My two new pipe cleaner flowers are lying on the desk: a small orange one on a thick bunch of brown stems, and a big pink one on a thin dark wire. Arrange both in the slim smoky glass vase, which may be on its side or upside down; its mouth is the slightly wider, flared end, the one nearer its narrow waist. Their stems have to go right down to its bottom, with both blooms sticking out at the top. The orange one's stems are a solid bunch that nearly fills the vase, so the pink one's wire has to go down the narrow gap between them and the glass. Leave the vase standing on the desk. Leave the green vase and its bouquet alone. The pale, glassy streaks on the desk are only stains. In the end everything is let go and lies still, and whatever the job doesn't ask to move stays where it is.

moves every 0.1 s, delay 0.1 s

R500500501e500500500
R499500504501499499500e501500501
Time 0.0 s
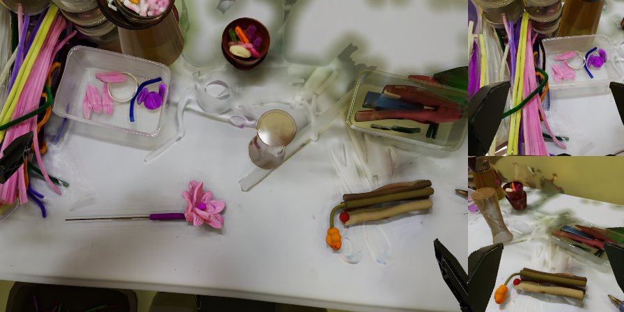C579 R566626253459529587591508540082e554632189 L428628284527562574594498467082e426622217

R497500509501498497500e503500503
R494500514502496495500e505499504
R492500519503495494500e507499505
R489500523505494493500e508498507
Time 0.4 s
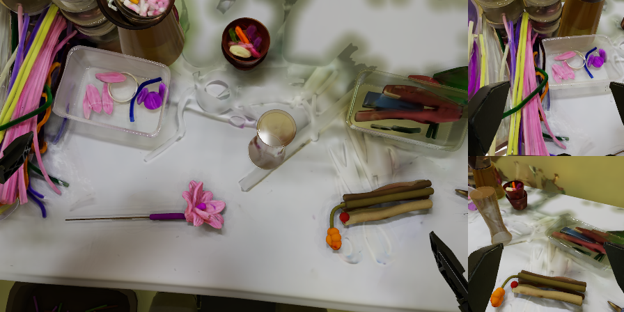C579 R565627257458530586590503543082e556631190 L428628284527562574594498467082e426622217

R485499527506493492500e509498508
R480498529507492492500e510498509
R476497531509492492500e511497511
R471496531510491493500e511497511
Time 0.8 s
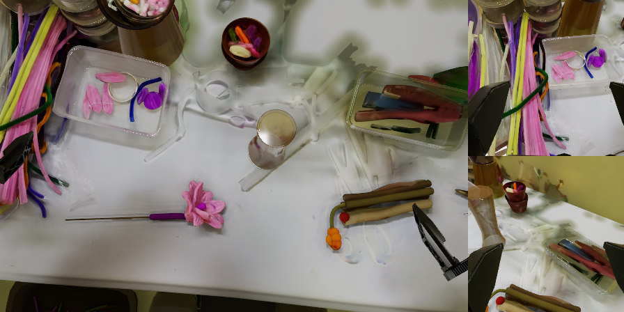C579 R560627266455529584587492549082e559631192 L428628284527562574594498467082e426622217

R467495531511490494500e512496512
R462494529511490495500e513495514
R459494526512491497500e512495513
R456495521512491499500e511494513
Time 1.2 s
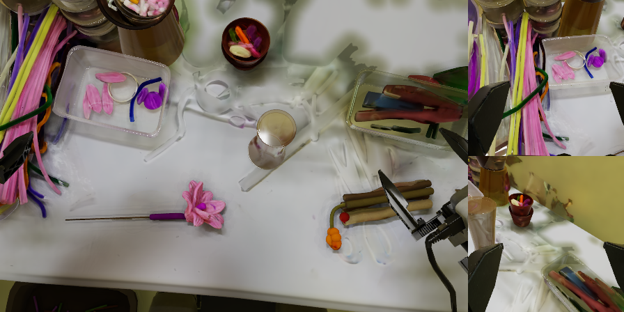C579 R548626277447523582579478557082e563629197 L428628284527562574594498467082e426622217

R454495517512491501500e511494514
R454496512511491503500e511493514
R455497507509492505500e511492514
R458499502507494506500e510491513
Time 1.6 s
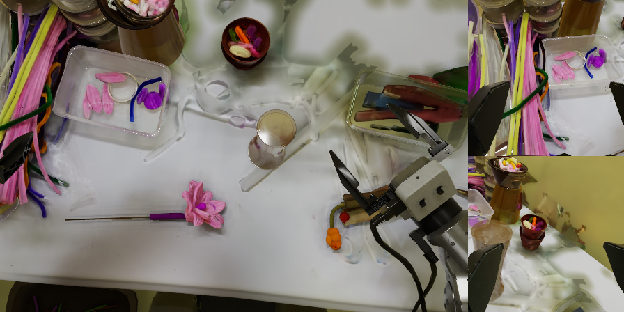C579 R534626282440514579574472561082e567627201 L428628284527562574594498467082e426622217

R460501497506495508500e510491512
R465503493504496509500e509491511
R471506490502497510500e508491511
R478507488500500510500e508490510
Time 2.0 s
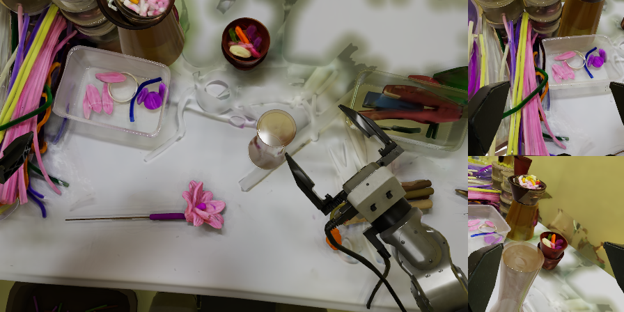C579 R520628281435505576573475564082e571623205 L428628284527562574594498467082e426622217

R483510487498501510500e508490509
R489511486496503510500e507490509
R494513486494504509500e506490508
R500513486494505508500e506490507
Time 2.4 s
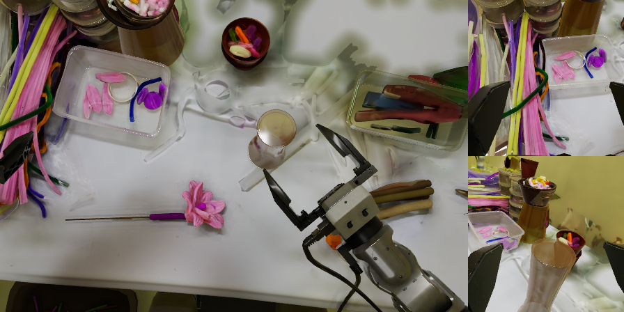C579 R516634276437503578577485562082e574619208 L428628284527562574594498467082e426622217

R504513487493506507500e505491506
R507513488493507506500e505491505
R509512489493507505500e504492505
R510511490494507504500e504492505
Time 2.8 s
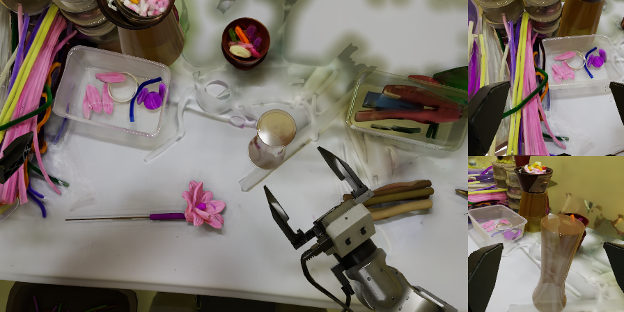C579 R519639271444507582582495557082e576616210 L428628284527562574594498467082e426622217

R510510491494506503500e503494503
R508507493495505503500e502495503
R507505495497504502500e502496502
R504501498e501497502
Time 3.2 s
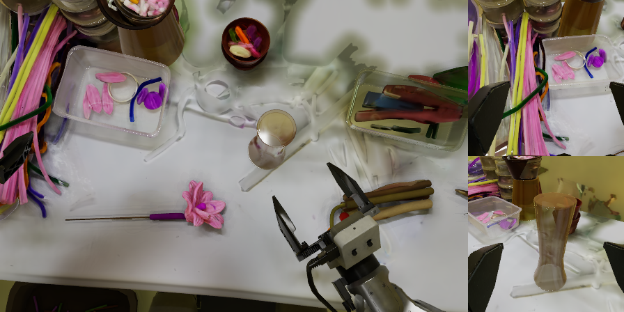C579 R522643268449511585586501551082e577614210 L428628284527562574594498467082e426622217

R502499500e501499501
R500497501
R500497501
R499497501
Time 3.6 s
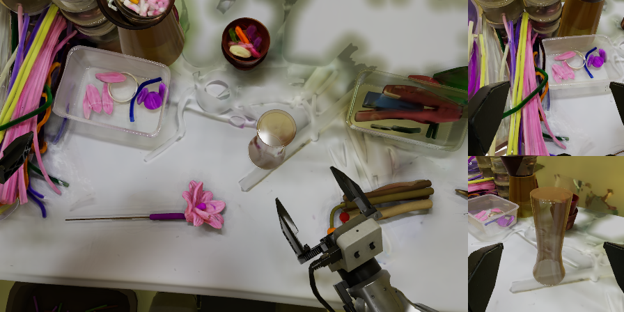C579 R523644268450512586587502550082e577613211 L428628284527562574594498467082e426622217

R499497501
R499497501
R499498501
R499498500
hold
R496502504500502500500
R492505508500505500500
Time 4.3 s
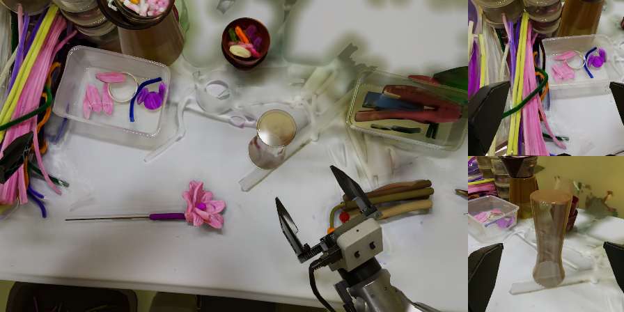C579 R522643268450511586587502550082e576615211 L428628284527562574594498467082e426622217

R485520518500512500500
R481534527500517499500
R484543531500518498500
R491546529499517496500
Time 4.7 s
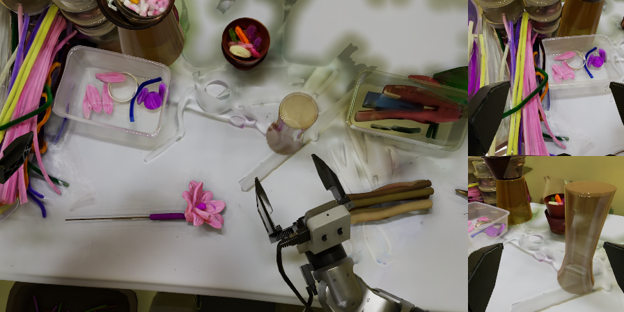C579 R515651277465508593594505534082e566627214 L428628284527562574594498467082e426622217

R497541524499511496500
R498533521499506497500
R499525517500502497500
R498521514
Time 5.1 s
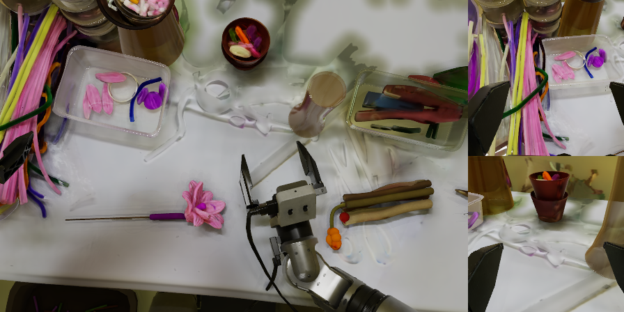C579 R513663284475509596597501525082e555635217 L428628284527562574594498467082e426622217

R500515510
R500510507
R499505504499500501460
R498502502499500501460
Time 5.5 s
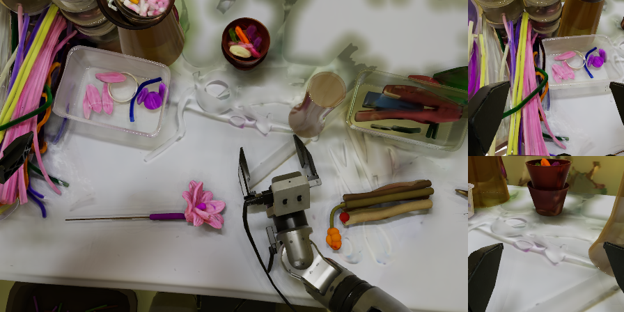C579 R513667287476510597597500524069e551637219 L428628284527562574594498467082e426622217

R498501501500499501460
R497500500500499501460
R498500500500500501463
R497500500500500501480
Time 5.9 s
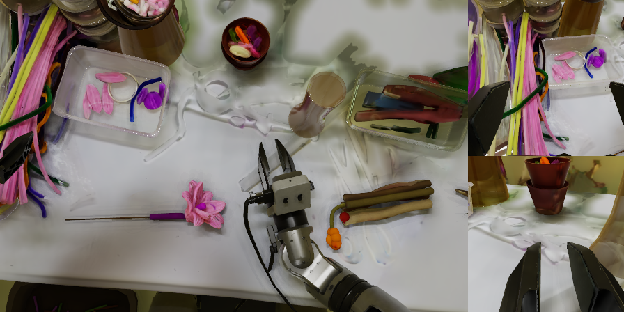C579 R513667287476510596597500524012e550637219 L428628284527562574594498467082e426622217

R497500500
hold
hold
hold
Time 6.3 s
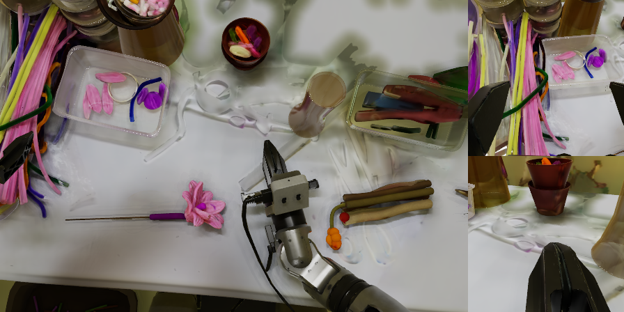C579 R512667287475510596597501525000e550637219 L428628284527562574594498467082e426622217

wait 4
R503500499500502500540
R505500498500504500540
R514500496499513500540
R520500492499520500540
R524500494500527500536
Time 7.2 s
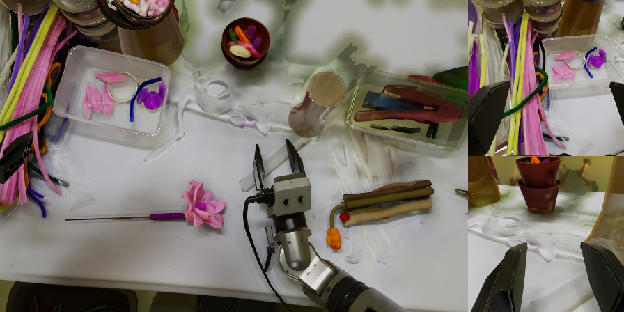C579 R515667286485510598599501515051e549637219 L428628284527562574594498467082e426622217

R525499497501530500522
R523501504500529499507
R524503508499526498500
R520502516500516498500
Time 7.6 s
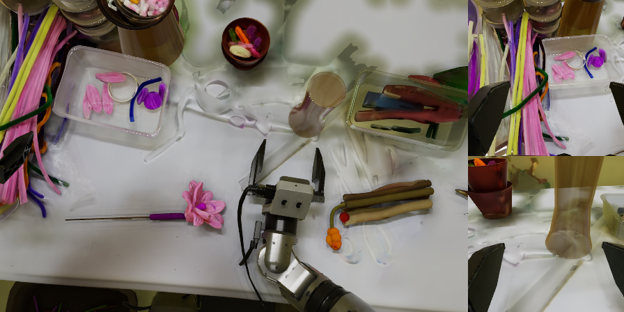C579 R523667287519510598598503481080e543639218 L428628284527562574594498467082e426622217

R518501521500507498500
R515502523
R512503524
R510503521
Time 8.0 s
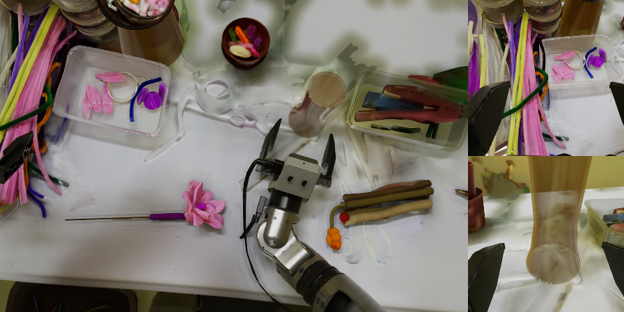C579 R529667295529509595596501471080e539638224 L428628284527562574594498467082e426622217

R508502518
R506502512
R505502509
R502501505
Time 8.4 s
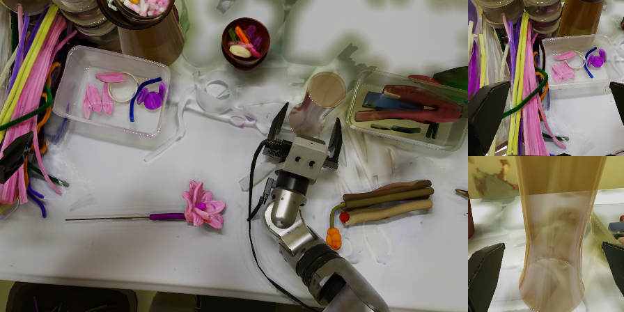C579 R531667300529510595596501470080e537637227 L428628284527562574594498467082e426622217

R501500503
hold
hold
R498498501
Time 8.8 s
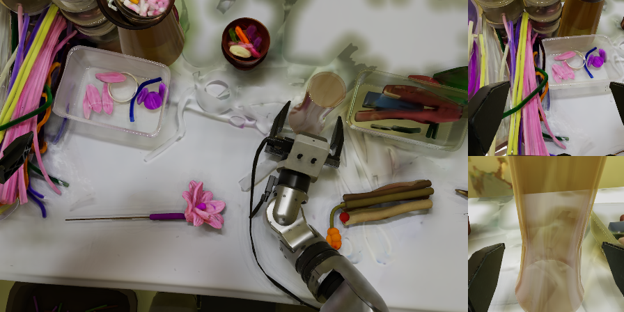C579 R532668301530511595595501470080e536637228 L428628284527562574594498467082e426622217

R498498501
R498499501
hold
hold
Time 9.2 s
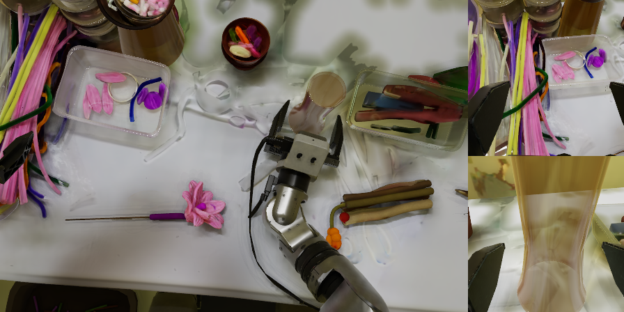C579 R531668301529510595595501470080e536637228 L428628284527562574594498467082e426622217

hold
hold
R500500500500499500460
R500500500500500500460
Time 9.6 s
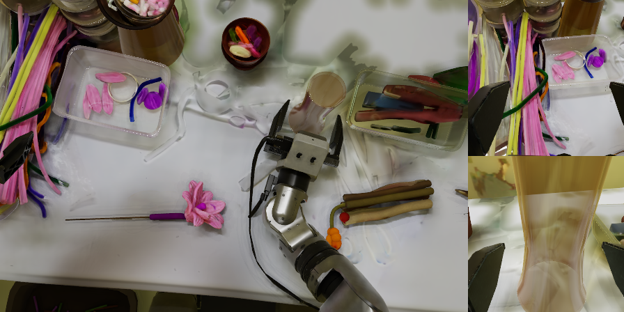C579 R531668301529510595596501470073e536637228 L428628284527562574594498467082e426622217

R499500500500500501460
R501500499500500500460
R501500500500500500460
R500500499500500501460
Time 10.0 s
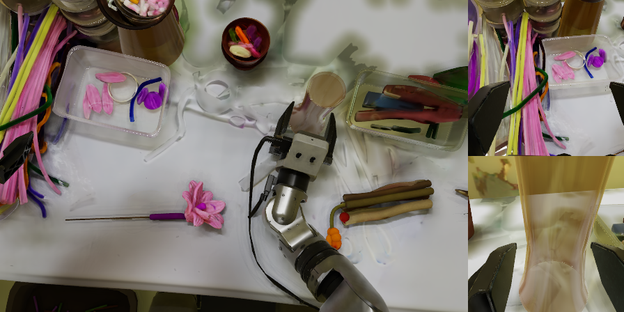C579 R531668301529510595596501471061e536637228 L428628284527562574594498467082e426622217

hold
hold
hold
hold
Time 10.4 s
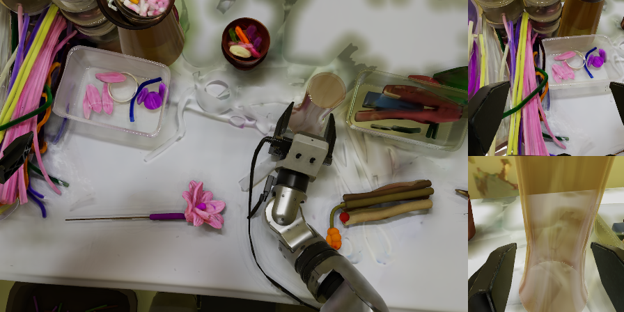C579 R531668301529510595596502471061e537637228 L428628284527562574594498467082e426622217

R500496500
R499492500
R495479499
R492469498
R487460497499493491490
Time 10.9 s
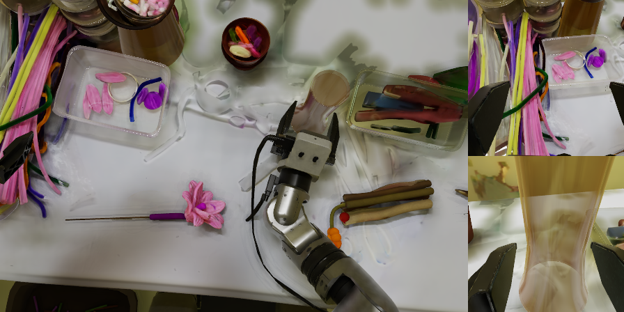C579 R532664301530511595595501470061e541637227 L428628284527562574594498467082e426622217

R484459496496487482490
R483464495495484472490
R484470494494484468490
R486473495497485465490
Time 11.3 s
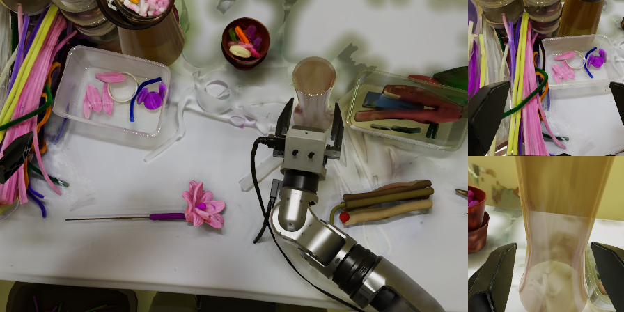C579 R528652299518511598596477485061e553633227 L428628284527562574594498467082e426622217

R488474495499485464490
R490477495501485463490
R490478495502485463490
R489480495504485463490
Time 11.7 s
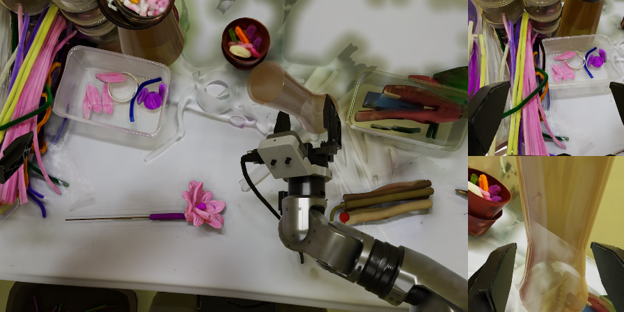C579 R524645297500510599574434507061e561625232 L428628284527562574594498467082e426622217

R490481495506486463490
R491483495508486463490
R492483495510486464490
R491485495512485464490
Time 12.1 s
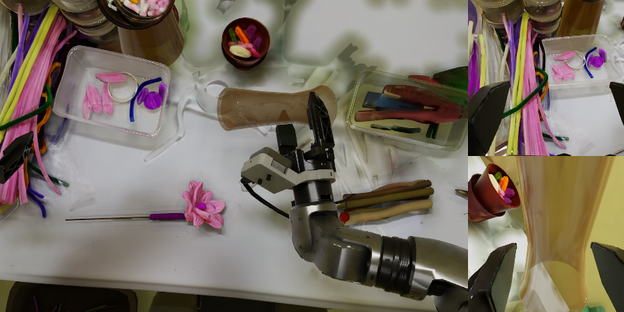C579 R520641295486508599542410513061e563619237 L428628284527562574594498467082e426622217

R491486495514485465490
R491488495516485465490
R491488495518486466490
R491491495519486467490
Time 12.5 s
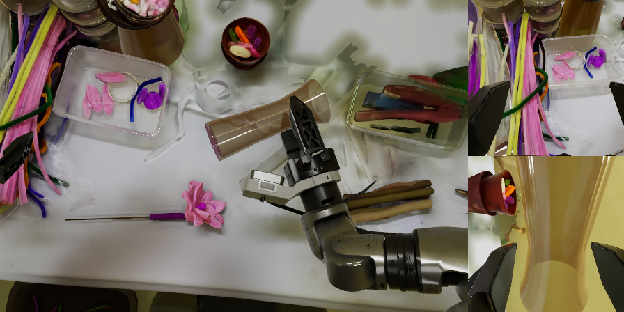C579 R517638292469505595498400504061e564612242 L428628284527562574594498467082e426622217

R491493494521485468490
R491494495523485469490
R491495495524485469490
R492496496526485469490
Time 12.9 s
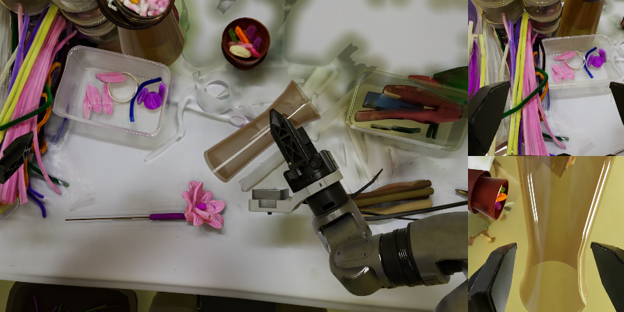C579 R513637290451500587463409480061e561607247 L428628284527562574594498467082e426622217

R493497496527485470490
R493498496529485472490
R493498496531485473490
R492499497533484475490
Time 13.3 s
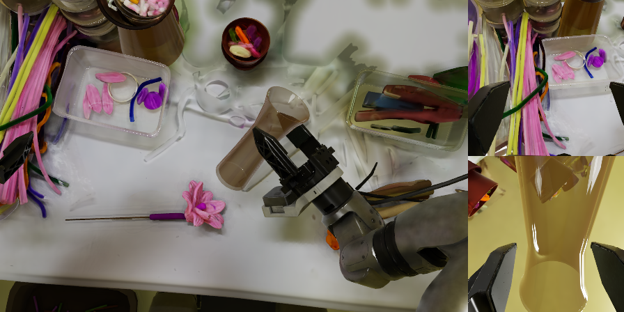C579 R510639287433497574442441445061e555605252 L428628284527562574594498467082e426622217

R493499497534484476490
R494500499535485478490
R493501497535484479490
R490504495527481487490
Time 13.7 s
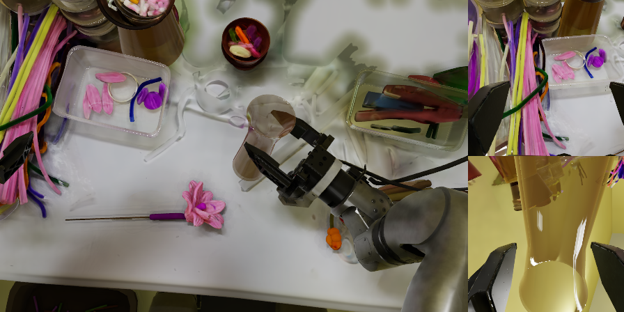C579 R507641286421494560442475422061e552608252 L428628284527562574594498467082e426622217

R490506495518478492490
R493504500510483497490
R497501504507489499490e505512490
R499496506506495500490e504507494
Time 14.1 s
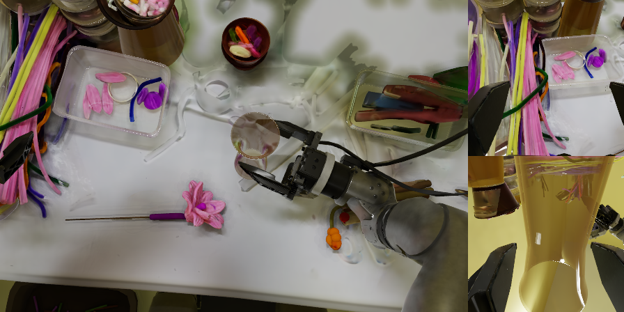C579 R504645282408493539461493408061e553614249 L428628284527562574594498467082e426622217

R500494506505498500490
R500492507505500500490
R502494506504501500490
R503495506504501500490
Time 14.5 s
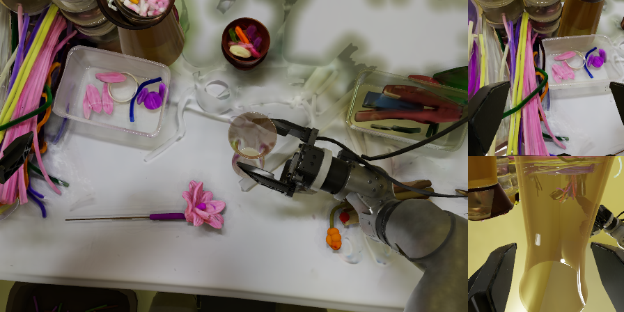C579 R503645282407492535465494406061e554616247 L428628284527562574594498467082e426622217

R503494506504501500490
R502496504503501500490
R501497502
R500498502
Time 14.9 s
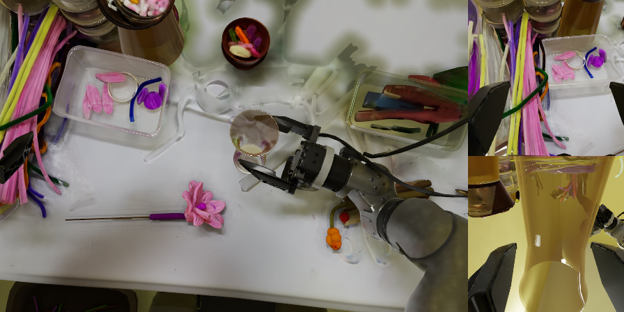C579 R504644283407492535465496406061e554616247 L428628284527562574594498467082e426622217

R500498501
R500498501
hold
hold
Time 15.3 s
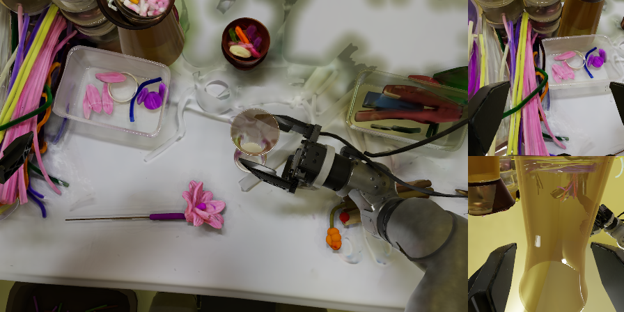C579 R504644283407492535465497406061e554616247 L428628284527562574594498467082e426622217

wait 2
R500504500
R500508500
R501512500
R502513501
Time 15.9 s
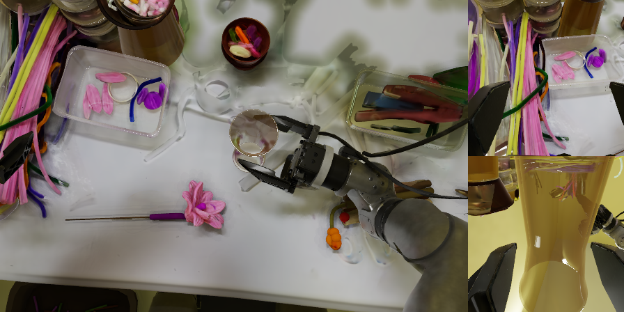C579 R504645283407491535465498406061e553617247 L428628284527562574594498467082e426622217

R501510501
R502507502
R501505501
R501504500
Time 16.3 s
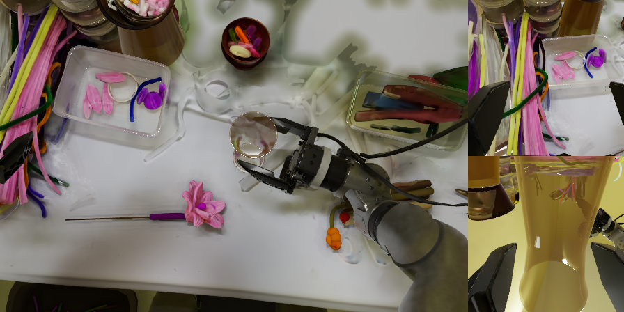C579 R504648284407491535465498406061e552620245 L428628284527562574594498467082e426622217

R501503500499501500522
R501503500499501500522
R501503500498501500519
R501503499
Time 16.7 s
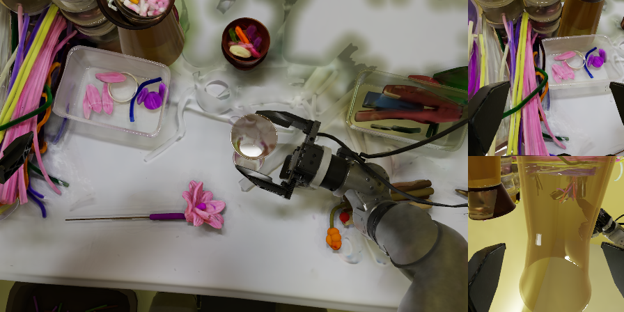C579 R504648284407490535465498406080e552620245 L428628284527562574594498467082e426622217

R500503499
R501503499
R501502500
hold
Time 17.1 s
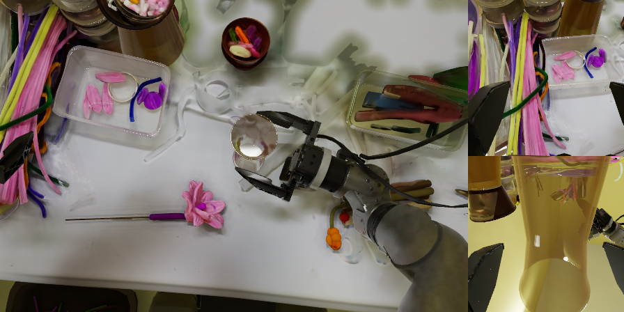C579 R504648283407491536465497407081e552620245 L428628284527562574594498467082e426622217

hold
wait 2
R502497499
R505494498
R510485494
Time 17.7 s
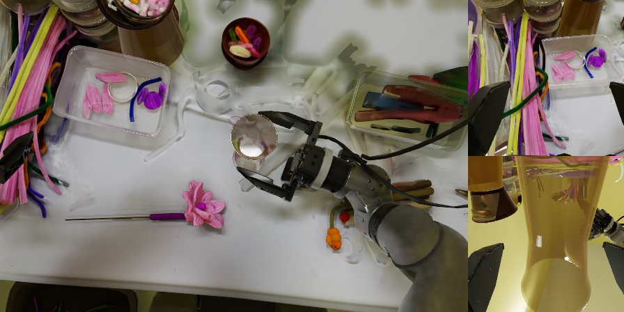C579 R505648284407492537463496407081e554618245 L428628284527562574594498467082e426622217

R514478492
R519472488
R520469485500497501500
R526470484494503501494
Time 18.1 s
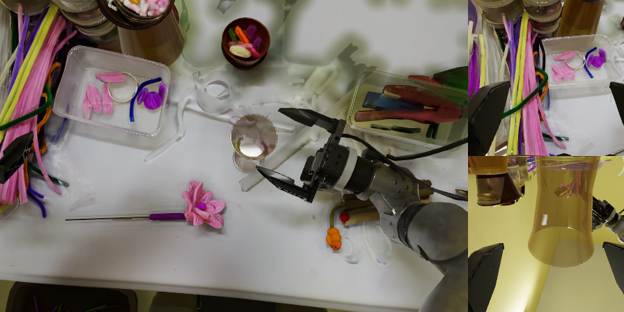C579 R512640282408492537463498407081e560611245 L428628284527562574594498467082e426622217

R526474482489509503494e532465481
R522484483481516504500e530469477
R517491485478520504500
R507496485476520505500
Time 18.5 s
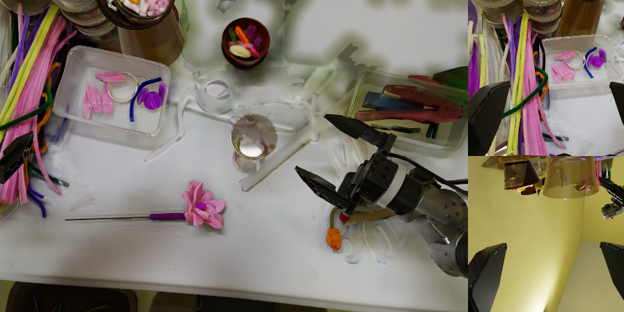C579 R524632279416498554447485416076e570599240 L428628284527562574594498467082e426622217

R509502486475522504500
R510507486474523504500e514485475
R510509487474523504500e513488473
R505509488475522505500
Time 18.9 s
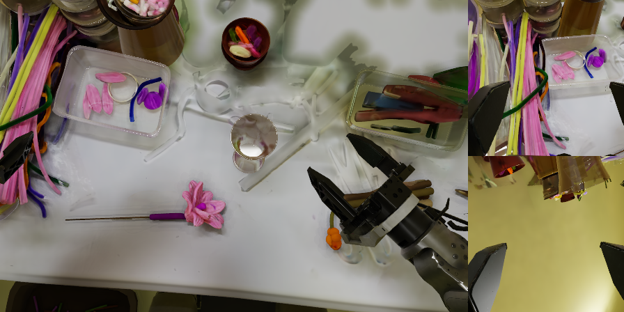C579 R530633276436515576426463444076e575592233 L428628284527562574594498467082e426622217

R500509489476522505500
R502514488475523505500
R504516488475524504500
R505518489475525504500e501508498
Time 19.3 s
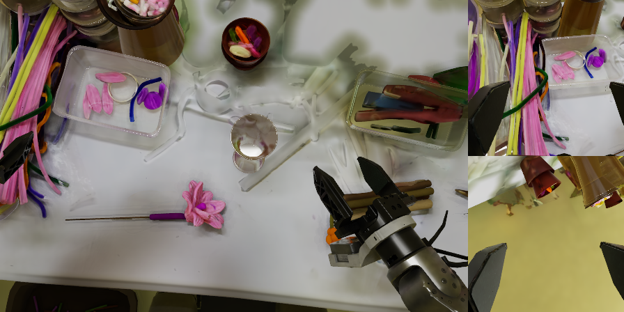C579 R534638273463539584415449486076e577590229 L428628284527562574594498467082e426622217

R505519488475525504500e500512502
R503516490476524505500
R500514492477524505500
R504517491476526504500
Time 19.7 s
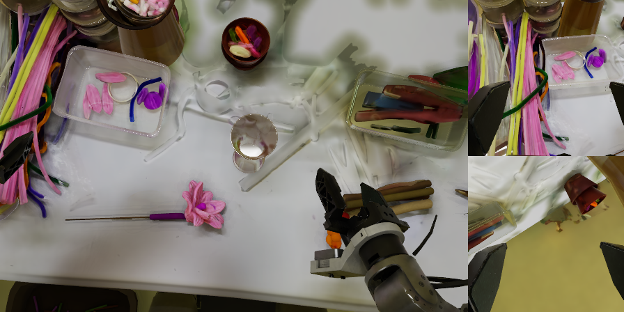C579 R536646269487563576419449528076e576594232 L428628284527562574594498467082e426622217

R504517490476526504500
R505516490476526504500
R505515490476526504500
R504514490476527504500
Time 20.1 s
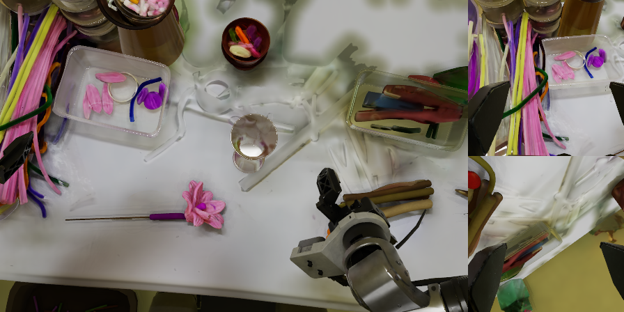C579 R538652267504580560432459561076e572599237 L428628284527562574594498467082e426622217

R505513490476527503500
R505510491476527503500
R505508491477526504500e496509502
R504506492478524504500
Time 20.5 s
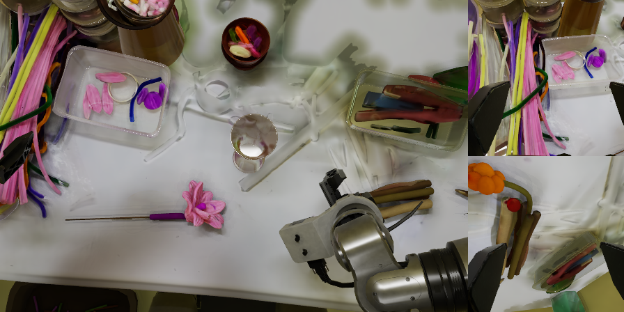C579 R541657262519595525461483591076e569602241 L428628284527562574594498467082e426622217

R502503494481521504500
R501499497487515503500
R500499497491510503500
R499499499496504502500
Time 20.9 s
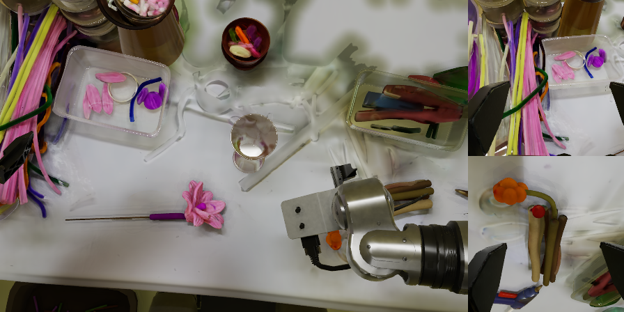C579 R542658260520598504481500598076e568603242 L428628284527562574594498467082e426622217

R497499501e499496502
R497498501e499496502
R497499500
R498499501
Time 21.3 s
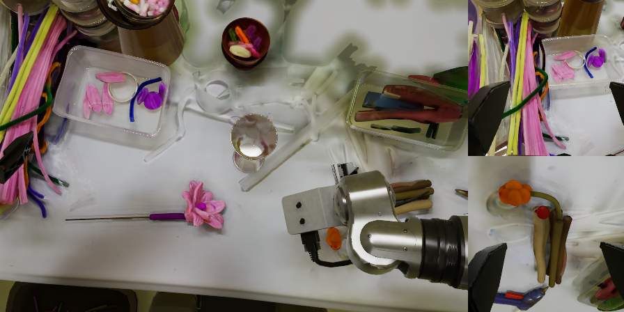C579 R542658259519598499483504599076e568602242 L428628284527562574594498467082e426622217

R498498502
R498498502
R499499501
hold
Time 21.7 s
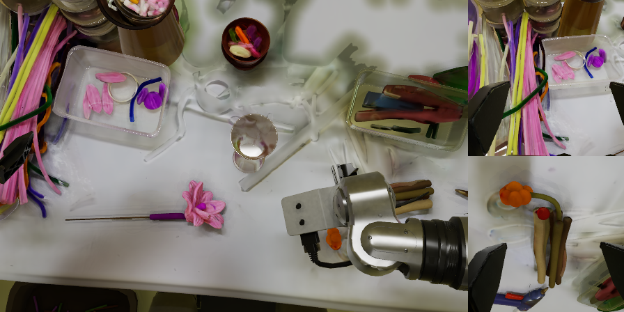C579 R542658260518598501483503598076e568602242 L428628284527562574594498467082e426622217

hold
hold
hold
R501504501
R502508502501501500500
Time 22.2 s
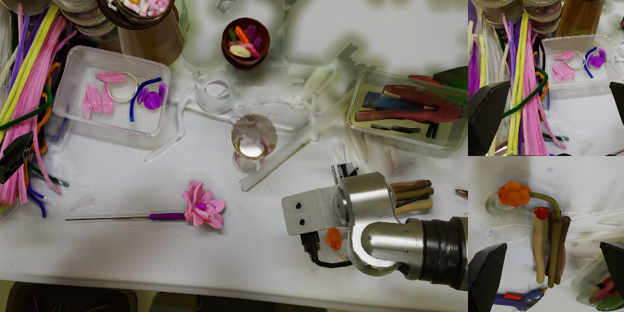C579 R542658260518598502483502598076e568603242 L428628284527562574594498467082e426622217

R504519503501502500500
R505528504501502500500
R506531506
R507529506502501499500
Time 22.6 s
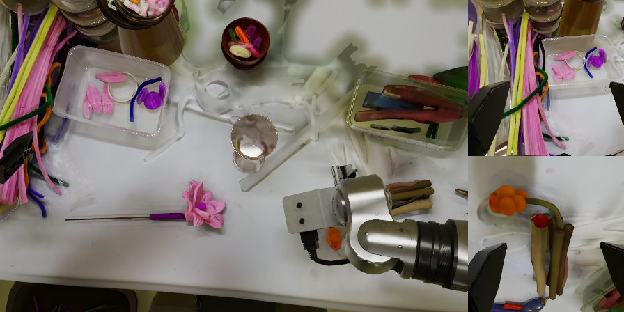C579 R543665260518598501485501599076e568606240 L428628284527562574594498467082e426622217

R505524504
R505521503
R503515502
R503512500
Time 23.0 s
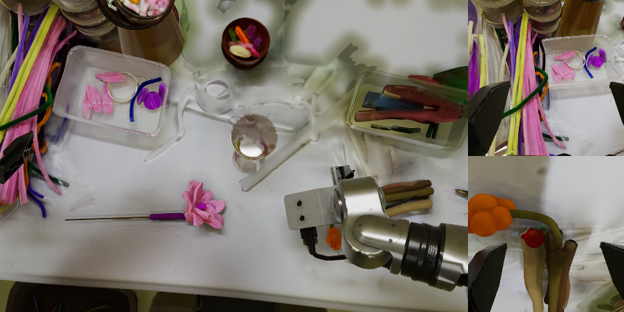C579 R545673262518598503486500599076e567611239 L428628284527562574594498467082e426622217

R501506500499500500460
R501504499499500500460
R500502499499500500460
R499502498499500500460
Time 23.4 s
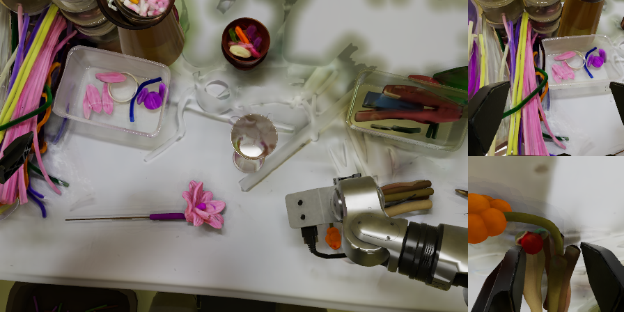C579 R545675262519598503486500599040e567612239 L428628284527562574594498467082e426622217

R499502498499500500464
R500501498499500500465
R500501498499500500465
R500501498
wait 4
R500497499
R500493499
R498481500500500505490
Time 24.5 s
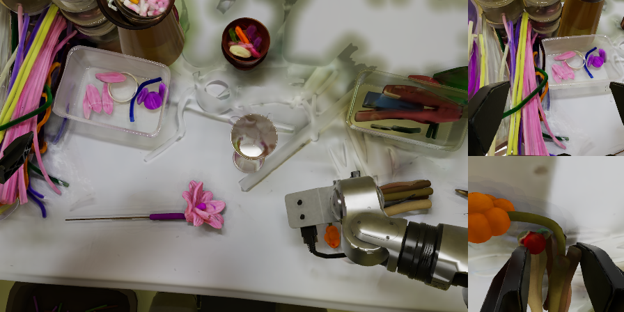C579 R545675262519598503486500599036e567611238 L428628284527562574594498467082e426622217

R496471503501501509490
R490455507501501518490
R482446506499501525490
R479439507499501528490
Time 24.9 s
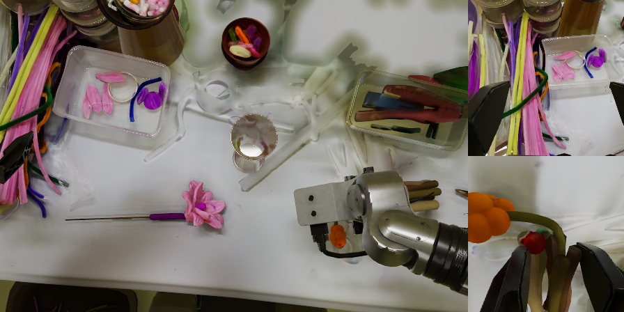C579 R545662263503600501490500599036e572604235 L428628284527562574594498467082e426622217

R474436509500501529490
R472434511500501527490
R473434511500501526490
R474434513501502526490
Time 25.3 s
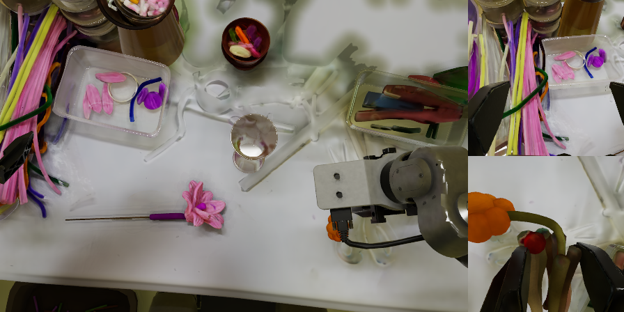C579 R536641265472596499492499600036e576596231 L428628284527562574594498467082e426622217

R475434514501503526490
R474434514500503526490e496483507
R473435514499504526490e494483510
R471439513498504528490
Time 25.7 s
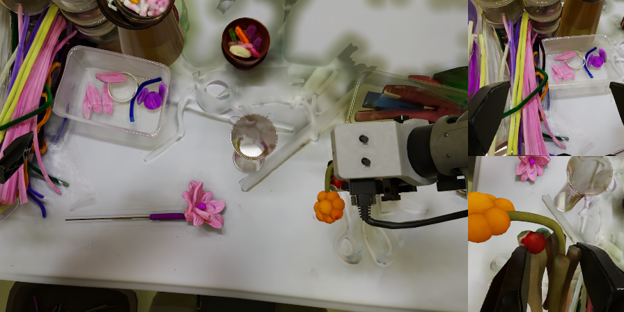C579 R527619270445583501496496600036e575593234 L428628284527562574594498467082e426622217

R469443514497504530490
R468446516498504532490
R467450517499504533490
R468464517499505533490
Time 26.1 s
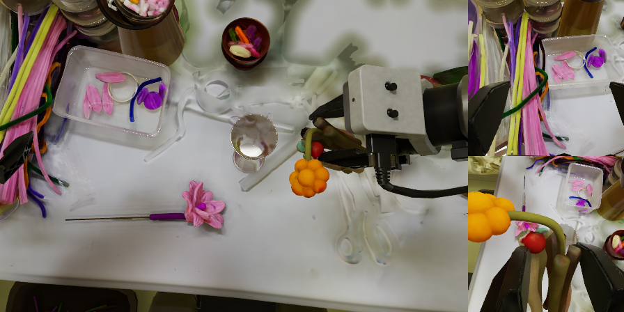C579 R515603275419559500500500600036e572593239 L428628284527562574594498467082e426622217

R471474516499505532490e493520508
R477489513499504528490e495524502
R481495511501503524490
R487499507502502517490
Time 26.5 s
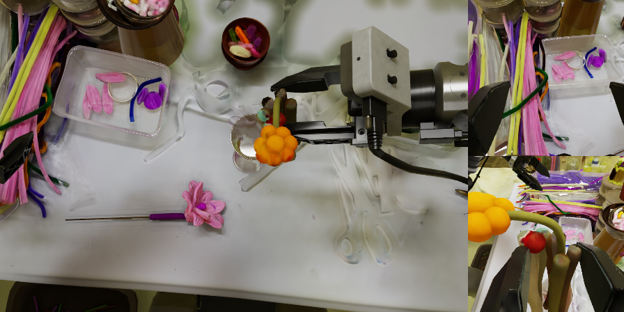C579 R506601280404529503505506600036e569601241 L428628284527562574594498467082e426622217

R492497505503502512490
R497494503503501507490
R499493501503500504490
R500492500503500502490
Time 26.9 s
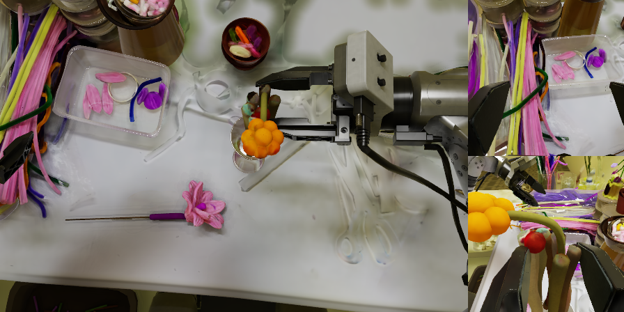C579 R504602281402520505506505600036e568606241 L428628284527562574594498467082e426622217

R500493500
R500493500
R500493500
R500495500
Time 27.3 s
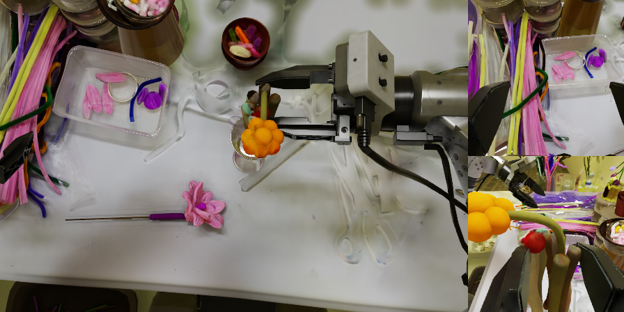C579 R504601281402519506507504600036e568606241 L428628284527562574594498467082e426622217

R500496500
R500497500
R500498500
hold
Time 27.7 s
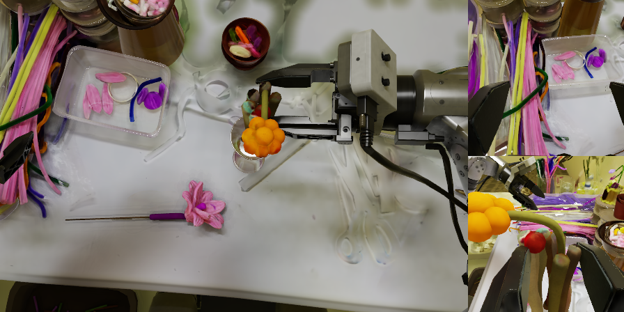C579 R504600281402519506507504600036e568606241 L428628284527562574594498467082e426622217

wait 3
R500503500
R500506500502500499490
R500513500
R500520500
R499523500
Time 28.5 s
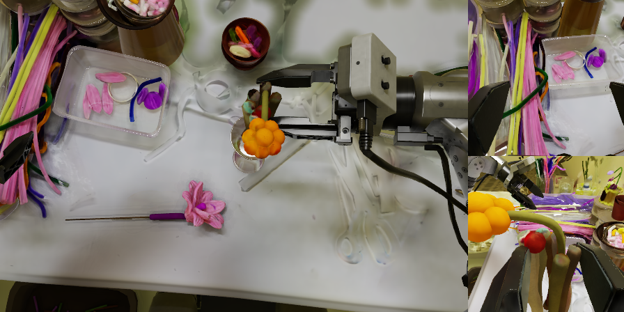C579 R504603282402519507507501600036e568608240 L428628284527562574594498467082e426622217

R499523500
R499527500
R499531500
R499535500
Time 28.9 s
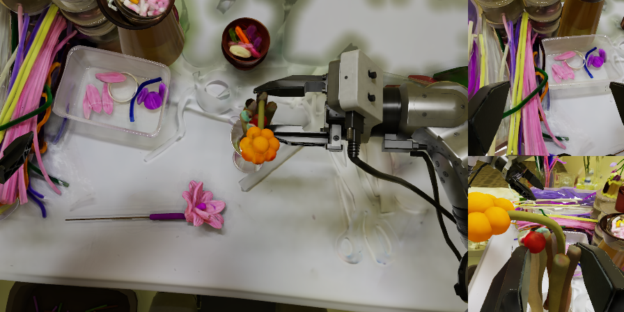C579 R504609282402519507507501600036e567611239 L428628284527562574594498467082e426622217

R499536500
R499537500
R498537500
R498538500
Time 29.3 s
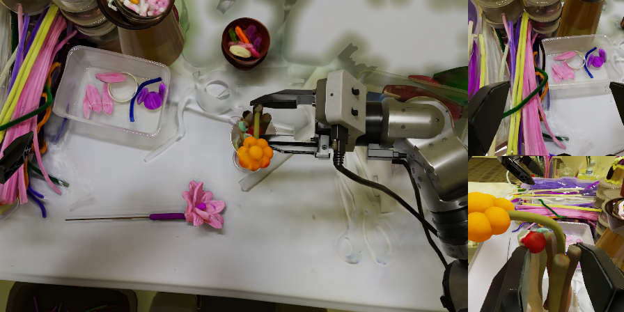C579 R503622282402518507507501600036e565617236 L428628284527562574594498467082e426622217

R498538499
R499533499
R499527498
R499520498
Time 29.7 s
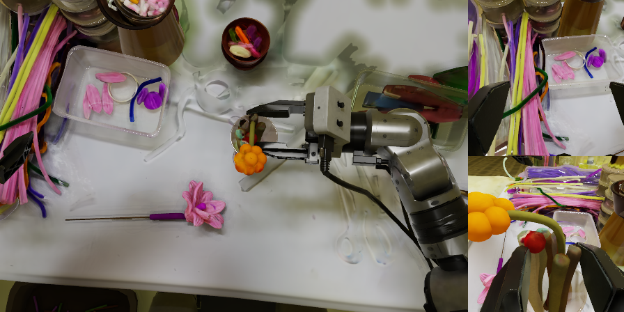C579 R503631282402518507508500600036e563621235 L428628284527562574594498467082e426622217

R498516497
R498511496
R499508496
R499506496498499500540
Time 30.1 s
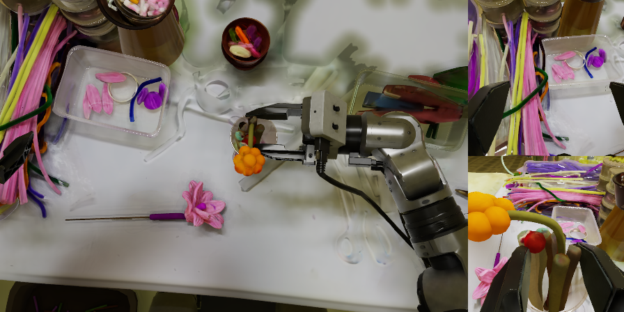C579 R503634283402519508508500600036e562623235 L428628284527562574594498467082e426622217

R499505496498499500540
R498505496499499500540
R498504496499499500521
R498503496499499499506
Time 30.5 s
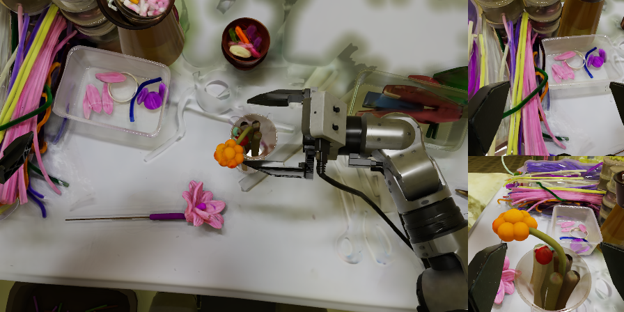C579 R503635282402518507508501600081e562623235 L428628284527562574594498467082e426622217

R499502497
R499502498
hold
hold
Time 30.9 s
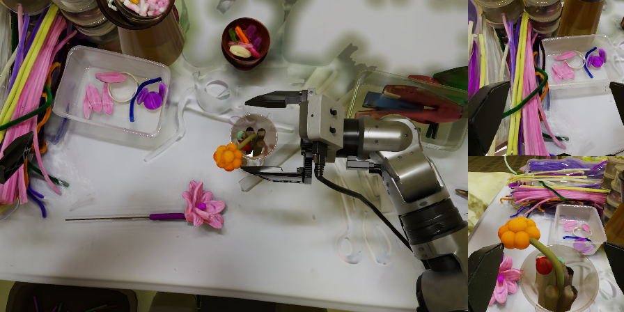C579 R502636281402519506507501600081e562623235 L428628284527562574594498467082e426622217

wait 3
R504500500
R508499500
R518498499
R526496499
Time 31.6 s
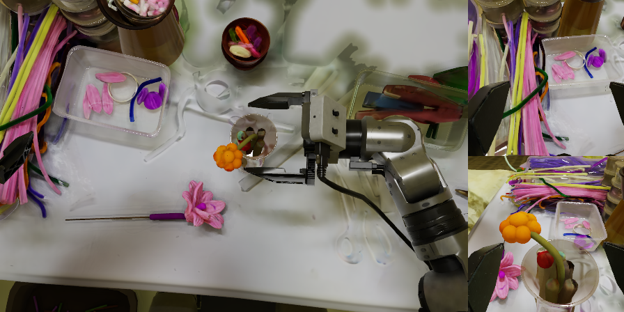C579 R505636281402521506506502600081e563622234 L428628284527562574594498467082e426622217

R533494496500500501500
R535492494501500499500
R521485475500500490460
R507477459501499481460
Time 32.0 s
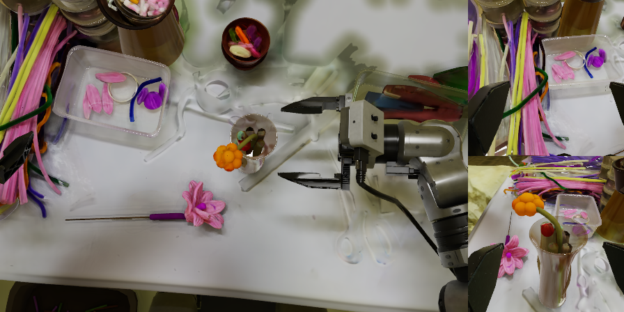C579 R517635278404526507508502600069e569617230 L428628284527562574594498467082e426622217

R483476448500497474472
R468477449500496472492
R458489455498497470500
R455499460498498468500
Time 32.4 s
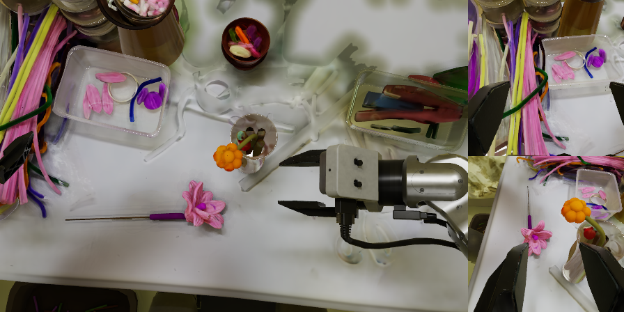C579 R508626262418556505504496600041e573604231 L428628284527562574594498467082e426622217

R454517467495499465500e445485580
R459531472493500461500e422474577
R463542482493502459500
R466547491493504460500
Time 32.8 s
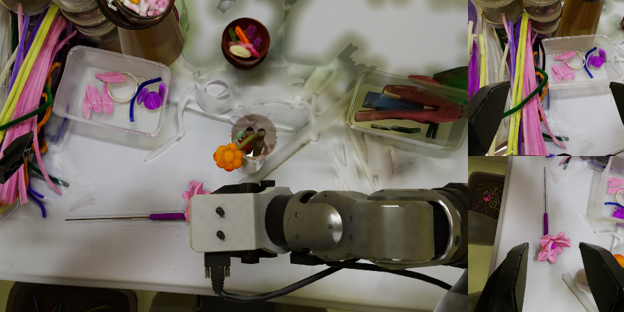C579 R488629252445584501494495600041e551595252 L428628284527562574594498467082e426622217

R468552505495506463500
R470556512497506464500
R481553519499506469500
R489546526502505475500
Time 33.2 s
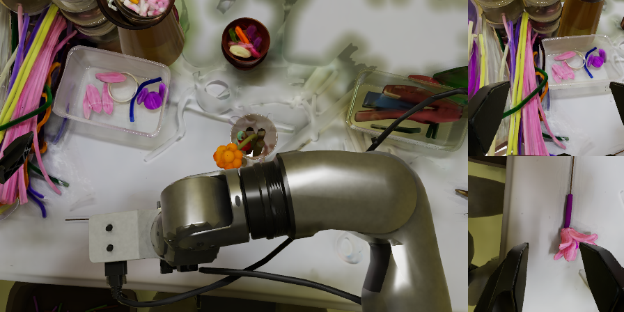C579 R476648249486599495492504600041e522588256 L428628284527562574594498467082e426622217

R498530527504506484500
R501518523505504490500
R502506517504503496500
R499502510503502498500
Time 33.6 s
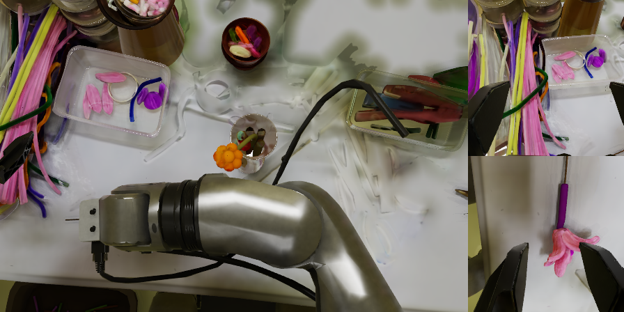C579 R476656254501600497495503600041e509591252 L428628284527562574594498467082e426622217

R499499507
R499498507
R499498506
R499498506
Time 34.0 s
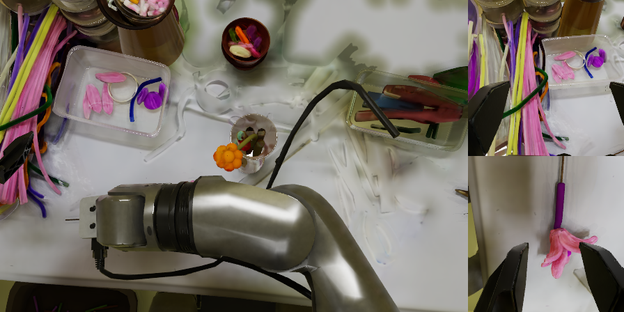C579 R476657255502600497496503600041e508592251 L428628284527562574594498467082e426622217

R500499505
R500499502
hold
hold
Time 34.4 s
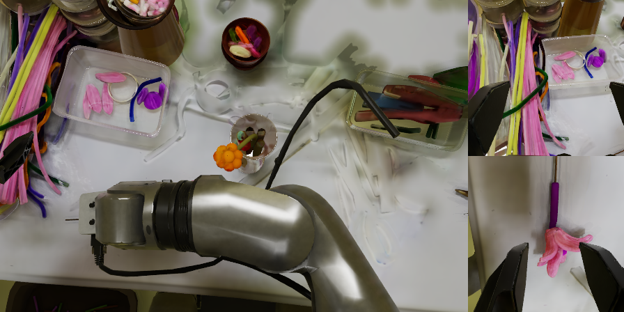C579 R476656256502600499497501600041e508592251 L428628284527562574594498467082e426622217

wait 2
R499505500
R498510501
R497522503
R497532502500501501500
R498536504
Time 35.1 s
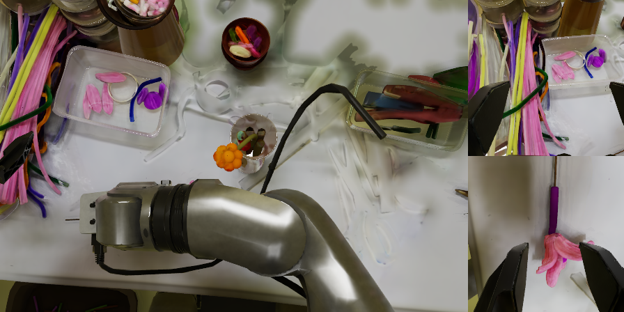C579 R475661256502600499497501600041e507594250 L428628284527562574594498467082e426622217

R498535504
R499530505
R500526504
R502518504
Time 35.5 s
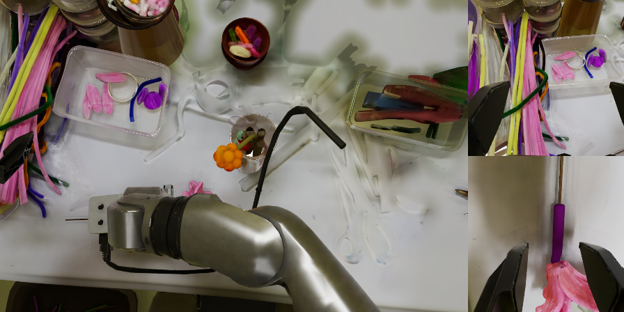C579 R474673257500600499498501600041e505602247 L428628284527562574594498467082e426622217

R502513502
R502507501501500499460
R501504499501499499460
R501503499500499499474
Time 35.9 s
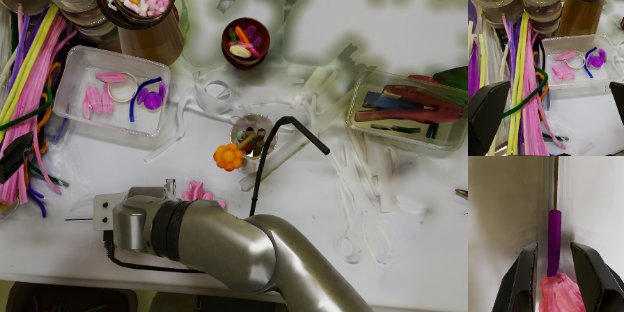C579 R474676258500600500499500600018e504605245 L428628284527562574594498467082e426622217

R502503499500499499492
R502502499500500500492
R502502499500500500492
R501502498
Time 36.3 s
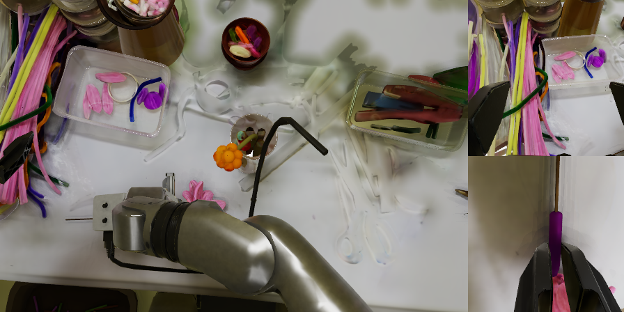C579 R474676258500600500498500600009e504605245 L428628284527562574594498467082e426622217

R501502499
R501502498
R501501498
R501501499
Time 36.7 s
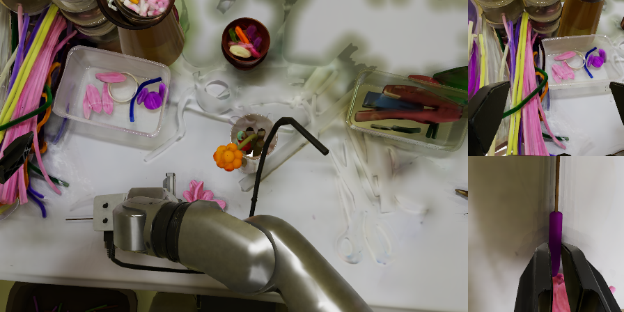C579 R474676258500600500498500600009e504604245 L428628284527562574594498467082e426622217

hold
R500497501
R499494503
R498484509500495499492
R496475515500489500492
R495467521502478500492
R496465520501469500492
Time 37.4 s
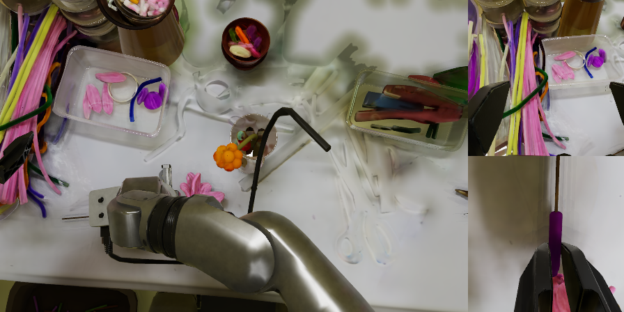C579 R474671261501600499491501600009e504600246 L428628284527562574594498467082e426622217

R497462519501463500492
R498461519501461500492
R500460519501460499492
R500459517501459499492
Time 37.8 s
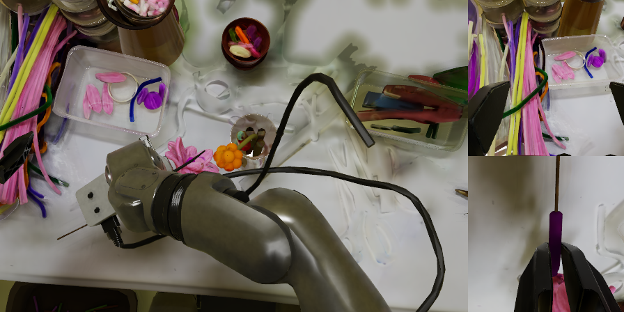C579 R473657269501600499447501585009e507589250 L428628284527562574594498467082e426622217

R502458518501460500492
R504456519501460500492
R505456517502459500492
R505454520503460501492
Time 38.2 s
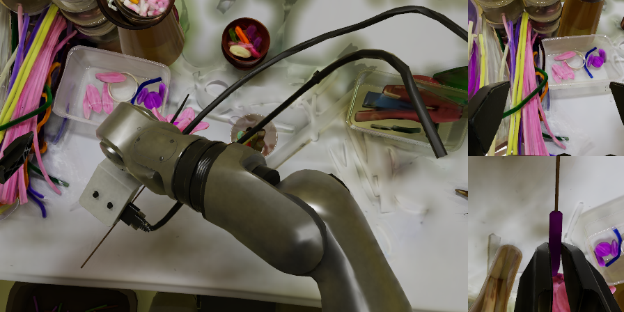C579 R475643274501600498414502551009e512582252 L428628284527562574594498467082e426622217

R506455518507461499492
R506455518512462499492
R509457517518465499492
R508459515520466500492
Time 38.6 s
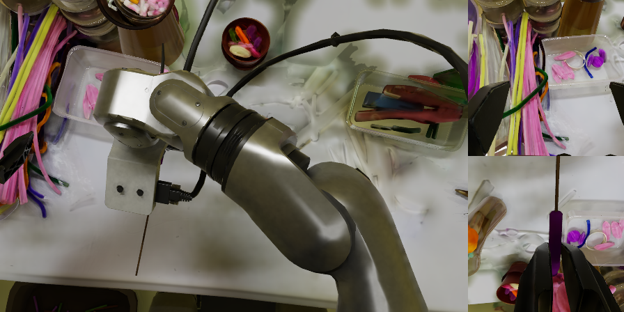C579 R478632280502600507401501515009e515577253 L428628284527562574594498467082e426622217

R508464510521466501492
R509467509521466502492
R510468508521466505492
R509469506521466506492
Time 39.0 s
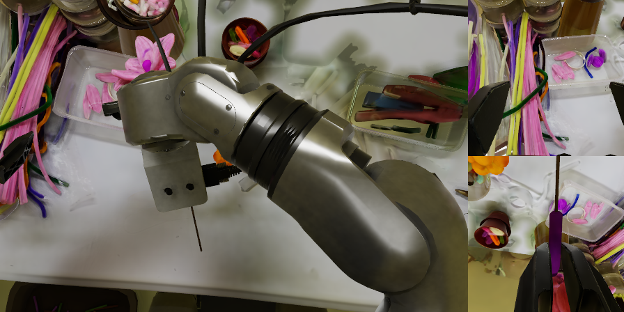C579 R482620285491595529403499476009e524567251 L428628284527562574594498467082e426622217

R509467506520466508492
R508467504520466510492
R508468502519465512492
R508469502519465513492
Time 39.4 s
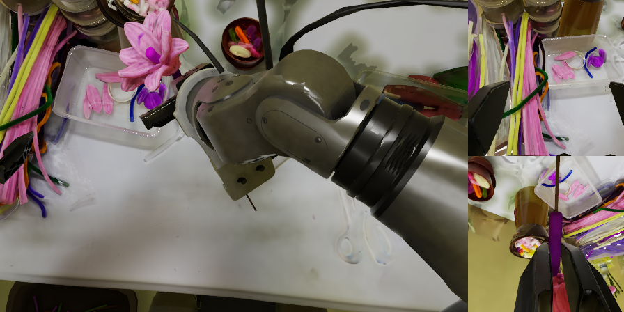C579 R487610288467585540419497441009e538562248 L428628284527562574594498467082e426622217

R508471500518465514492
R507471498517465516492
R508470497515466518492
R508470495515465519492
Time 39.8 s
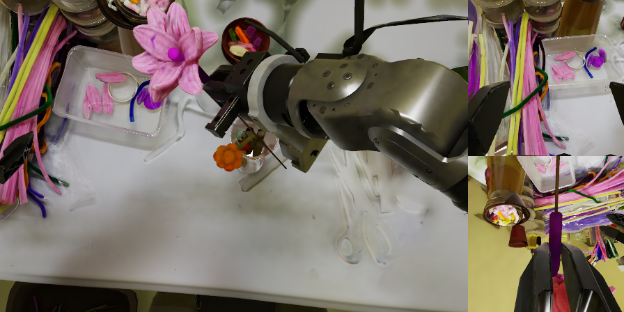C579 R493603288433568532452494412009e556567245 L428628284527562574594498467082e426622217

R513468493516473524492
R520467491516481529492
R523470484516490533492
R522472477516493535492
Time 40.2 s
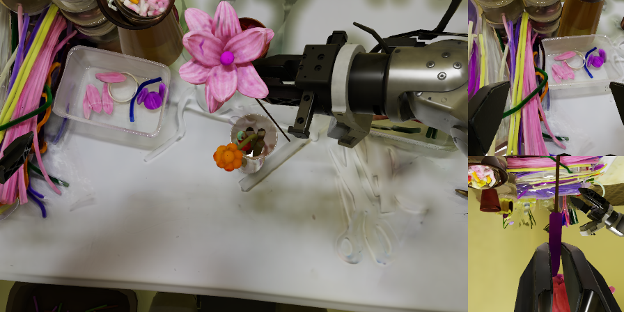C579 R503598286411539523473493404009e567574238 L428628284527562574594498467082e426622217

R518477475515495531492
R515479476513496527492
R509483482511496518492
R506487487508497511492
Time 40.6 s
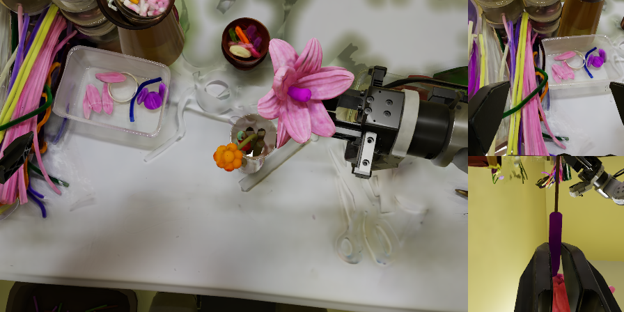C579 R511595279403508524476496403009e575580230 L428628284527562574594498467082e426622217

R501488493506498506492
R500490497504499503492
R498491499503499502492
R499492499
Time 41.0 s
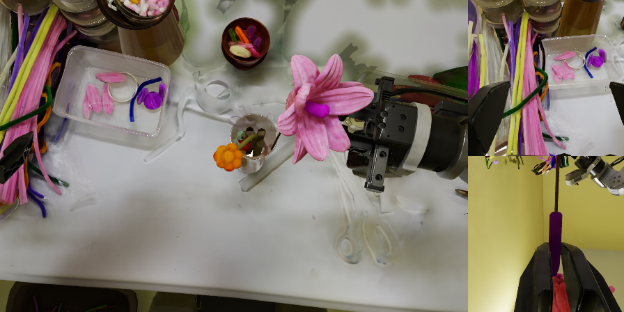C579 R511594278403504523477498403009e575580229 L428628284527562574594498467082e426622217

R499492499
R498492499
R498493500
R499494500
R500496500
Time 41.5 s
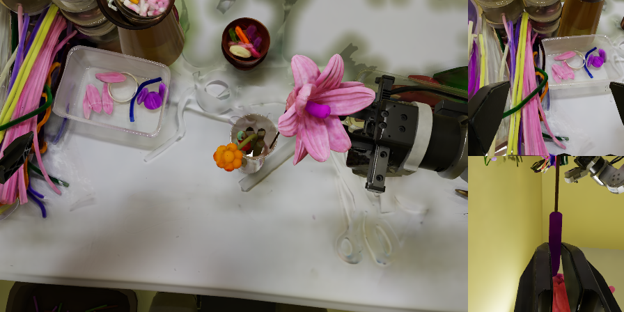C579 R511593277403503523477499403009e575580229 L428628284527562574594498467082e426622217

R500498500
hold
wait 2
R501501502
R502502503
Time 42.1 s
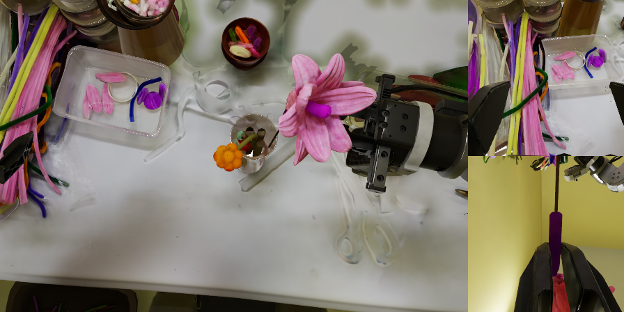C579 R511592277403502522478499403009e575580229 L428628284527562574594498467082e426622217

R503503505499501501492
R504505505
R505507506498500502492
R505509506
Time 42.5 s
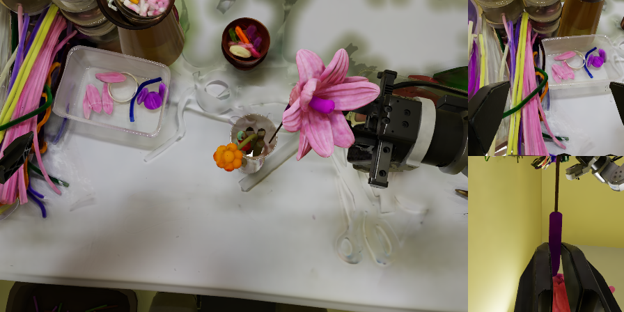C579 R512593279402501522478499402009e575581230 L428628284527562574594498467082e426622217

R503511504
R502511502
R501513501
R501514500
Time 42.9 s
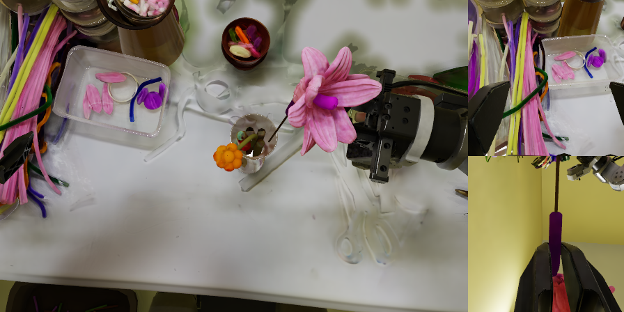C579 R512595280402499522478498402009e575582231 L428628284527562574594498467082e426622217

R501516500
R501517500
R500522501
R500526501
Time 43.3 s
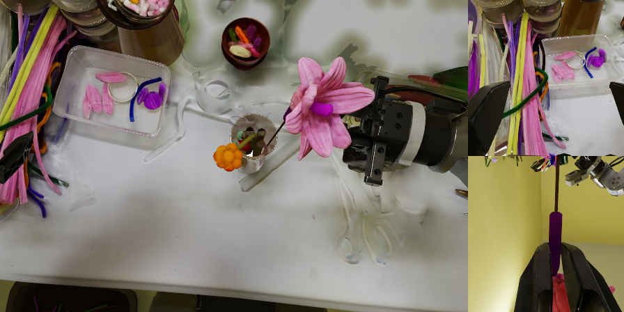C579 R512600280402499521479498402009e575585233 L428628284527562574594498467082e426622217

R500530501
R500532501
R500533500
R500533500
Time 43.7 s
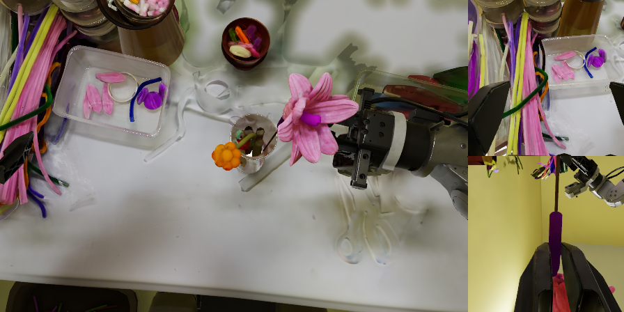C579 R512609280402499521479497402009e574589235 L428628284527562574594498467082e426622217

R500533500
R499533500
R501530500
R500527499
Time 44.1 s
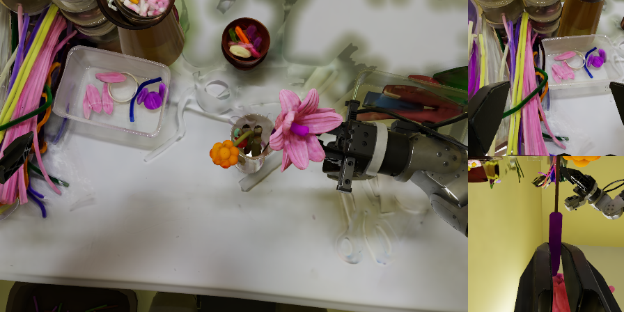C579 R511620280402499522478497402009e572596239 L428628284527562574594498467082e426622217

R501521500
R500517499
R501511498
R501507497
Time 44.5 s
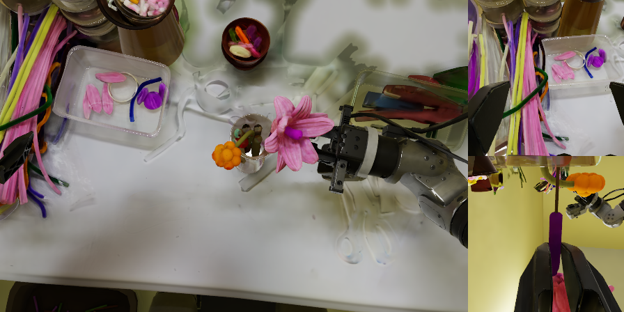C579 R511625281403499523477498403009e570600240 L428628284527562574594498467082e426622217

R501505496
R500505496
R500505497
R501504498
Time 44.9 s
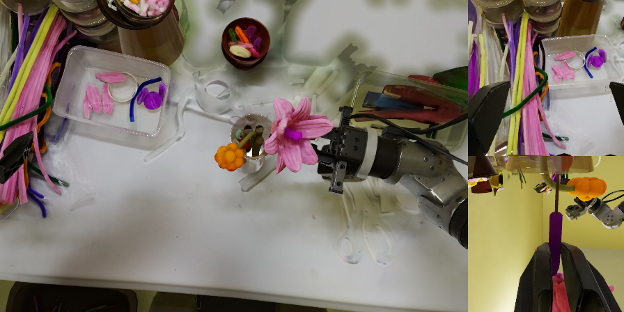C579 R511626280403499523477498403009e570600240 L428628284527562574594498467082e426622217

R501503499
R500502499
hold
hold
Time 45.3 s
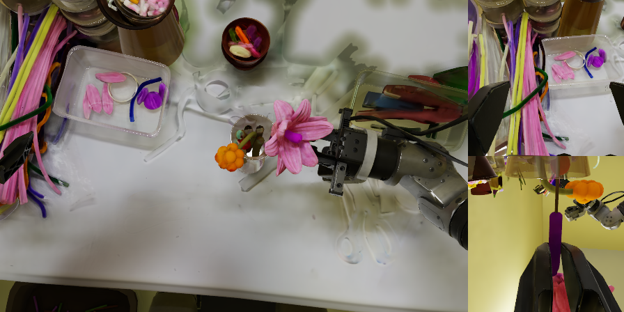C579 R511627280403500522478498403009e570601240 L428628284527562574594498467082e426622217

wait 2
R499502500
R499504500
R498508501
R498509501
R499510501
R500510501
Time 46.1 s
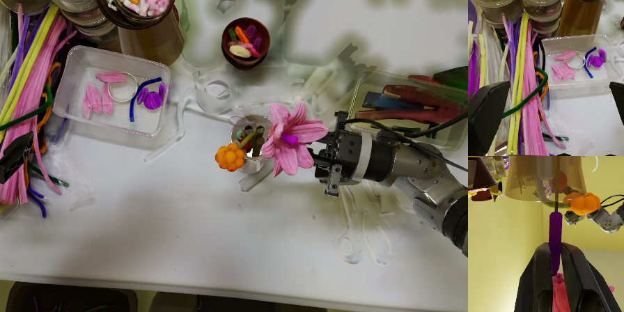C579 R510630280402500522478497403009e569603241 L428628284527562574594498467082e426622217

R500511501
R500511501
R500510501
R501511502
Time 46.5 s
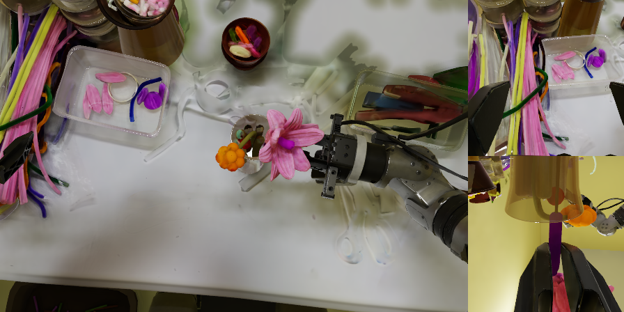C579 R510633280402498521479500402009e568606241 L428628284527562574594498467082e426622217

R502510501
R501502502
hold
hold
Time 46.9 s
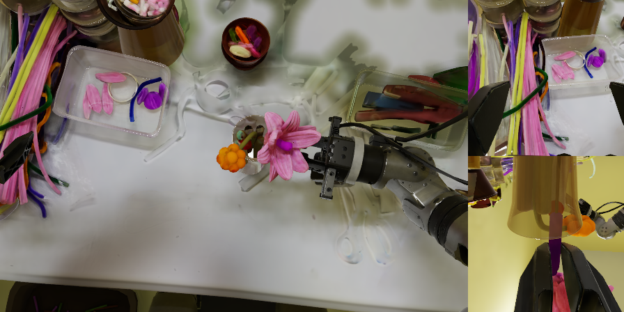C579 R510635280402500521479498402009e567608241 L428628284527562574594498467082e426622217

R501500501500501500526
R501500501500501500526
R500500501500501501519
hold
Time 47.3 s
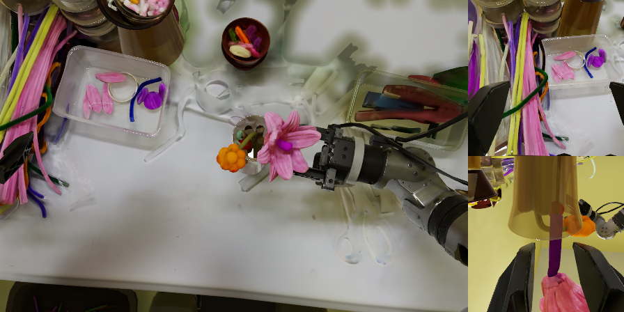C579 R510636280402500521479498402032e567608241 L428628284527562574594498467082e426622217

hold
hold
hold
R503499499
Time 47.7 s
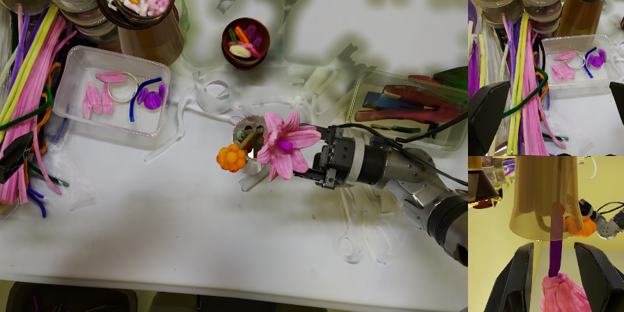C579 R510636280402500522478498402033e567608241 L428628284527562574594498467082e426622217

R507499499
R517498496
R526498495
R535496493
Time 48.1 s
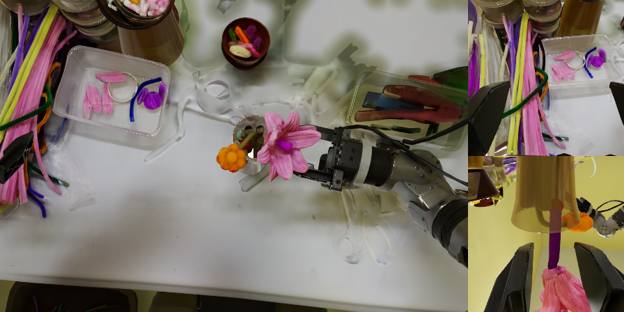C579 R515635279402500522478498403033e569607239 L428628284527562574594498467082e426622217

R539494492
R540490492
R537488493
R528490495
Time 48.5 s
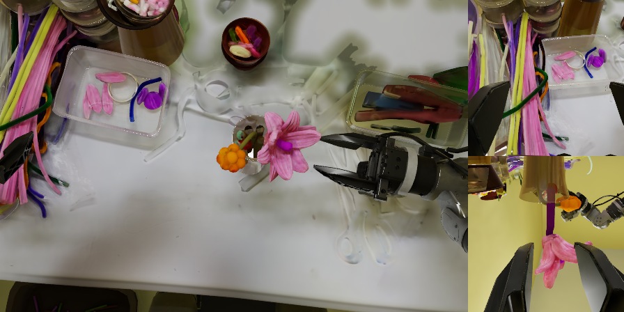C579 R528633276402499522478498402033e572606235 L428628284527562574594498467082e426622217

R519493497
R510497498
R506499499
R503501499
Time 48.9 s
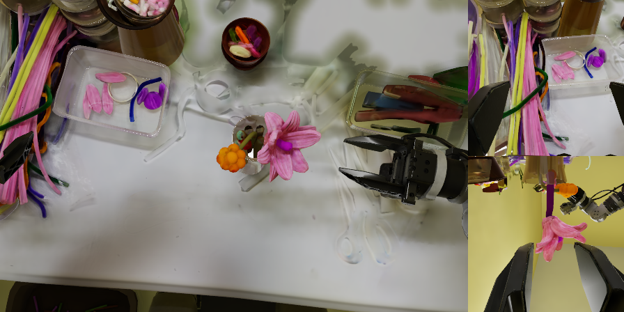C579 R533631275402498522478499402033e574604234 L428628284527562574594498467082e426622217

R503501500
R503501500
R503501500
R502501499
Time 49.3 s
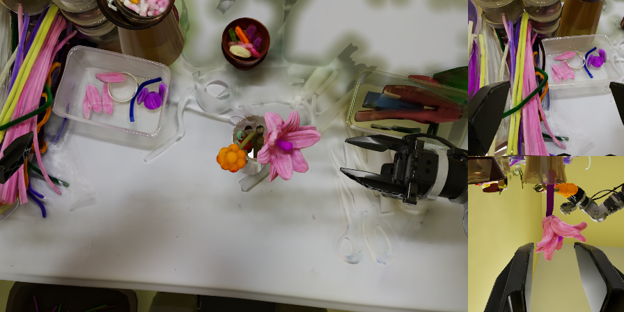C579 R533631275402498522478498402033e574604233 L428628284527562574594498467082e426622217

hold
hold
hold
hold
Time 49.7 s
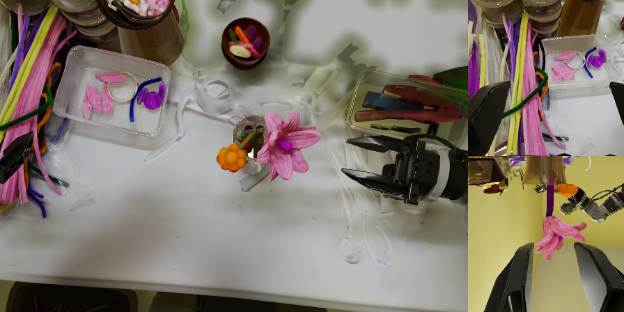C579 R533631275403499522478498403033e574604233 L428628284527562574594498467082e426622217

hold
hold
hold
hold
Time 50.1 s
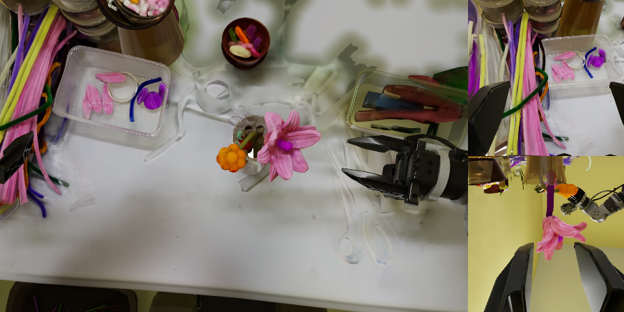C579 R533631275403499522478498403033e574604233 L428628284527562574594498467082e426622217

hold
hold
hold
hold
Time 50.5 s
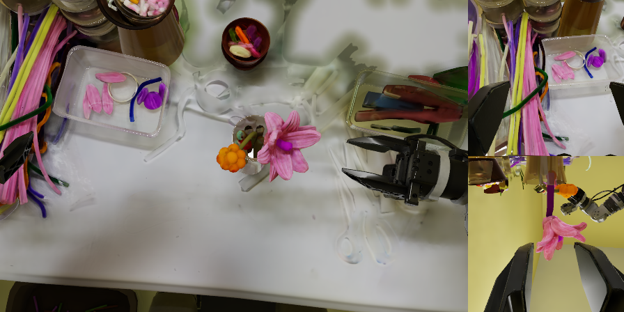C579 R533631275403499522478498403033e574604233 L428628284527562574594498467082e426622217

hold
hold
hold
hold
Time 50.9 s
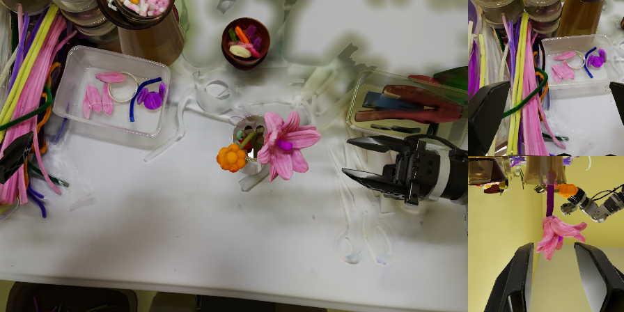C579 R533631275403499522478498403033e574604233 L428628284527562574594498467082e426622217

done
